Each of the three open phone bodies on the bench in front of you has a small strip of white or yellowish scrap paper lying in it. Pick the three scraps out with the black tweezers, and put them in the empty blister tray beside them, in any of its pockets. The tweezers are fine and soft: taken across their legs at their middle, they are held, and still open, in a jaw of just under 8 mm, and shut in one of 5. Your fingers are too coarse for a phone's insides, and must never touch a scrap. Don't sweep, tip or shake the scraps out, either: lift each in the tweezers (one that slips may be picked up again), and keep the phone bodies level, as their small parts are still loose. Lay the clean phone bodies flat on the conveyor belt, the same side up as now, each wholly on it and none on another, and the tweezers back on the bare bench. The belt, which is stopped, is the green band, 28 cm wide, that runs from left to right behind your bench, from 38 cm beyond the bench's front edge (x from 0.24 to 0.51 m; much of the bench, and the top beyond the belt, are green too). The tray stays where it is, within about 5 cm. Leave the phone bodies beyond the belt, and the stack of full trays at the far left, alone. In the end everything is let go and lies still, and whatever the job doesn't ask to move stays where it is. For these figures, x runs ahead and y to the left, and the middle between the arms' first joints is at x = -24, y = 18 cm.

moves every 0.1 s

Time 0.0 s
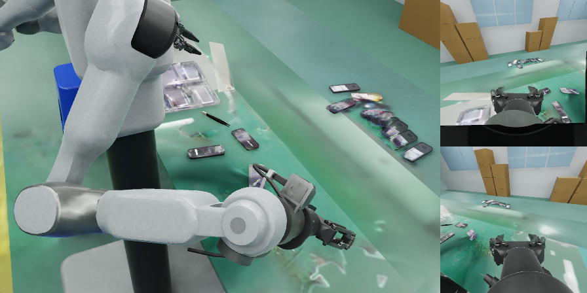C538 R553666400558560555568502426090e425642388 L484659584582556509509502400090e348620531

L501500499e500499503
L504501497500503500500e499498510
L509504492500506501500e498496522
L512507490500508501500e498493533
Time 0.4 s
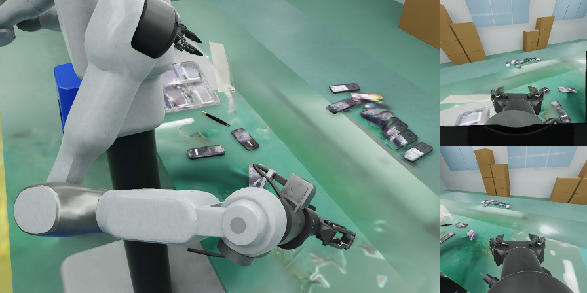C538 R553666400558560555568502426090e425642388 L486660582582557505504503400090e348618537

L515509486499511502500e499489542
L515513483499513504500e502486551
L515515481500514504500e506481558
L515518479500515505500e510477562
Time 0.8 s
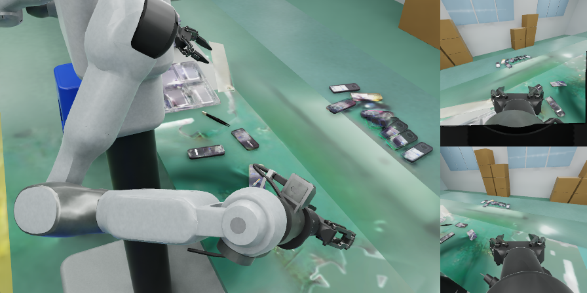C538 R553666400558560555568502426090e425642388 L493664575579560490485502401090e351612557

L511523478500516507500e517473566
L507526479500517508500e523468568
L502529481501517510500e530464567
L497532484502516512500e538461564
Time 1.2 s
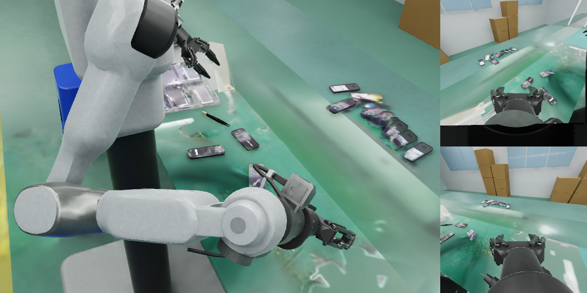C538 R553666400558560555568502426090e425642388 L496674566567569473462501407090e362599584

L494533487503515512500e545458560
L490534493504514513500e550457554
L486534499505514513500e555456547
L485531505506513513500e558456539
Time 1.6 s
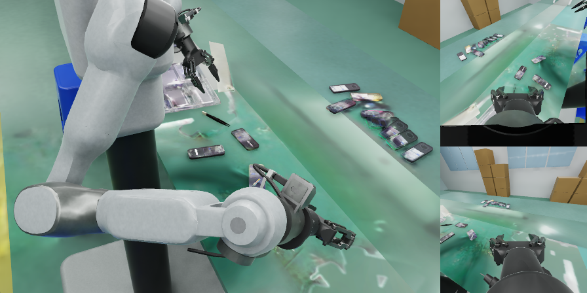C538 R553666400558560555568502426090e425642388 L492687564548581466445498417090e383582604

L484529511507511513500e560458531
L485526515508510512500e559462523
L486522521509509511500e557463516
L489517523509508509500e554467510
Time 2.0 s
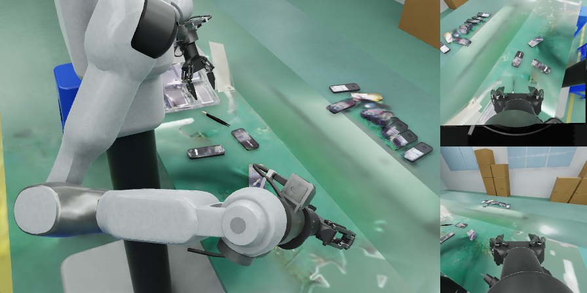C538 R553666400558560555568502426090e425642388 L487696570530591471434498425090e406566613

L491514523508507508500e549471505
L492511522508506507500e542476501
L495507520507505505500e534481499
L495505514505503504500e525487498
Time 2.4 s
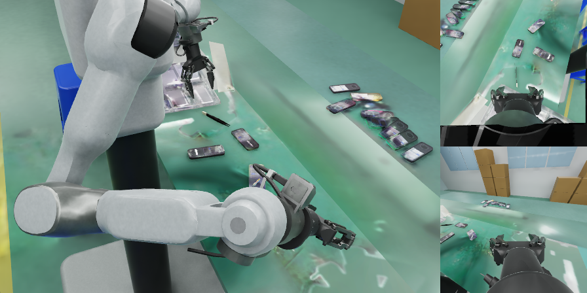C538 R553666400558560555568502426090e425642388 L485700578520596479428499430090e422557613

L497503509503501502500e514492499
L499501504e506497499
hold
hold
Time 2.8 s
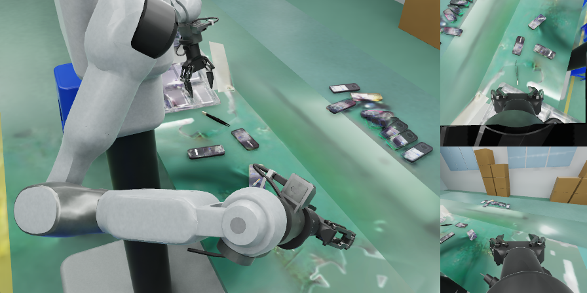C538 R553666400558560555568502426090e425642388 L484700579519596480428500431090e425555613

hold
hold
L507504493498500499460
L513508486496499497460
L518517478493497493460
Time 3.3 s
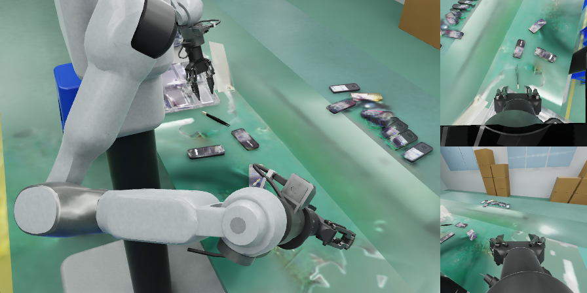C538 R553666400558560555568502426090e425642388 L488702575523595477429500430055e428558613

L520523474490496490462
L514526478491496491474
L510526485493497493485
L505521491495498496500
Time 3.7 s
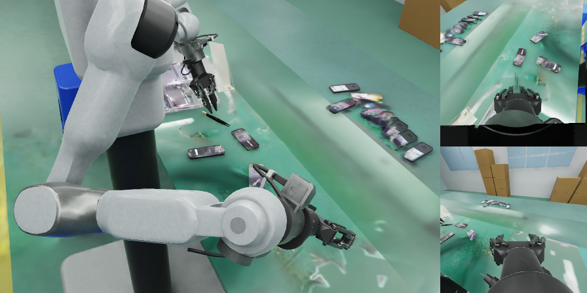C538 R553666400558560555568502426090e425642388 L494711567535588467432499427023e432568614

L502516497
L501508500
L501503499
hold
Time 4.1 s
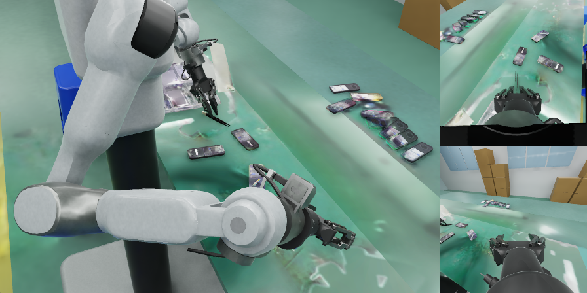C538 R553666400558560555568502426090e425642388 L495714567536587466432499426023e434570614

hold
L500501500
L500502500
L500502500
L500502499
L500502499
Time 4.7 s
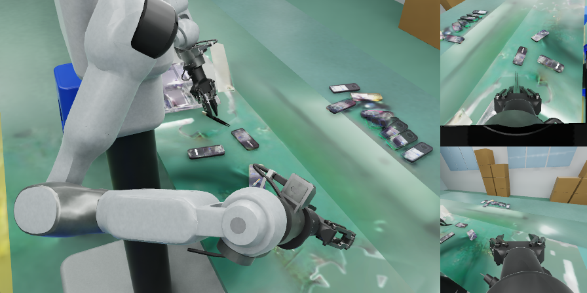C538 R553666400558560555568502426090e425642388 L494715567536587466432499426023e435571614

L500503500
L500502500
L500502500
L500502500
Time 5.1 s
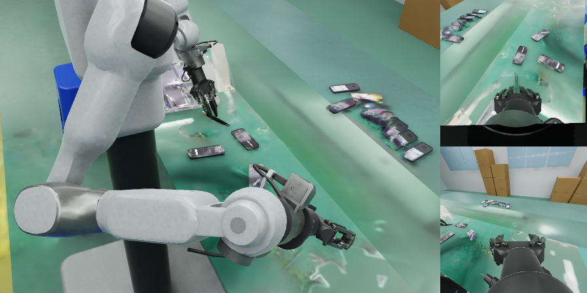C538 R553666400558560555568502426090e425642388 L494716567536587466432499426023e436571614

L500503500
L500502500
L500502499
L501502500
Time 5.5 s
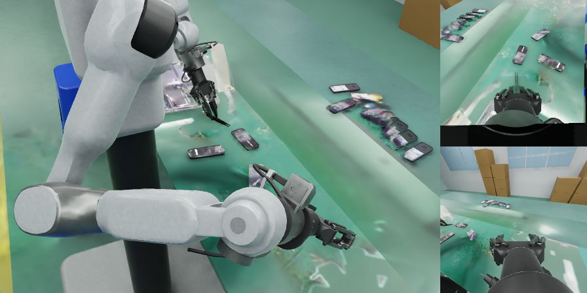C538 R553666400558560555568502426090e425642388 L494717567536587466432499426023e436572614

L500503500
L500503500
L500502499
L500502500
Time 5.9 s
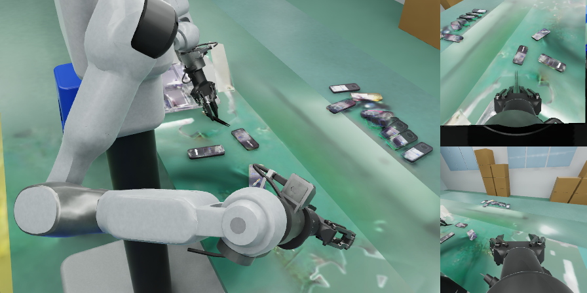C538 R553666400558560555568502426090e425642388 L495717566536587466432499426023e437572614

L499503500
L500500500
L500500500
hold
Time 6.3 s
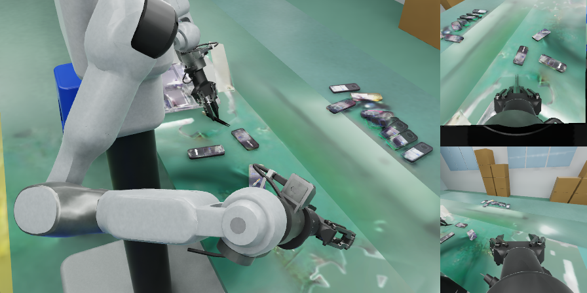C538 R553666400558560555568502426090e425642388 L496717566536587466432499426022e437573614

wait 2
L497500500
L496500500
L497500500500500500494
L498500500500500499494
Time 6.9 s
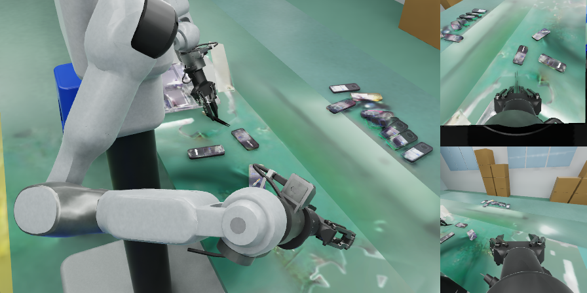C538 R553666400558560555568502426090e425642388 L495717567536587466432499426020e437572614

L499500499500500499488
L499500499500500500490
L499500499499500500492
L499500500500500500494
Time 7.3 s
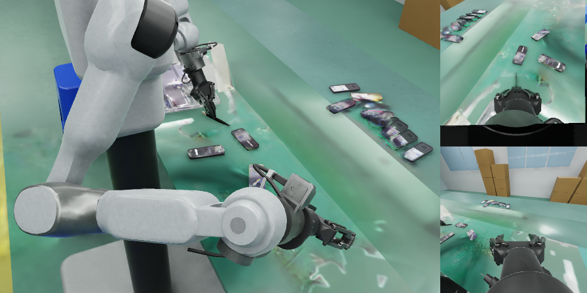C538 R553666400558560555568502426090e425642388 L495717566536587466432499426006e437572614

L500500500500500500495
hold
hold
hold
L500500500500500500504
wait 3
L500500500500500500514
L500500500500500500505
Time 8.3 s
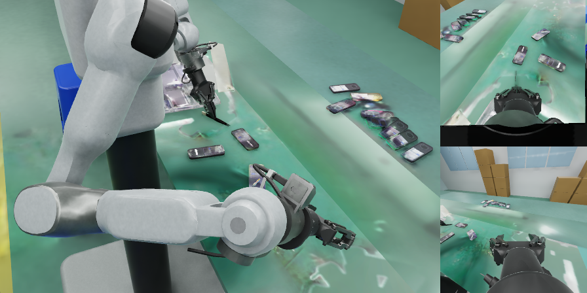C538 R553666400558560555568502426090e425642388 L495717566536587466432499426010e437572614

hold
hold
hold
hold
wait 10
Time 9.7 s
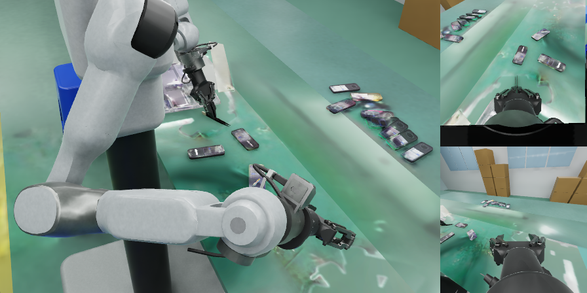C538 R553666400558560555568502426090e425642388 L495717566536587466432499426009e437572614

L500500500500500500495
L500500500500500500495
L500500500500500500495
hold
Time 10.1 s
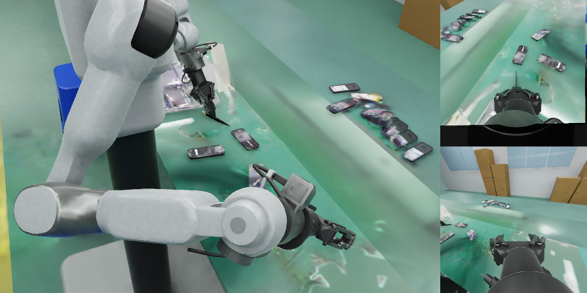C538 R553666400558560555568502426090e425642388 L495717566536587466432499426005e437572614

hold
hold
L500500500500500500504
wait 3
L500500500500500500514
hold
hold
L500500500500500500493
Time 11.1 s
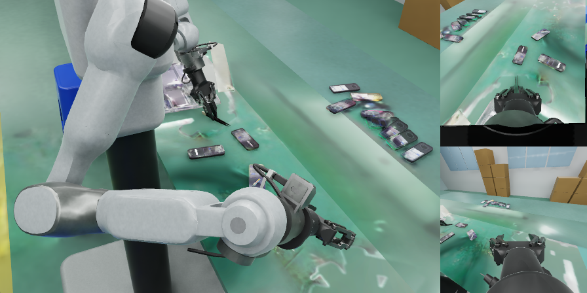C538 R553666400558560555568502426090e425642388 L495717566536587466432499426016e437572614

L500500500500500500491
L500500500500500500494
hold
hold
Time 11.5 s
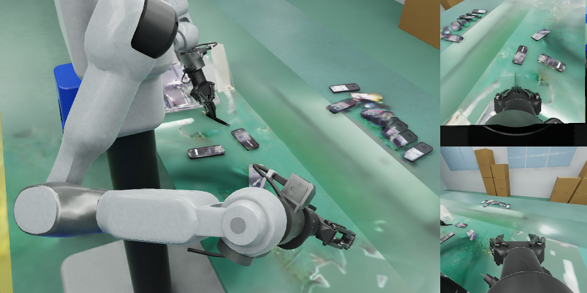C538 R553666400558560555568502426090e425642388 L495717566536587466432499426007e437572614

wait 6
L501492499501501501500
L502483498502502502500
L510474492506505505500
L515471486509508509500
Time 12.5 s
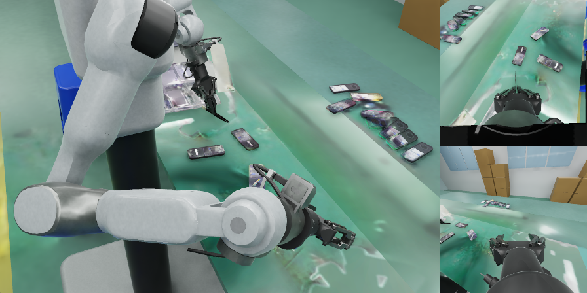C538 R553666400558560555568502426090e425642388 L496711566528591471429499429007e439567613

L523473478511512511500
L525479478513513511500
L526486475514513511500
L526490474514512511500
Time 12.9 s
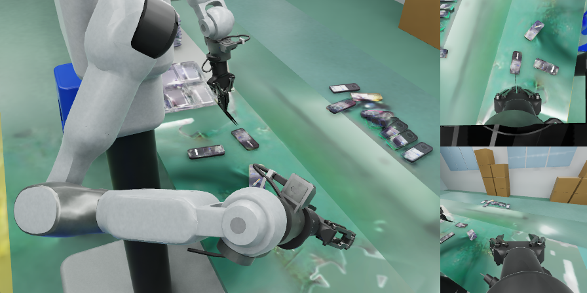C538 R553666400558560555568502426090e425642388 L504704557509599486419499442007e462559603

L525497474513510509500e574487453
L523503477511509507500e568489448
L515507487508506504500
L510508493505503501500
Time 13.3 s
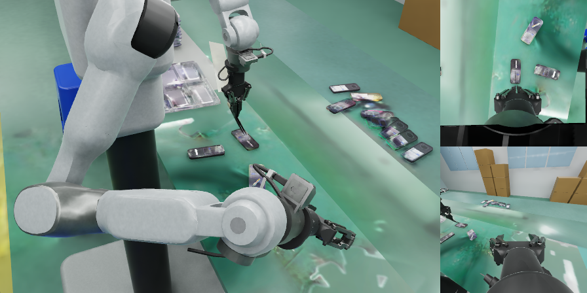C538 R553666400558560555568502426090e425642388 L512705548500600499413499451007e484556587

L503507496e519496478
L503504495e518491477
L503502502
L502501503
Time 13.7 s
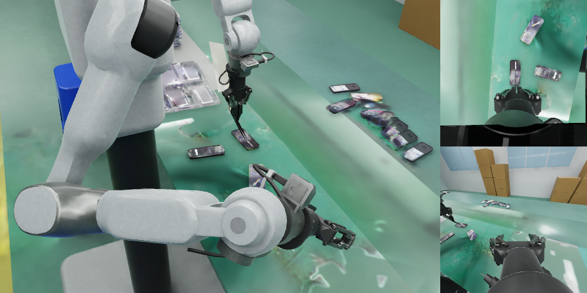C538 R553666400558560555568502426090e425642388 L512707546499600500413500451007e489555581

L502500501
Le504496494
Le504496494
L502500502
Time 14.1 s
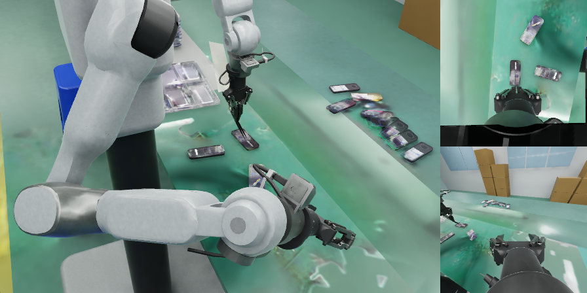C538 R553666400558560555568502426090e425642388 L512707546499600500413500451007e490554580

hold
hold
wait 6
L498500499500499500500
L496501499500498501500
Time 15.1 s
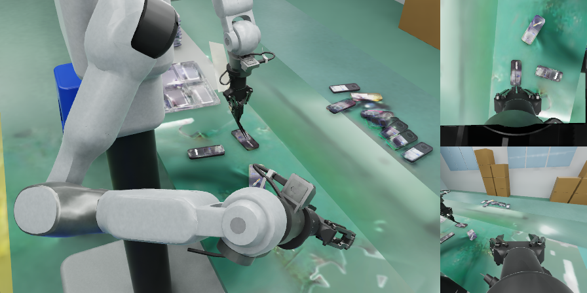C538 R553666400558560555568502426090e425642388 L513707547500600500413500450007e490554579

L496502498
L498503498
L499503498e505499493
L500503498e506498492
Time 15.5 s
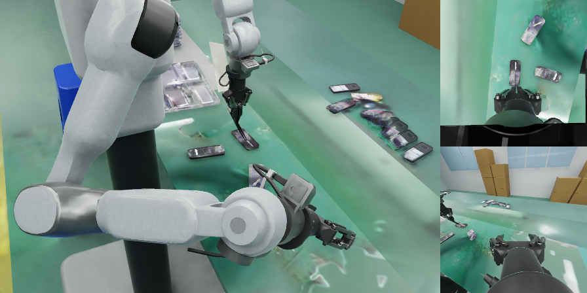C538 R553666400558560555568502426090e425642388 L512708546499600500414499450007e491554578

L500502499
L501501499
L500501498
L500501498
L500501497
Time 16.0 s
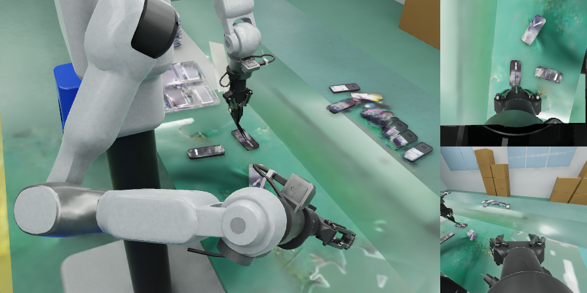C538 R553666400558560555568502426090e425642388 L512708546499600500414499450007e492554577

L500501497
L501501498
L501501498
L501501497
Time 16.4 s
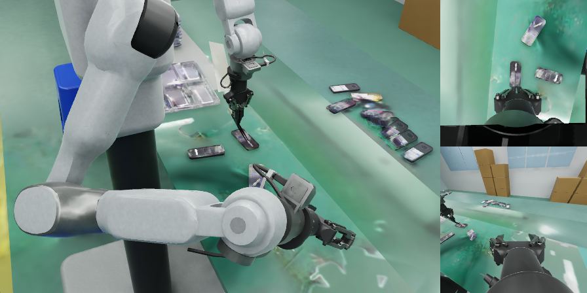C538 R553666400558560555568502426090e425642388 L513708545499600500414499450007e492555577

L500501497
hold
hold
hold
hold
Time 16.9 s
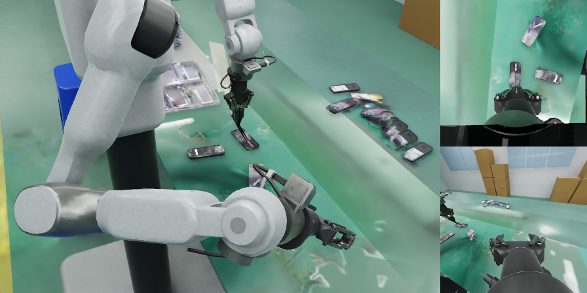C538 R553666400558560555568502426090e425642388 L513709544499600500414499450007e493555576

L499500500500500500495
L500500500500500500495
L500500500499500500495
L499500500499500500495
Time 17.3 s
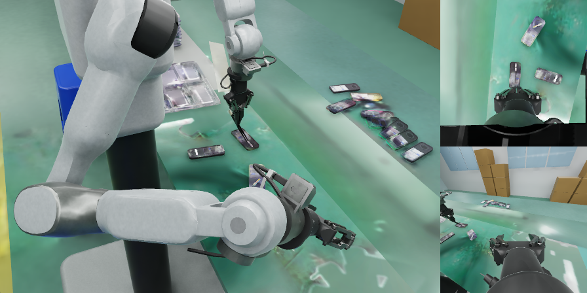C538 R553666400558560555568502426090e425642388 L513709544499600500414499450006e492555577

L500500500500500500495
L497492504500499499504
L493484508499497499500
L480481522496491498500
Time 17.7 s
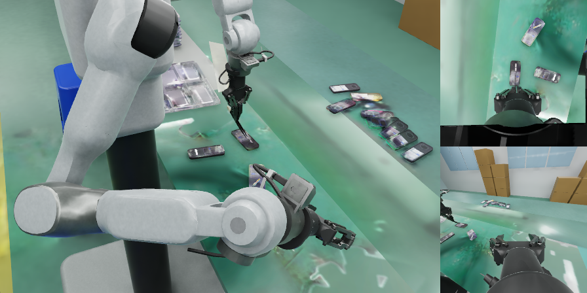C538 R553666400558560555568502426090e425642388 L511705547501600498415500447006e488552581

L470483532494486496500
L458488543494481495500e448481540
L455492544493480495500e441485540
L451496547494478495500
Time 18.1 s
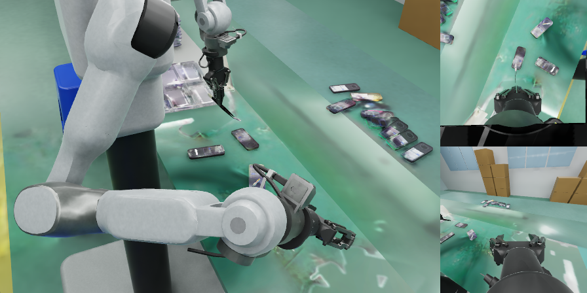C538 R553666400558560555568502426090e425642388 L497701564510599491432500427006e467546597

L452500547494477493500
L453503544494478492500
L454505545495478492500
L456507545496477492500
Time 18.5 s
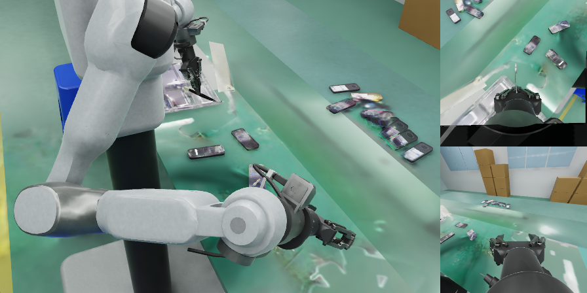C538 R553666400558560555568502426090e425642388 L479702583525596488458499409006e438547609

L458509545497477491500
L461512544498478491500
L464514542499480492500
L471515534499484494500
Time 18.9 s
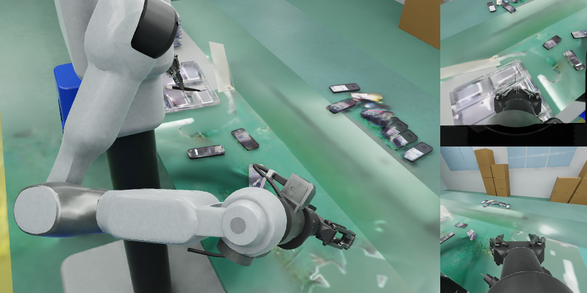C538 R553666400558560555568502426090e425642388 L465707599539592494486499401006e419551612

L477516527500487495500e472518502
L487514517500492496500e477517501
L493512509500496498500
L499506504
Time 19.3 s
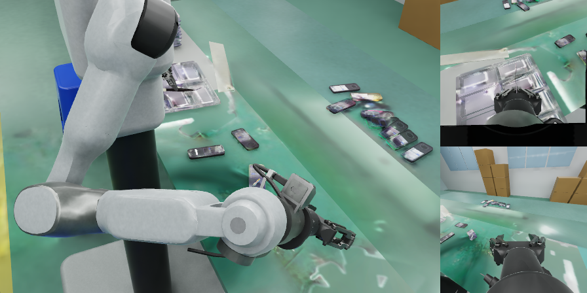C538 R553666400558560555568502426090e425642388 L460712606543590498497499400006e411557613

L500502501
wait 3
L500501499
L501502499
L500502499
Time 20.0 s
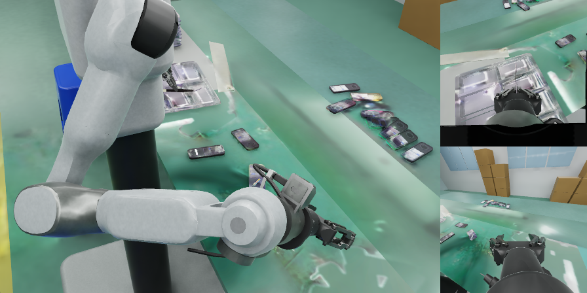C538 R553666400558560555568502426090e425642388 L460712606543590498497499400006e410558613

L500502500
L500502500
L500502500
L500502500
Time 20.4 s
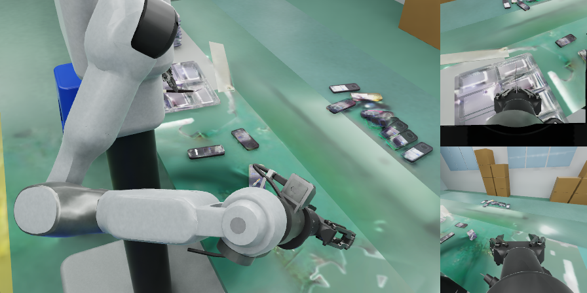C538 R553666400558560555568502426090e425642388 L460713606543590498497499400006e409559613

L500502500
L500500500
hold
hold
hold
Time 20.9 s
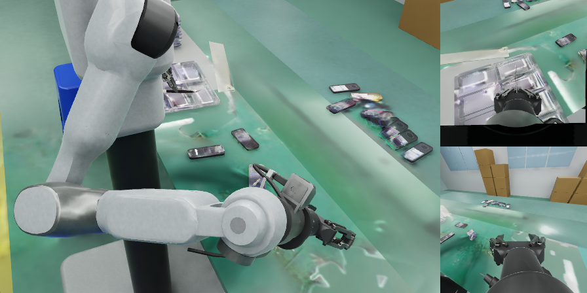C538 R553666400558560555568502426090e425642388 L460713606543590498496499400006e409559613

L500500500500500500514
hold
hold
L500500500500500500492
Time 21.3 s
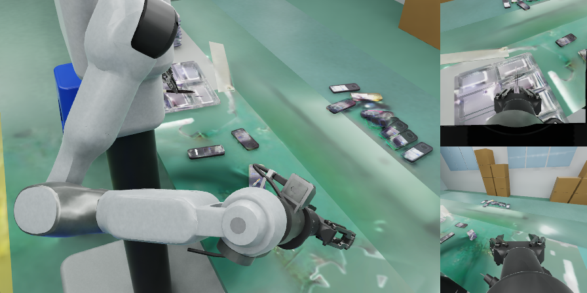C538 R553666400558560555568502426090e425642388 L460713606543590498497499400017e409559613

L500500500500500500490
L500500500500500500493
hold
hold
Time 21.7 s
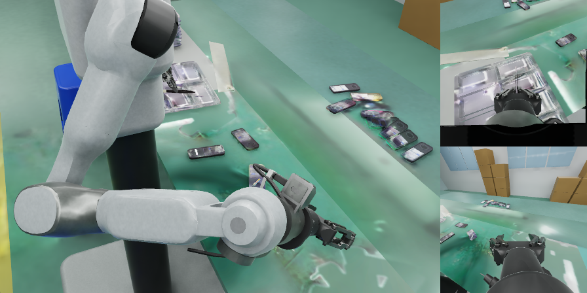C538 R553666400558560555568502426090e425642388 L460713606543590498497499400008e409559613

hold
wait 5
L500500500500500500495
L500500500500500500495
hold
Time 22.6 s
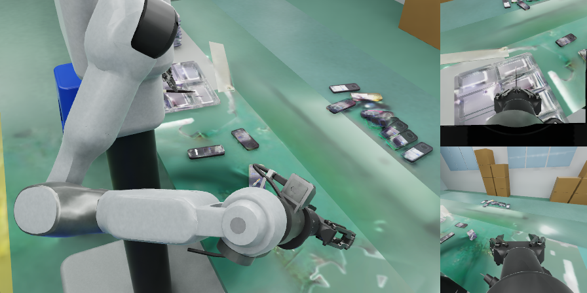C538 R553666400558560555568502426090e425642388 L460713606543590498497499400005e409559613

hold
hold
L500500500500500500504
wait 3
L500500500500500500514
hold
hold
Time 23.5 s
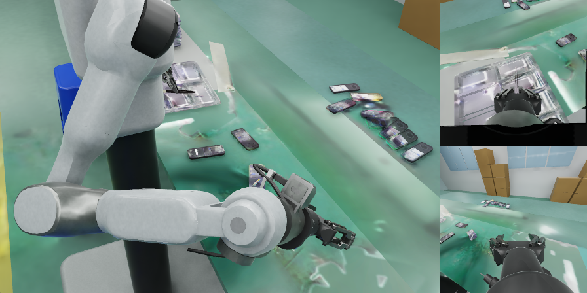C538 R553666400558560555568502426090e425642388 L460713606543590498497499400016e409559613

L500500500500500500493
L500500500500500500491
L500500500500500500494
hold
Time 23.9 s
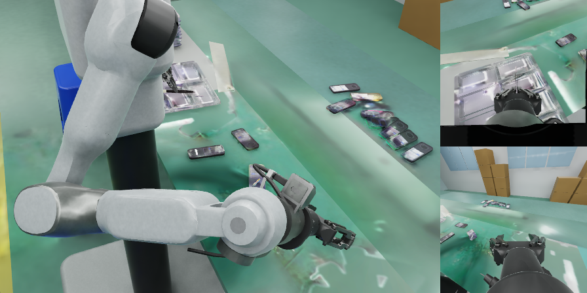C538 R553666400558560555568502426090e425642388 L460713606543590498497499400007e410559613

hold
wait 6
L504493496500504501500
L507485491500507501500
L516482482501515502500
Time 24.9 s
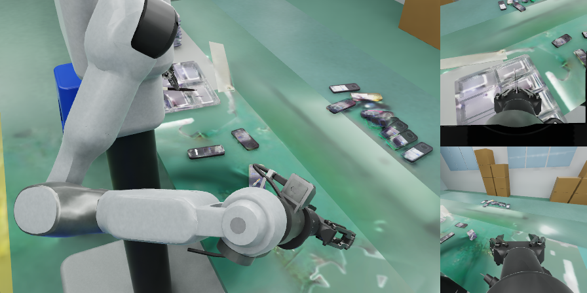C538 R553666400558560555568502426090e425642388 L462710604542591495489500401007e414555612

L521484473501521504500
L527487470500524504500
L528489469500524504500
L528492469502523504500
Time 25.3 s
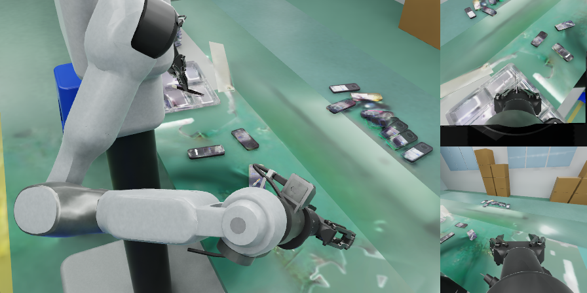C538 R553666400558560555568502426090e425642388 L472705593532593485457500409007e425550612

L531493468502524504500
L531495465502524504500
L532496467502524503500
L532497464502524503500
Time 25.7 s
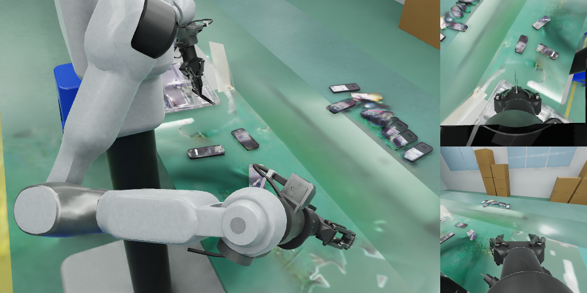C538 R553666400558560555568502426090e425642388 L484703579521595479430500429007e443548608

L533497465503524503500
L534497464504524503500
L534498463504524503500
L535499461504524502500
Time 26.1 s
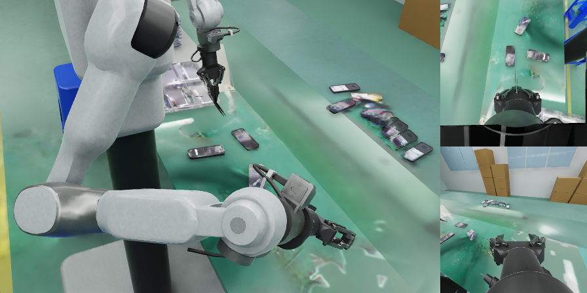C538 R553666400558560555568502426090e425642388 L497701564509597479410499456007e465546599

L536499461504524501500e547503472
L536500459504524501500e545504469
L537500459504524501500
L537501457504524500500
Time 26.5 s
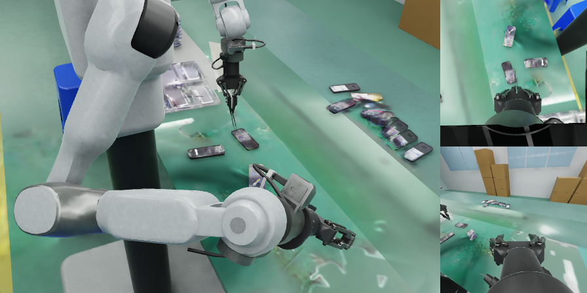C538 R553666400558560555568502426090e425642388 L510701548501599483401499489007e483547585

L538501456505523499500
L536502454505523499500
L537502452504524499500e527518470
L536503451504524499500e523523474
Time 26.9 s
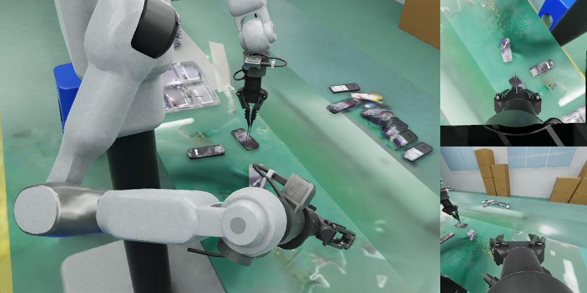C538 R553666400558560555568502426090e425642388 L523702529497600491403499524007e496551568

L537504447503522498500
L534505447503522498500
L530506451503521498500e514538485
L523508458502516498500e507546501
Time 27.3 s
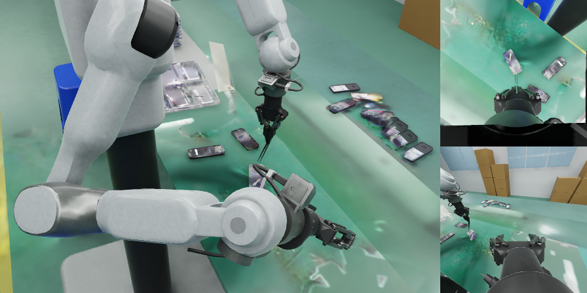C538 R553666400558560555568502426090e425642388 L535704510497600498415499553007e503562558

L517508461500511498500
L509508474500507499500
L505508481500504499500e500529501
L501507490e497525507
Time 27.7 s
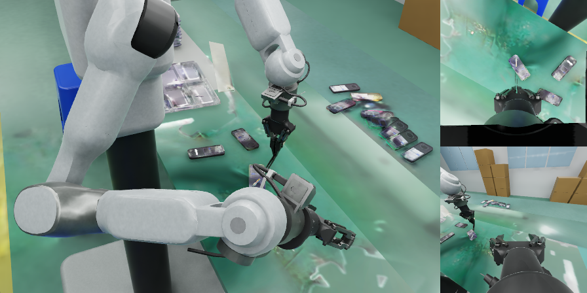C538 R553666400558560555568502426090e425642388 L538707501499600499421499561007e504574558

L498505493
L499502497
Le496513507
Le496513507
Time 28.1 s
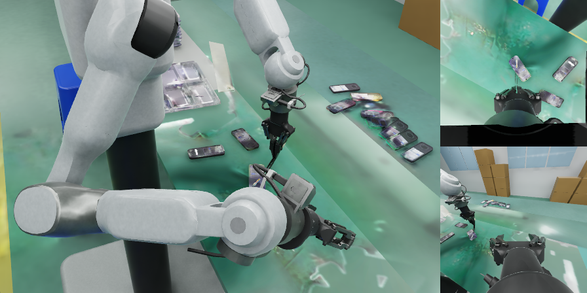C538 R553666400558560555568502426090e425642388 L538708500499600499421500561007e504578560

L499501497
hold
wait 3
L499501501
L498502502500501500500
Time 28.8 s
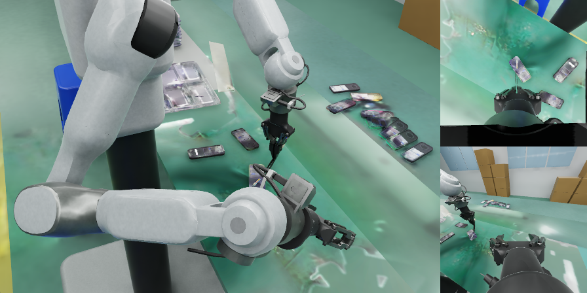C538 R553666400558560555568502426090e425642388 L538708500499600499421500561007e503580561

L498503501
L497503499e496513505
L497503499e496515506
L497503497
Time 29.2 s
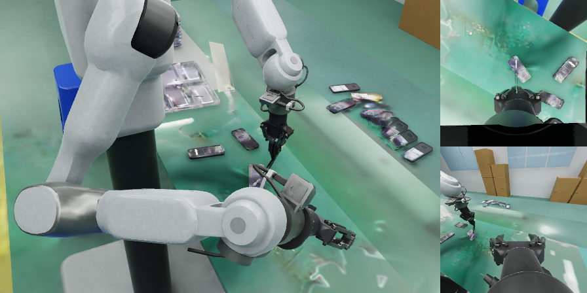C538 R553666400558560555568502426090e425642388 L537709500499600499421500561007e502583563

L498501497
L498501498
L499501498
L498501497e498509502
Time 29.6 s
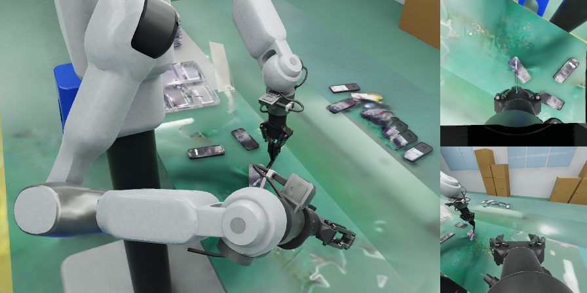C538 R553666400558560555568502426090e425642388 L537709499499600499421500561007e502584563

L498500497e497509503
L497501497
L498500498
L498500498
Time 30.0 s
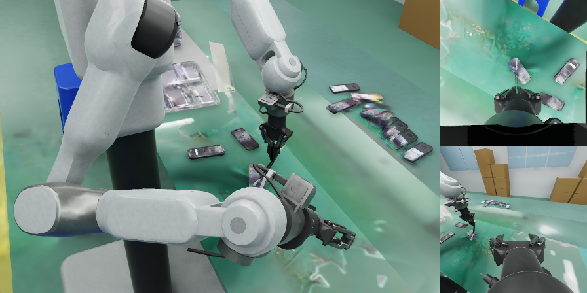C538 R553666400558560555568502426090e425642388 L536710498499600499421500561007e501586564

L498500498
L497501498
L498501498
L498500498
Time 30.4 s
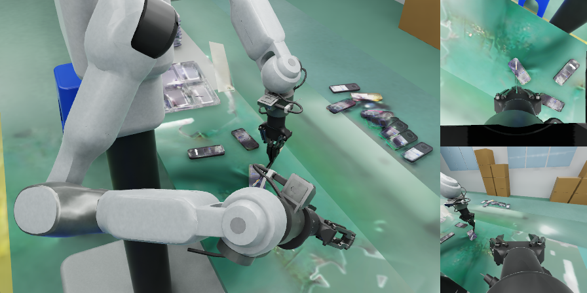C538 R553666400558560555568502426090e425642388 L536710498499600499421500561007e501586564

hold
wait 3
L500500502500499500500
L501500505500497500500
L500500505500497501500
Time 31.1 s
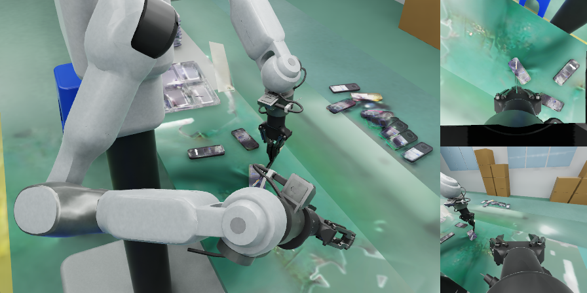C538 R553666400558560555568502426090e425642388 L536710499499600499420500560007e501586564

L500502503
L500502501
L499502500
L498502499
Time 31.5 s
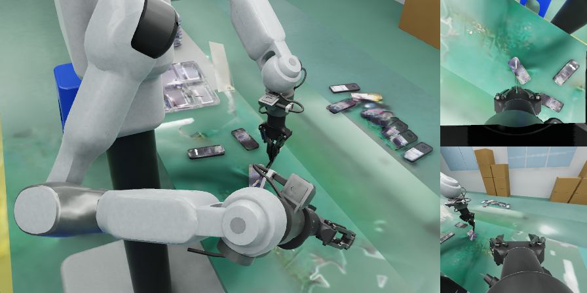C538 R553666400558560555568502426090e425642388 L536710499498600499419499559007e501587564

L498502498
L498501498
L499501498
L499501499
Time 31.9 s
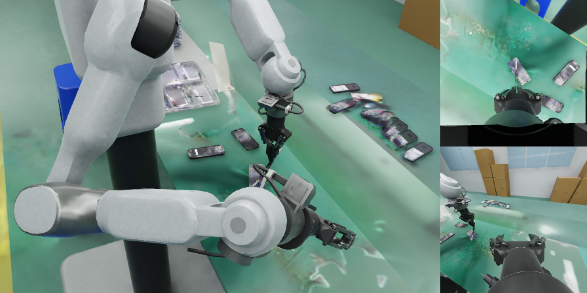C538 R553666400558560555568502426090e425642388 L535711499498600499419499559007e501587564

L498501498
L498501498
L498501498e498505502
L498501498e498505502
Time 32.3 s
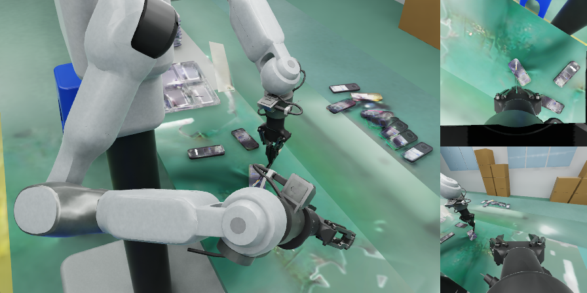C538 R553666400558560555568502426090e425642388 L535711498498600499419499559007e501588564

L498501499
hold
hold
hold
L500500501500500500495
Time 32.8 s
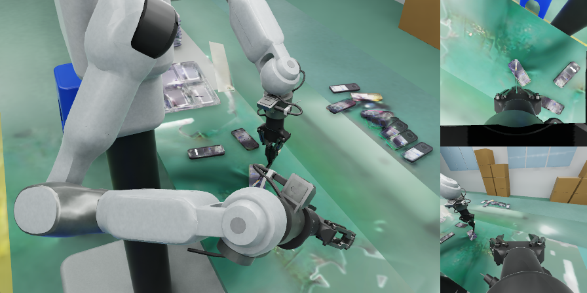C538 R553666400558560555568502426090e425642388 L535711498498600499419499559007e501589564

L500500500500500500495
L500500500500500500495
L500500500500500500495
L500500500500500500495
L496493506500497500504
L493485512499494500500
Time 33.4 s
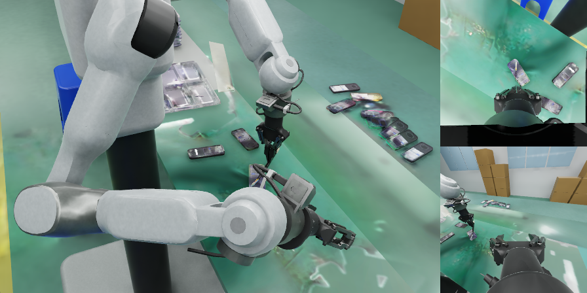C538 R553666400558560555568502426090e425642388 L533710499498600498418499557006e499588567

L484482528498488501500
L477483540497482501500
L470488548497478501500
L467490547496477501500e460483548
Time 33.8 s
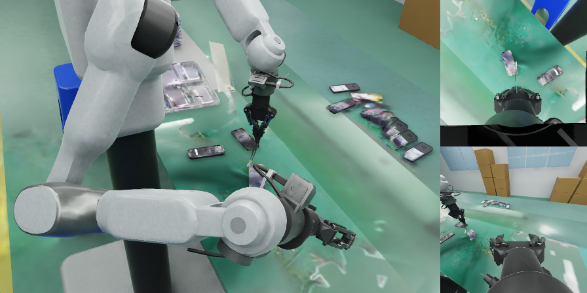C538 R553666400558560555568502426090e425642388 L525704516498600494405500532006e487584585

L464493547496476501500e457481544
L465495550497476501500
L463497547496476501500
L463498545496476500500e443488535
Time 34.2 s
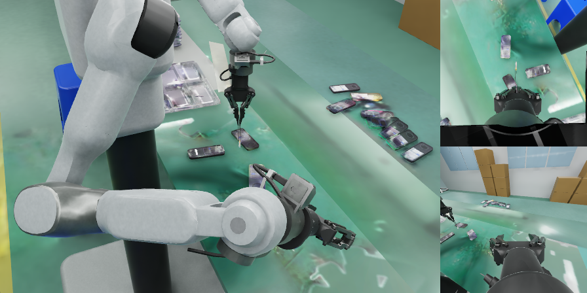C538 R553666400558560555568502426090e425642388 L512702537500599488400500497006e466580603

L463499542496476500500e443485528
L464499543497476500500
L464500542497476499500
L464501539496476499500e435491514
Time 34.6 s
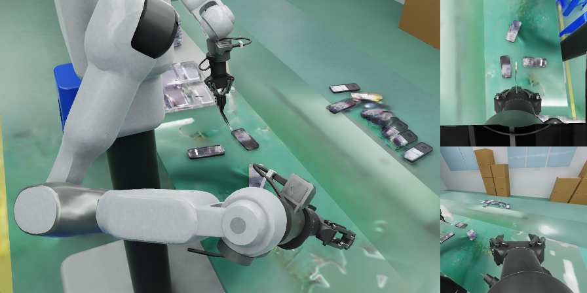C538 R553666400558560555568502426090e425642388 L498702554506599484407500463006e440577613

L464503537496475499500e437490508
L467502538497475498500
L467502536497475498500
L468503534497476497500
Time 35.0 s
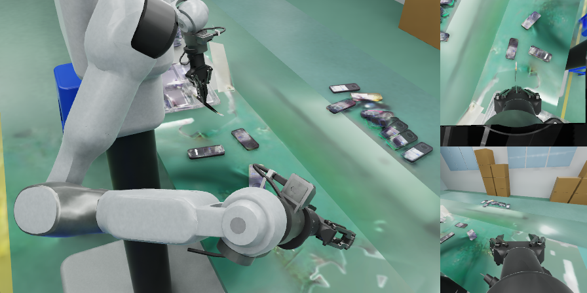C538 R553666400558560555568502426090e425642388 L485703570515597483426500432006e414575614

L471504533497476497500
L470505533497475497500e444500486
L472506533498475497500
L473507533499475497500
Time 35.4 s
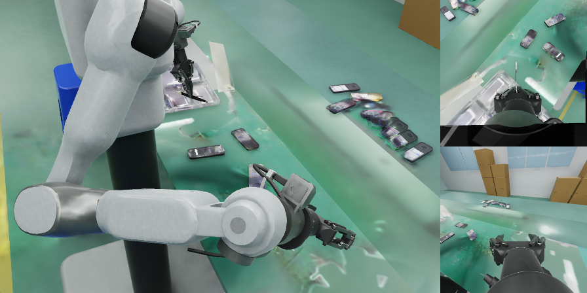C538 R553666400558560555568502426090e425642388 L473705584524596487454499411006e391576609

L476508532499475496500
L475510532499475496500
L476513530499477497500
L479514527499479498500
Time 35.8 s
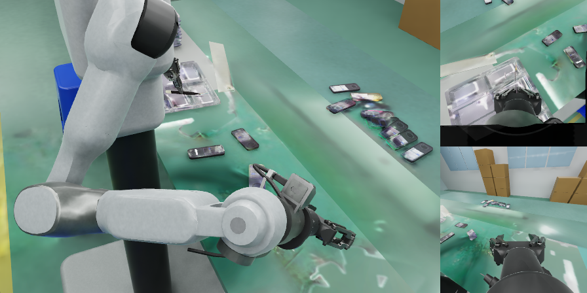C538 R553666400558560555568502426090e425642388 L465709596533594495486499401006e378577603

L487514519500486499500
L493512512501492499500
L498506505500497499500
L499503502
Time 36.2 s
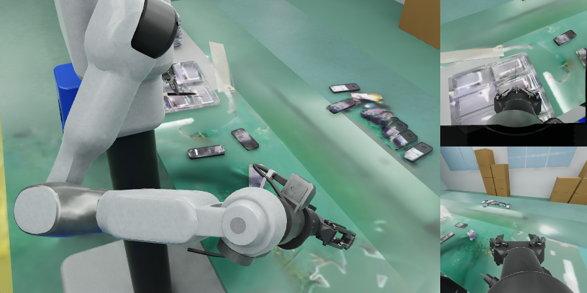C538 R553666400558560555568502426090e425642388 L462713600534594498497499400006e378577603

hold
hold
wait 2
L501501500
L501502500
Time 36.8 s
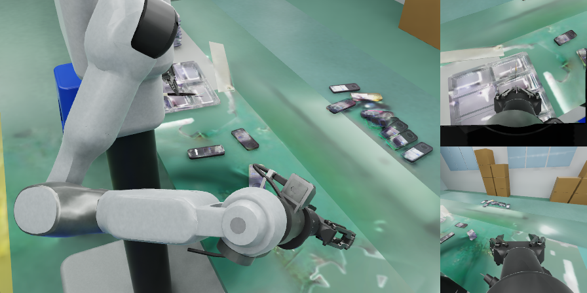C538 R553666400558560555568502426090e425642388 L462713600534594498497499400006e378577603

L500502500501500500514
hold
hold
L500500499499500500492
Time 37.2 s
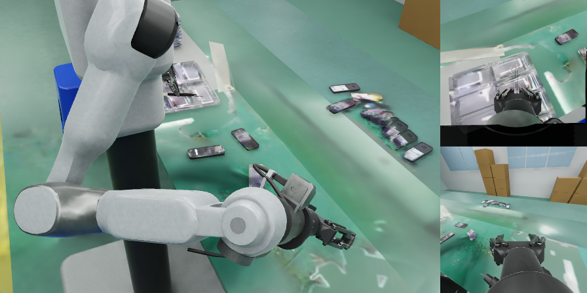C538 R553666400558560555568502426090e425642388 L462714600534594499497500400017e379577603

L500500499499500500490
L501500500500500500493
hold
hold
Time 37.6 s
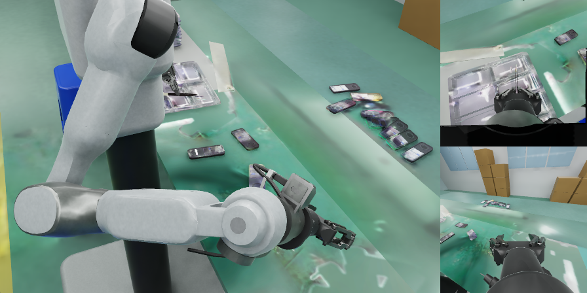C538 R553666400558560555568502426090e425642388 L462713600534594498497499400008e378577603

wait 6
L500491496500503501500
L500482493500506502500
L503478484501514504500
L504479476501521506500
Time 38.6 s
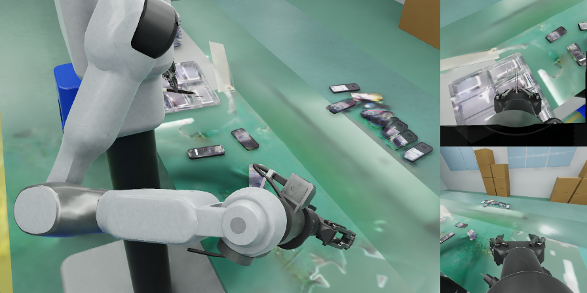C538 R553666400558560555568502426090e425642388 L461707596528596494482500402008e376577602

L506483470501523507500
L507487470502523507500
L507490468503523507500
L508492468504523507500
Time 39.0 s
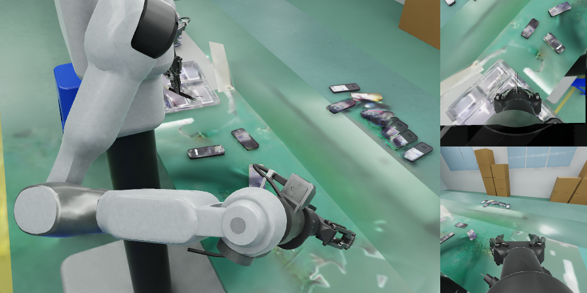C538 R553666400558560555568502426090e425642388 L464703584516598491452500413008e383576606

L509495466502525504500
L505498479500515502500
L500499493500504501500
L499500501
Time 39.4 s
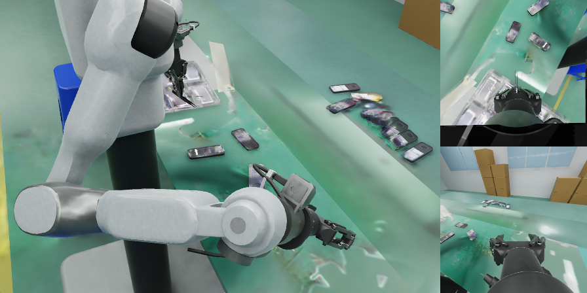C538 R553666400558560555568502426090e425642388 L466702577512599489437499422008e391576609

hold
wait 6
L503500496500501500500e505500502
L512501483499505499500e518501507
L522502466497511498500e537501513
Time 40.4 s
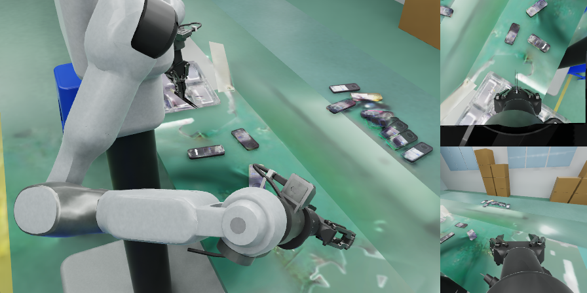C538 R553666400558560555568502426090e425642388 L469702573513598488434499425008e396576611

L526501452496517498500e554498516
L525500447496520498500e568494515
L520499446498522498500e577488510
L511499452500522500500e583482503
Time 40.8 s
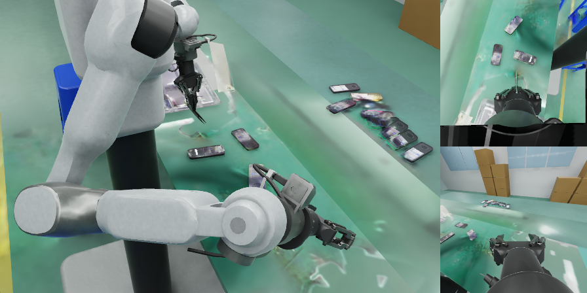C538 R553666400558560555568502426090e425642388 L478702552511598481416499446008e423573614

L502499460502522501500e583477494
L496499474504520502500e578473486
L491499486505518502500e569471481
L492499496506515502500e557473478
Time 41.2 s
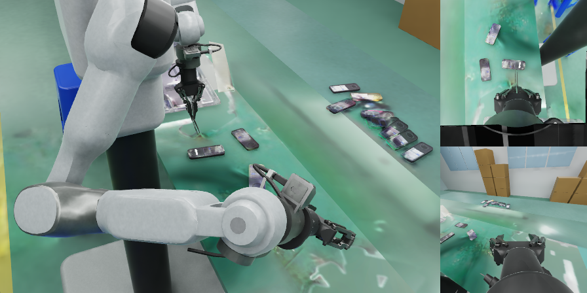C538 R553666400558560555568502426090e425642388 L477702542504599485404499471008e452563609

L492499502505510502500e542479480
L496499503503506501500e524486487
L497500503502502500500e509494495
hold
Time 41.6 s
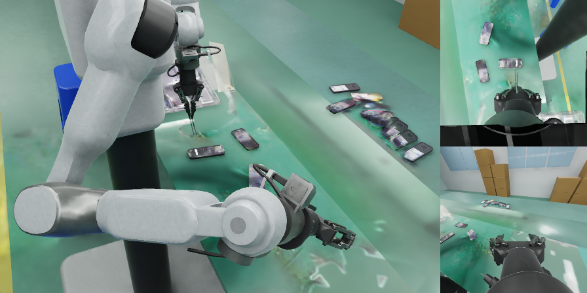C538 R553666400558560555568502426090e425642388 L476702543503599488403500478008e463558604

hold
hold
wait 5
L501506498506501502500
L503512496512502503500
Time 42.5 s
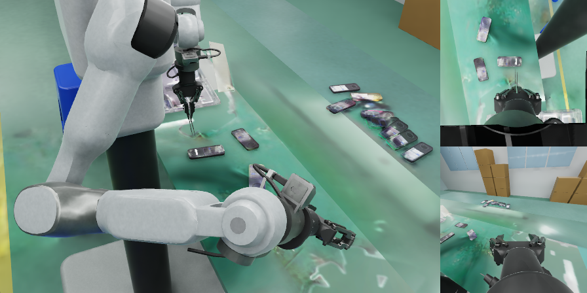C538 R553666400558560555568502426090e425642388 L475703543500600495402499478008e467560601

L505513489512503503500e561512461
L504513489511502503500e570501445
L505509494507503501500
L503506497
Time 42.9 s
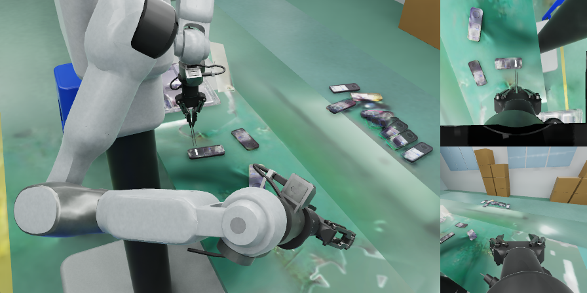C538 R553666400558560555568502426090e425642388 L476707540498600508402499481008e487562585

L501503499e514493483
L501502499e518488477
L503500501
L502500502
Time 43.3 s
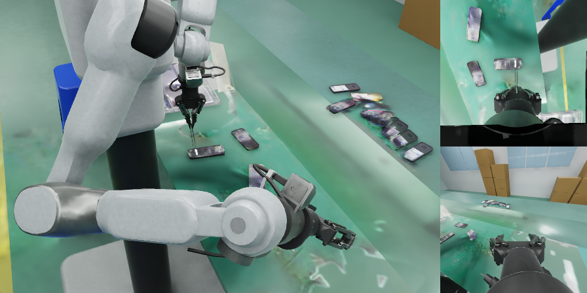C538 R553666400558560555568502426090e425642388 L476708539497600508402499481008e491560580

L502500500
L502500500
L502500500
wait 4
L499501499500498500500
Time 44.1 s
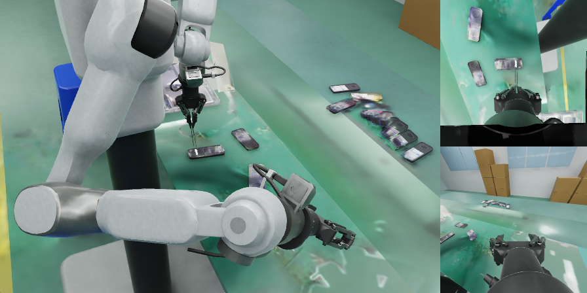C538 R553666400558560555568502426090e425642388 L476708539498600508402499480008e492560580

L498501498500496500500
L498502497e510497486
L498503497e514494480
L500503500
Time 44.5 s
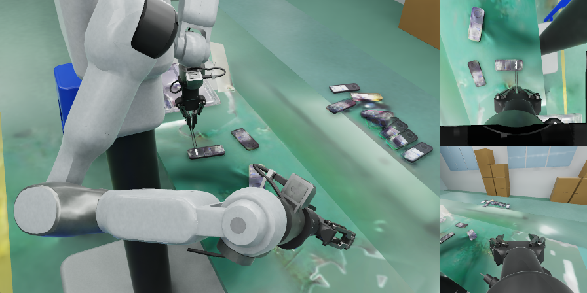C538 R553666400558560555568502426090e425642388 L476709538498600507403499477008e494560576

L499502501
L499502499
L499502498e505499492
L499501497e506499491
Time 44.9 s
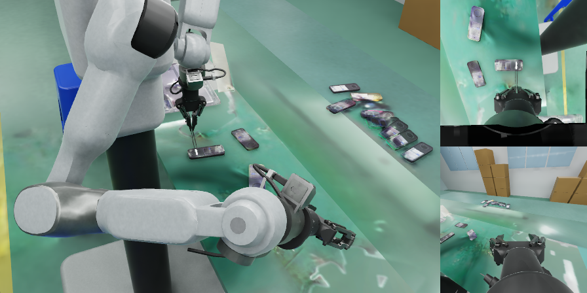C538 R553666400558560555568502426090e425642388 L476709538498600507403499477008e495560574

hold
L500501499
hold
L500501498
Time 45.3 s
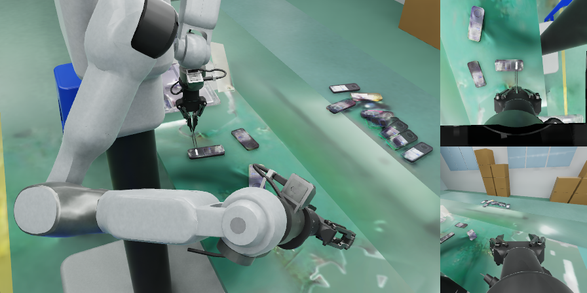C538 R553666400558560555568502426090e425642388 L476710537498600508403499477008e496560573

L499501497
L499501496
L499501497
L499501498
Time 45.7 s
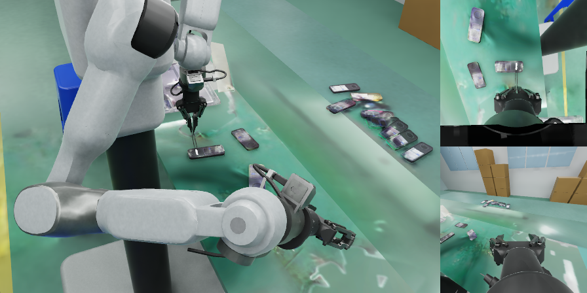C538 R553666400558560555568502426090e425642388 L477710536498600507403499477008e496560573

hold
hold
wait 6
L500500500500500500495
L500500500500500500495
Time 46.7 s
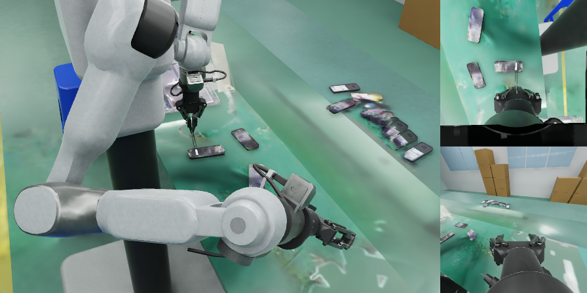C538 R553666400558560555568502426090e425642388 L476710536497600508403499477007e496560573

L500500500500500500495
L500500500500500500495
L500500500500500500495
L499492504499498499504
L497484508499496499500
L493480523497489499500
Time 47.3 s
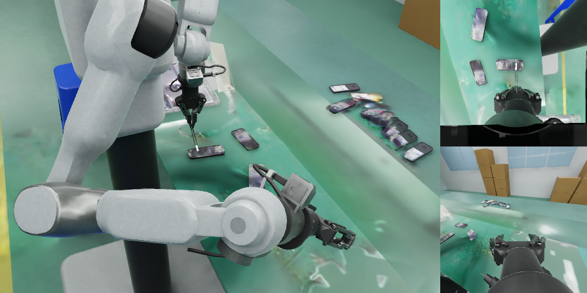C538 R553666400558560555568502426090e425642388 L476706539498600506404500473006e492556577

L488482533495482499500
L486487543495478498500
L485491541494478497500e454477534
L485495541495477496500e453482530
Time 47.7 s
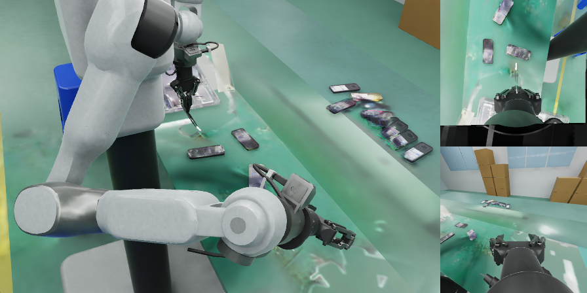C538 R553666400558560555568502426090e425642388 L472702554501600497416500446006e475547592

L486497541495477496500
L487500539495477496500
L490502540496477495500
L490504538497477495500
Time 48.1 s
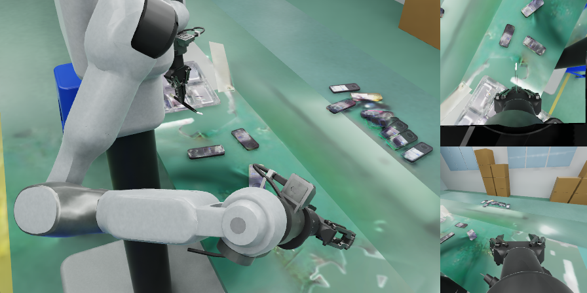C538 R553666400558560555568502426090e425642388 L467702569509599492438499422006e456544603

L491504538497478495500
L493506536497478494500
L493507536498477494500
L493510534498477494500
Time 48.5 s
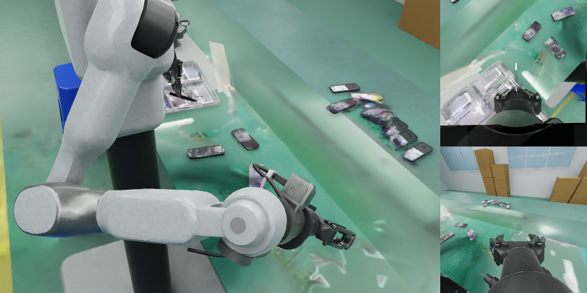C538 R553666400558560555568502426090e425642388 L464705583520598492466500406006e439546609

L495511534498477493500
L497514531499479494500
L498517528500482495500
L500515518500489496500
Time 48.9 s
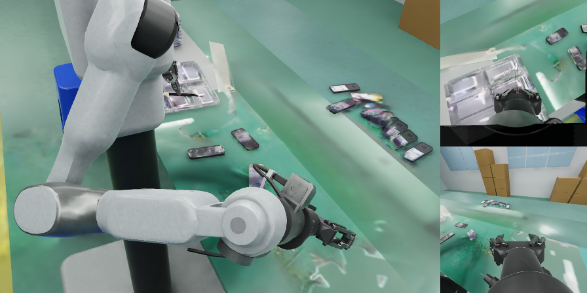C538 R553666400558560555568502426090e425642388 L463710594529596497492500400006e427552612

L500513509500495498500e485516504
L502506503
L501502501
hold
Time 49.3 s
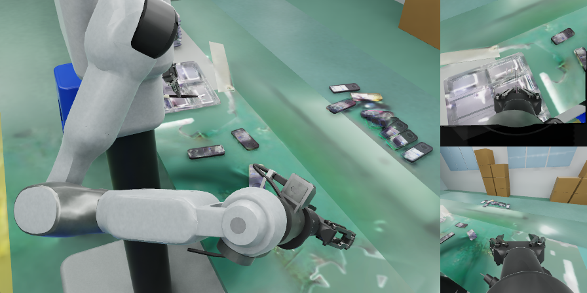C538 R553666400558560555568502426090e425642388 L463713596530595498495500400006e424556613

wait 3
L500501500
L500503500
L499503500500500500514
hold
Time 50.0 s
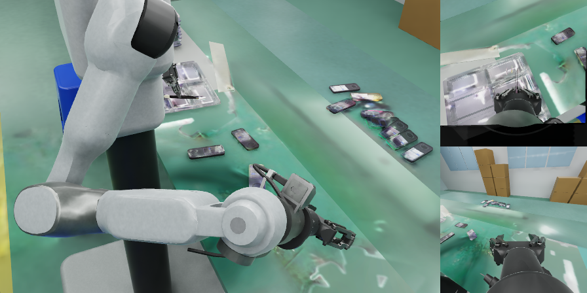C538 R553666400558560555568502426090e425642388 L463713596530595498495500400012e424556613

hold
L500500500500500500492
L500500500500500500490
L500500500500500500492
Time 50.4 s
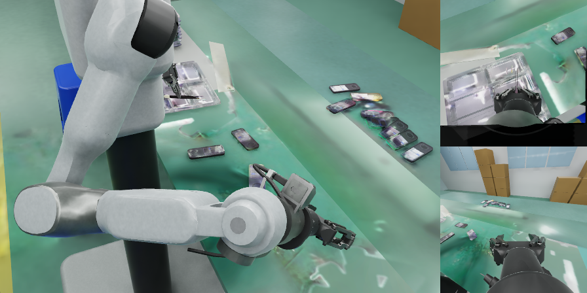C538 R553666400558560555568502426090e425642388 L463713596530595498495500400008e424556613

hold
hold
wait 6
L502492495
L505484490500499500500
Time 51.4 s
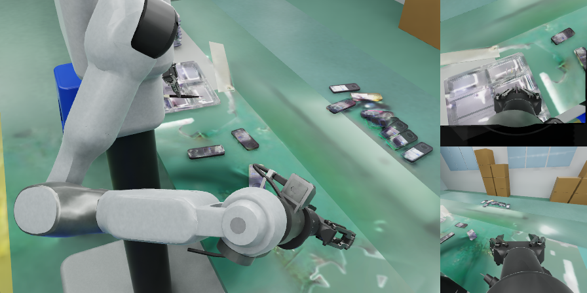C538 R553666400558560555568502426090e425642388 L464712595530595499495500400007e424556613

L513480471499498499500
L519481456
L524487440499498499500
L528493435499497498500
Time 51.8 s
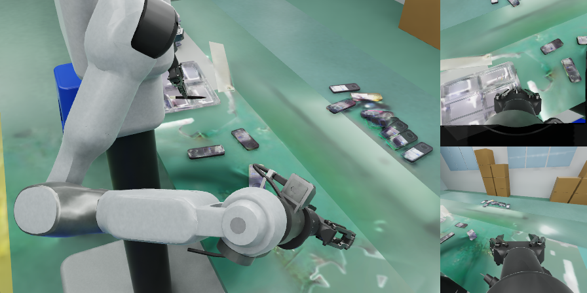C538 R553666400558560555568502426090e425642388 L471706579531595501499502400007e428556613

L526503433497498499500
L524510437498498499500
L520517452
L512523460
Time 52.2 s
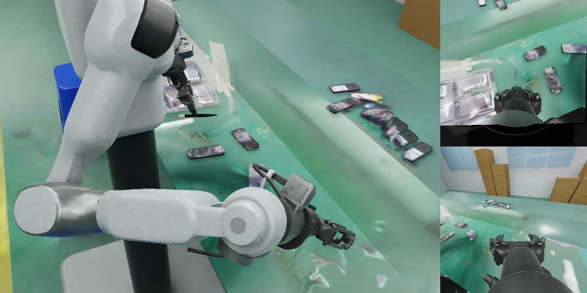C538 R553666400558560555568502426090e425642388 L479711558533595501502500400007e441570613

L506523481
L503519491499499500500
L501512499
L501506499
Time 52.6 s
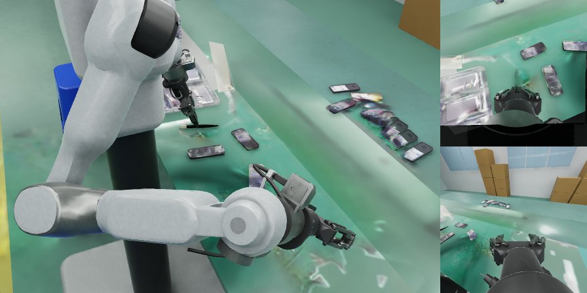C538 R553666400558560555568502426090e425642388 L480717554532595501503499400007e449578611

L501502499500500500518
L501501499500500500518
L501500499500500500513
hold
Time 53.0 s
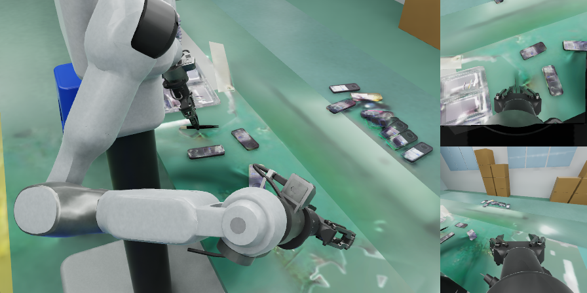C538 R553666400558560555568502426090e425642388 L480717554532595501503500400023e449578611

hold
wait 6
L501488498
L501476495
L502468477499497501500
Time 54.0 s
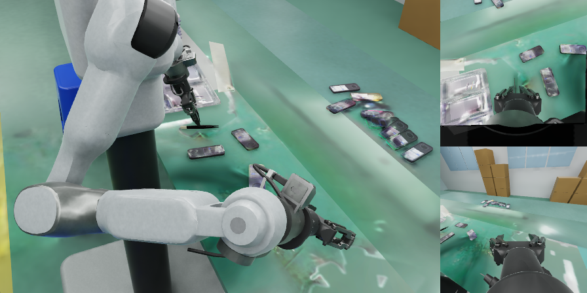C538 R553666400558560555568502426090e425642388 L481712553532595502505500400023e450576611

L501466462499494502500
L506473443498494502540
L505484436498493503540
L505496440498494503536
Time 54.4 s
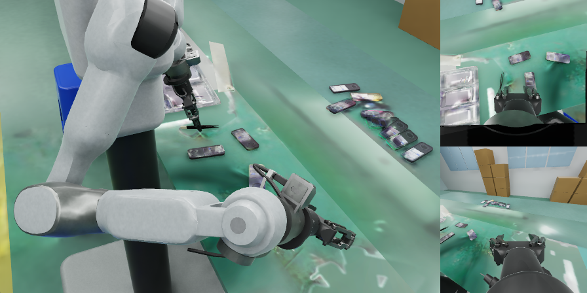C538 R553666400558560555568502426090e425642388 L482703533528596505516500401058e463581605

L504502447498495503517
L503509464499496502507e543518469
L504513476e537509472
L502509492
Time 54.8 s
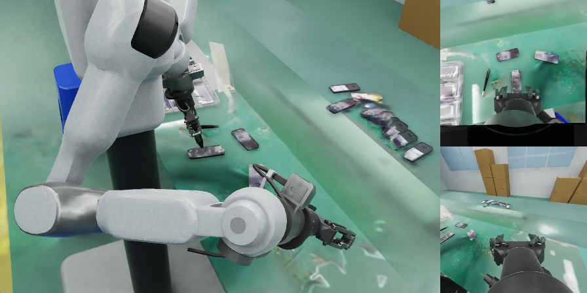C538 R553666400558560555568502426090e425642388 L483706519526597504520499402069e478589594

L500504499
hold
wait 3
L507507502
L514513505500499500500
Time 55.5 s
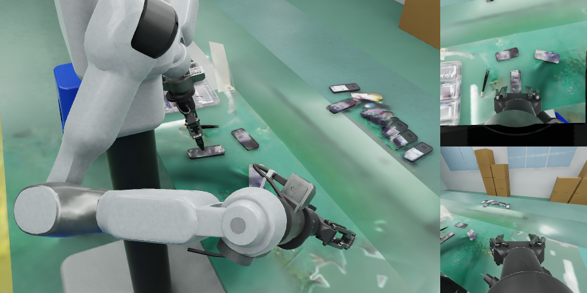C538 R553666400558560555568502426090e425642388 L484708519525597504520499402069e479589592

L515520506e512498490
L511523504e517499486
L507519504
L503514504
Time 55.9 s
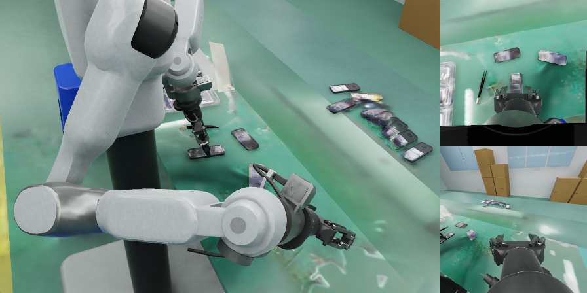C538 R553666400558560555568502426090e425642388 L488716521525597505521499402069e483590589

L500507501500500500471e507499493
L501502500500500500471e507496494
L502499501500500500479
L502500501500500500494
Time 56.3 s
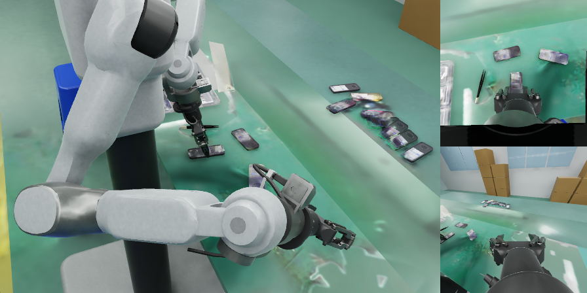C538 R553666400558560555568502426090e425642388 L488717521525597505521499402047e484590587

L502500500500500500494
L502500500500500500494
L501500501500500500504
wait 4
L504492505500502500500
L509483509500504500500
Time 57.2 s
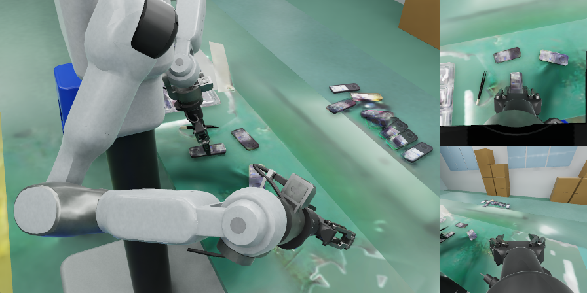C538 R553666400558560555568502426090e425642388 L490715522525597504519499402047e483586589

L521479522500509500500e496458510
L529481532500513500500e491450513
L540485547501516499500
L544489551501518499500
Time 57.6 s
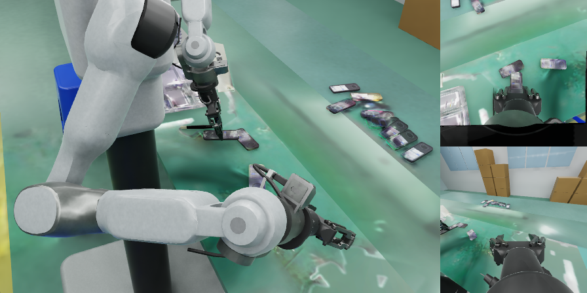C538 R553666400558560555568502426090e425642388 L502709534525597497498498400047e480569593

L547493556502517499500
L548496555502517499500
L548499556501518499500
L548500557501518499500
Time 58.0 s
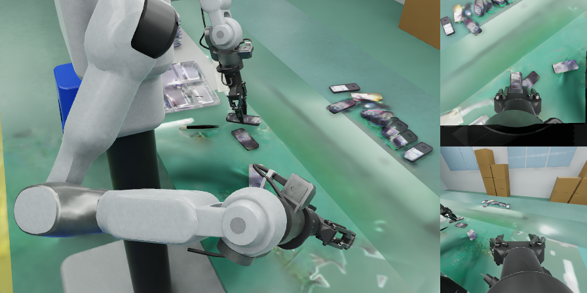C538 R553666400558560555568502426090e425642388 L521707553524597490471497404047e477559594

L547503558502517499500
L548505556502518499500
L546508554502517499500
L543511552502516500500e515522492
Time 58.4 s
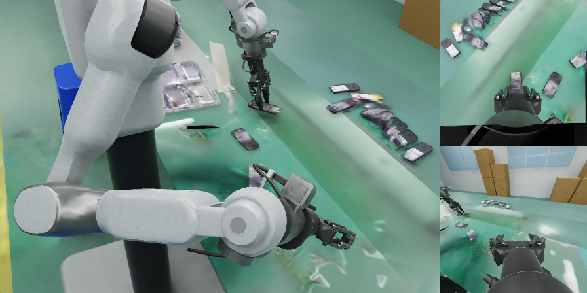C538 R553666400558560555568502426090e425642388 L539709573521597485447498415047e481560591

L535514543501513500500e514527493
L531515535501510499500
L520515521501507499500
L511516514501504500500
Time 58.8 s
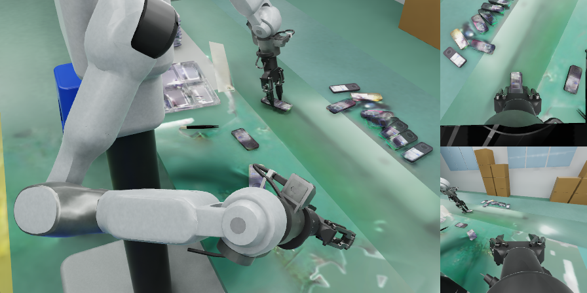C538 R553666400558560555568502426090e425642388 L550714585519597483436499423047e485569588

L503511505
L500507501
L500503498500500500522
L499503497500500500522
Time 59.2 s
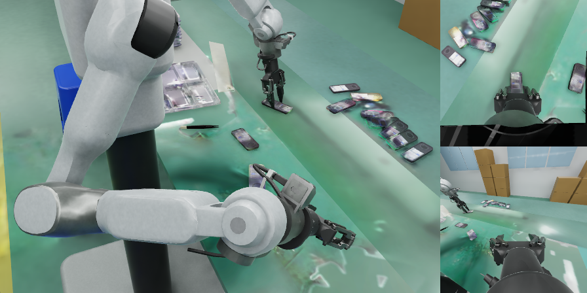C538 R553666400558560555568502426090e425642388 L551716586519597484436500423057e486572588

L498502497500500500517
L498502497499501500505
L498502496
L499501498
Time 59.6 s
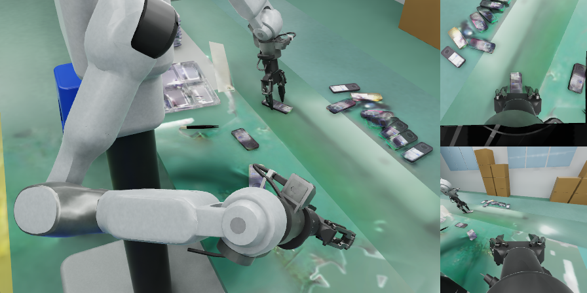C538 R553666400558560555568502426090e425642388 L550717586519597483435499424067e486572588

L499501498
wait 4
L498490497
L496480495
L488472484501504500500
L480471473501507500500
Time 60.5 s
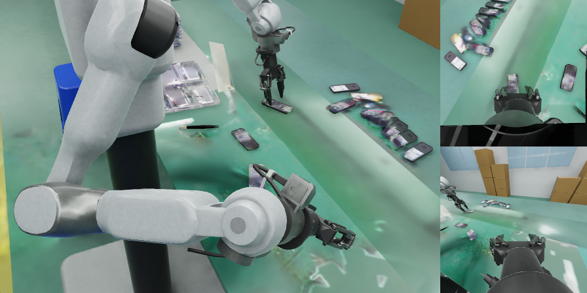C538 R553666400558560555568502426090e425642388 L548709581519597483432500426067e484564589

L469477457499510501500
L465483452499511501500
L462490449499512501500
L462493448500512500500
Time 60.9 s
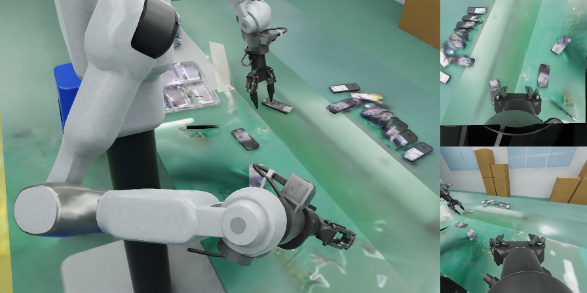C538 R553666400558560555568502426090e425642388 L535703564516597480422500438067e482553588

L463497449500512500500
L463500450499512501500
L469504458499510501500e504501497
L475505464499508501500e504505498
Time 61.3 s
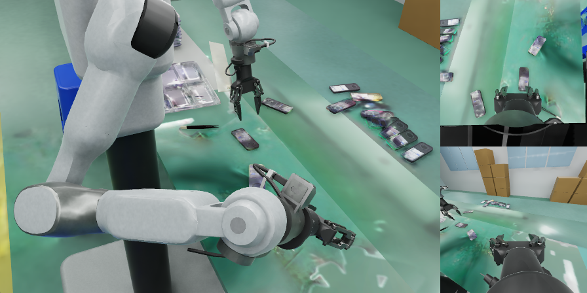C538 R553666400558560555568502426090e425642388 L521704546513597478413500450067e484551586

L482508474500505501500
L486510481500504500500
L493506491
L497502496
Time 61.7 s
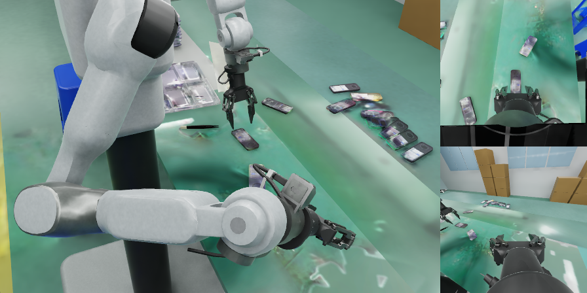C538 R553666400558560555568502426090e425642388 L516707540511597477411499454067e486554585

hold
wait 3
L504507494
L507514488
L505520488500501501500
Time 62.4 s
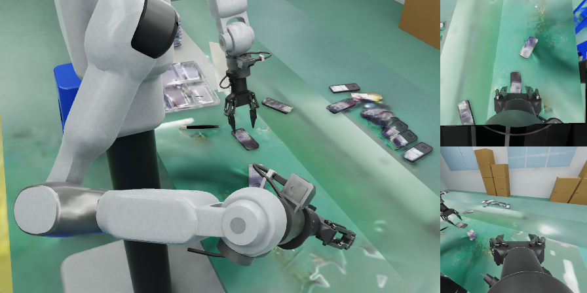C538 R553666400558560555568502426090e425642388 L518710537511597477411499455067e488557584

L504523493
L502519498e501522504
L501514500e497519507
L501507501500500500473
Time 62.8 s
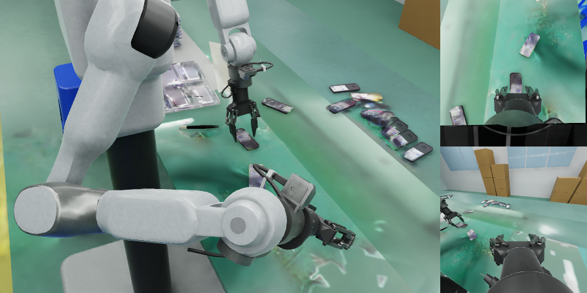C538 R553666400558560555568502426090e425642388 L519717535511597477411499455064e489564583

L500503501500500500473
L500501501500500500480
L500500500500500500494
L500500500500500500494
L500500501500500500494
L500500500500500500504
L500500500
L500500500
hold
L503492502
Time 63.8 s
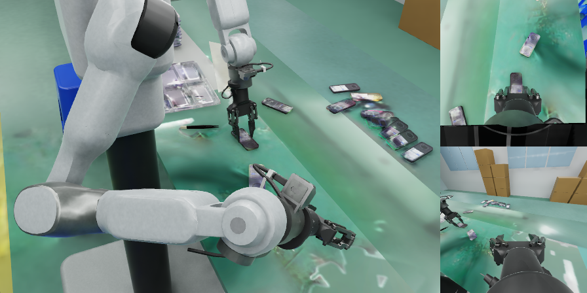C538 R553666400558560555568502426090e425642388 L519717535511597477410499456047e489564584

L506483503
L523476510
L537476515
L555483523e501497498
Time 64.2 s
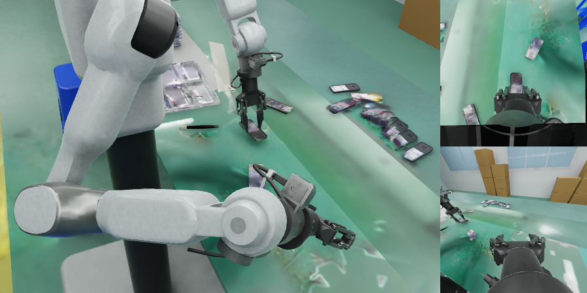C538 R553666400558560555568502426090e425642388 L528709539509597476410498456047e489560583

L563490525e505508496
L562501526
L559508525
L547514520
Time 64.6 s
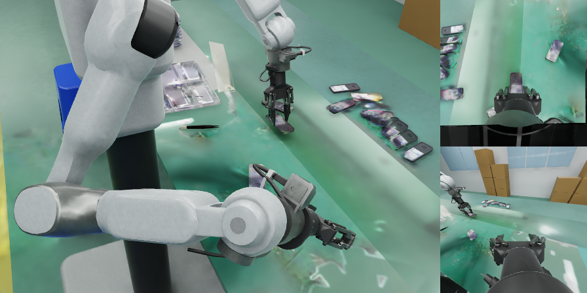C538 R553666400558560555568502426090e425642388 L550710547510597476410498456047e492566580

L538517517e508533492
L522518510e503529498
L513517505
L505510502
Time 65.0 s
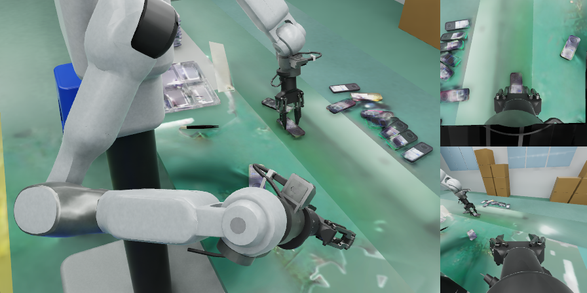C538 R553666400558560555568502426090e425642388 L558716551511597477411499455047e494576578

L503504500
L502500499500500500522
L500500499500500500522
L500500499500500500517e498502503
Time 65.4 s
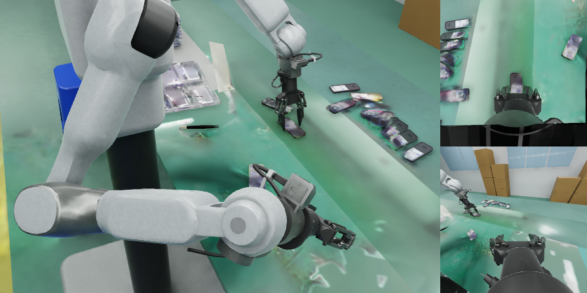C538 R553666400558560555568502426090e425642388 L559717551511597477411499455065e494577577

L500500499500500500505
hold
hold
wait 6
L498489496
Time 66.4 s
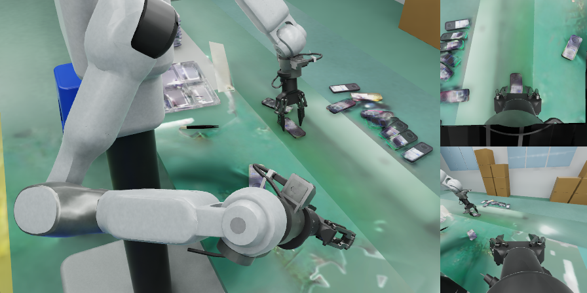C538 R553666400558560555568502426090e425642388 L558717551511597477411499455067e494576578

L495478491500502500500
L489470474499507499500
L480470460498511498500
L470477446497514499500e494480506
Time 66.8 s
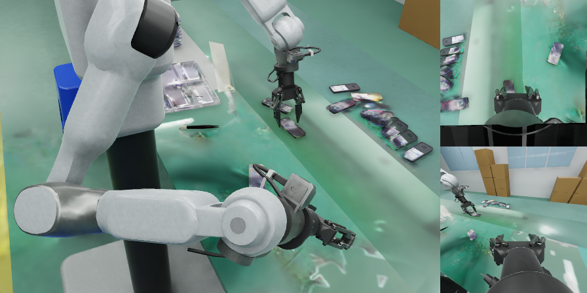C538 R553666400558560555568502426090e425642388 L552706540509596475406500465067e493567579

L466483441497515500500e496488504
L466490437497515500500
L466493438497515499500
L466497439497515499500
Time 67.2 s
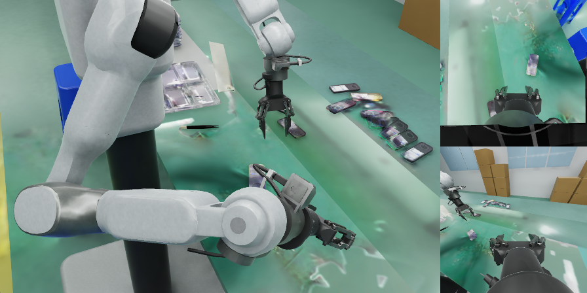C538 R553666400558560555568502426090e425642388 L539703517504595470401500485067e493565578

L466500442497515500500e508510491
L471503448498513500500e507517493
L473505454497511501500
L481508466498508500500
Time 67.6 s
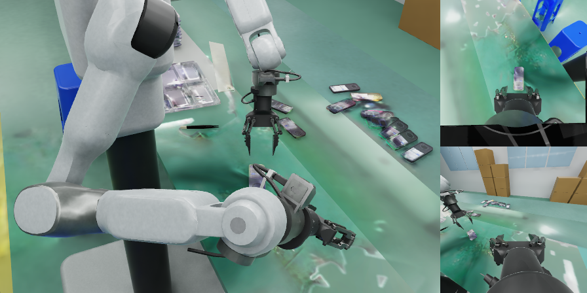C538 R553666400558560555568502426090e425642388 L527704498499594467400499502067e496569574

L488510476499506500500
L494507488499503500500e500516501
L499502496e497512506
hold
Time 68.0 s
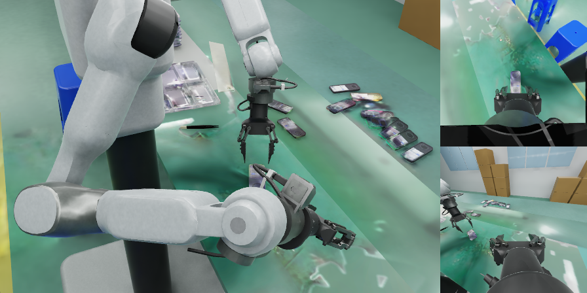C538 R553666400558560555568502426090e425642388 L524706494497594466400499506067e497574573

hold
hold
hold
L501507492
L500513485
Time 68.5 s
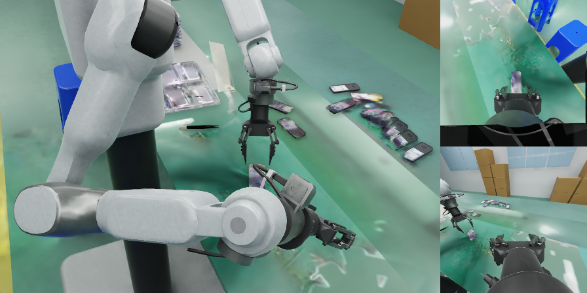C538 R553666400558560555568502426090e425642388 L525708492498594466400500506067e498575572

L499520485
L500523490500501500500
L501520496e500523497
L501515499e497519501
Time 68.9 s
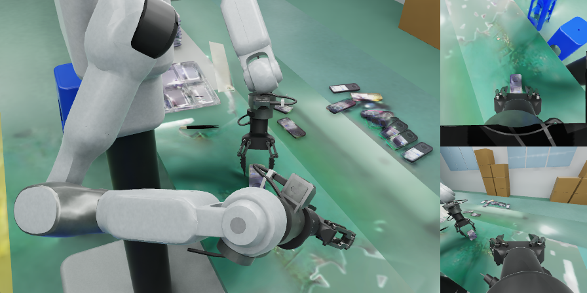C538 R553666400558560555568502426090e425642388 L524716488497594466400500508067e499582569

L501507500500499500473
L501502500500499500473
L501500500500500500480
L501500500500500500494
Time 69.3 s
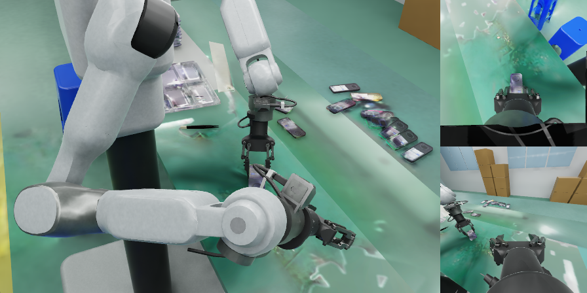C538 R553666400558560555568502426090e425642388 L524717488497594466400499507047e499584569

L501500500500500500494
L501500500500500500494
L501500500500500500504
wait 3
L504492503
L507483505500499500500
L523478515500497500500
L534478522500495500500
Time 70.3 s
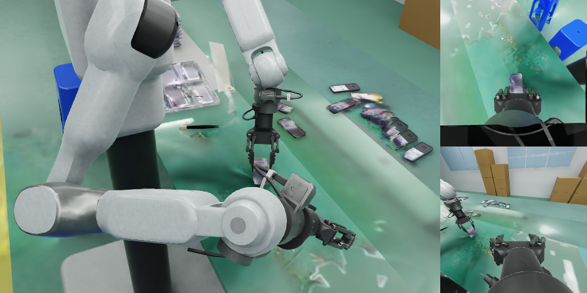C538 R553666400558560555568502426090e425642388 L529711492497594466400499505047e498581571

L549483532500494499500
L555488536500494499500e496500506
L558496539500493499500e498509502
L558501538500492499500
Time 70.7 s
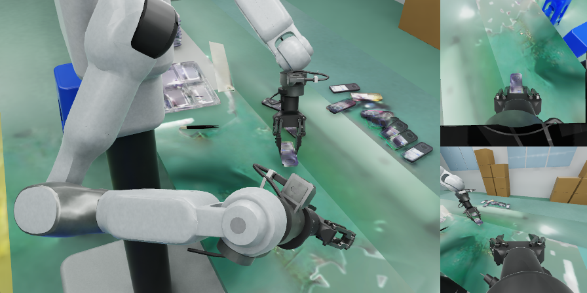C538 R553666400558560555568502426090e425642388 L551707505500594466400499496047e498580572

L554507536501493500500
L552509533500493499500
L542514528500494499500
L533517525501495500500
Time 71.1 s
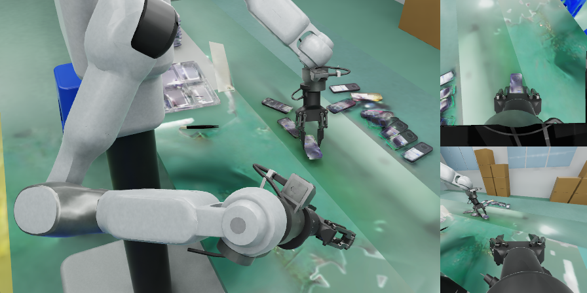C538 R553666400558560555568502426090e425642388 L569711516503594466401499489047e500587566

L520517514
L512516508
L503511504
L500506502
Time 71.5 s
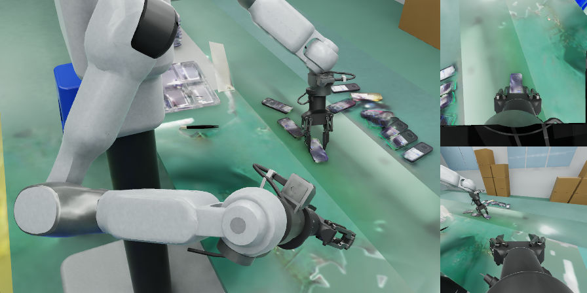C538 R553666400558560555568502426090e425642388 L573716519504594467401499487047e501594561

L499502500500500500522
L499501500500500500522
L499501499500500500517
L498501499500500500505
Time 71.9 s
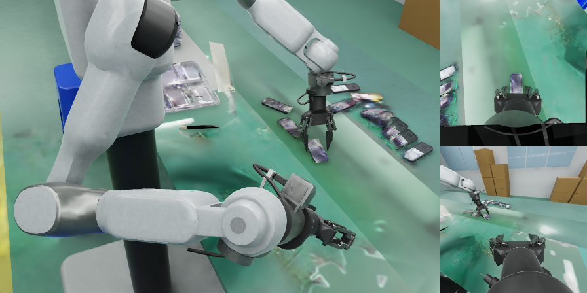C538 R553666400558560555568502426090e425642388 L574717519504594467401500486067e501594561

L498501499
hold
hold
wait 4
L500491501
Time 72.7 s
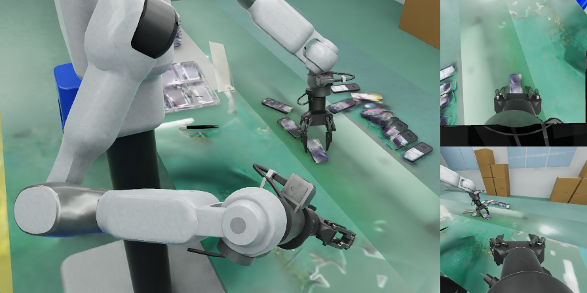C538 R553666400558560555568502426090e425642388 L573716519504594467401499487067e501593562

L500481503
L500468511
L499460517
L496461526
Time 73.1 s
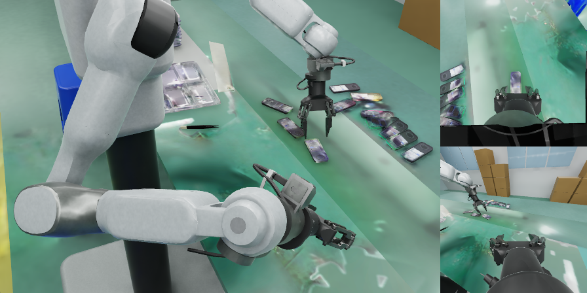C538 R553666400558560555568502426090e425642388 L573705525504594467401500486067e499584569

L495464530
L494471528
L496475525
L497486513
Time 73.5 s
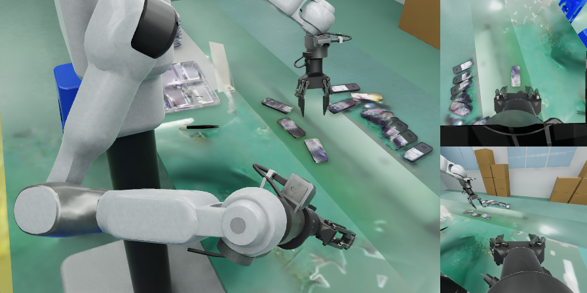C538 R553666400558560555568502426090e425642388 L571694536505594467401500486067e495576576

L499495503e496501505
L498500498e499504502
L499500497
hold
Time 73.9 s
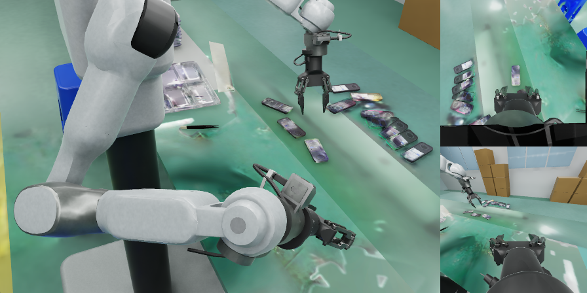C538 R553666400558560555568502426090e425642388 L571693537504594467401500486067e494576578

hold
hold
hold
hold
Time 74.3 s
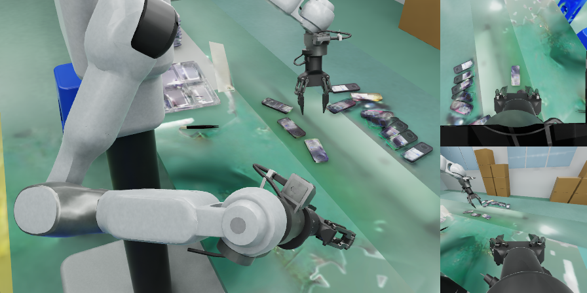C538 R553666400558560555568502426090e425642388 L571693537504594467401500486067e494576578

hold
hold
hold
hold
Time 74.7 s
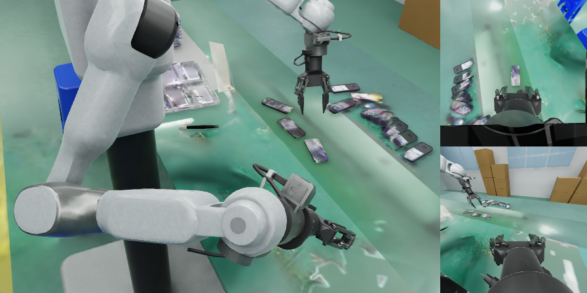C538 R553666400558560555568502426090e425642388 L571693537504594467401500486067e494576578

hold
hold
hold
hold
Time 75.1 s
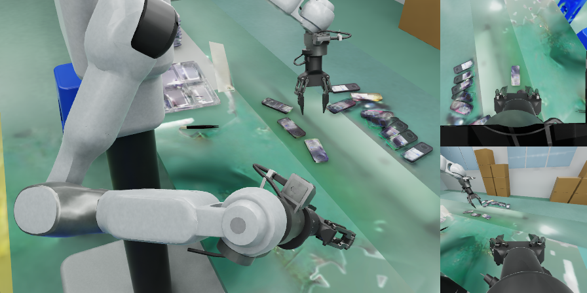C538 R553666400558560555568502426090e425642388 L571693537504594467401500486067e494576578

done
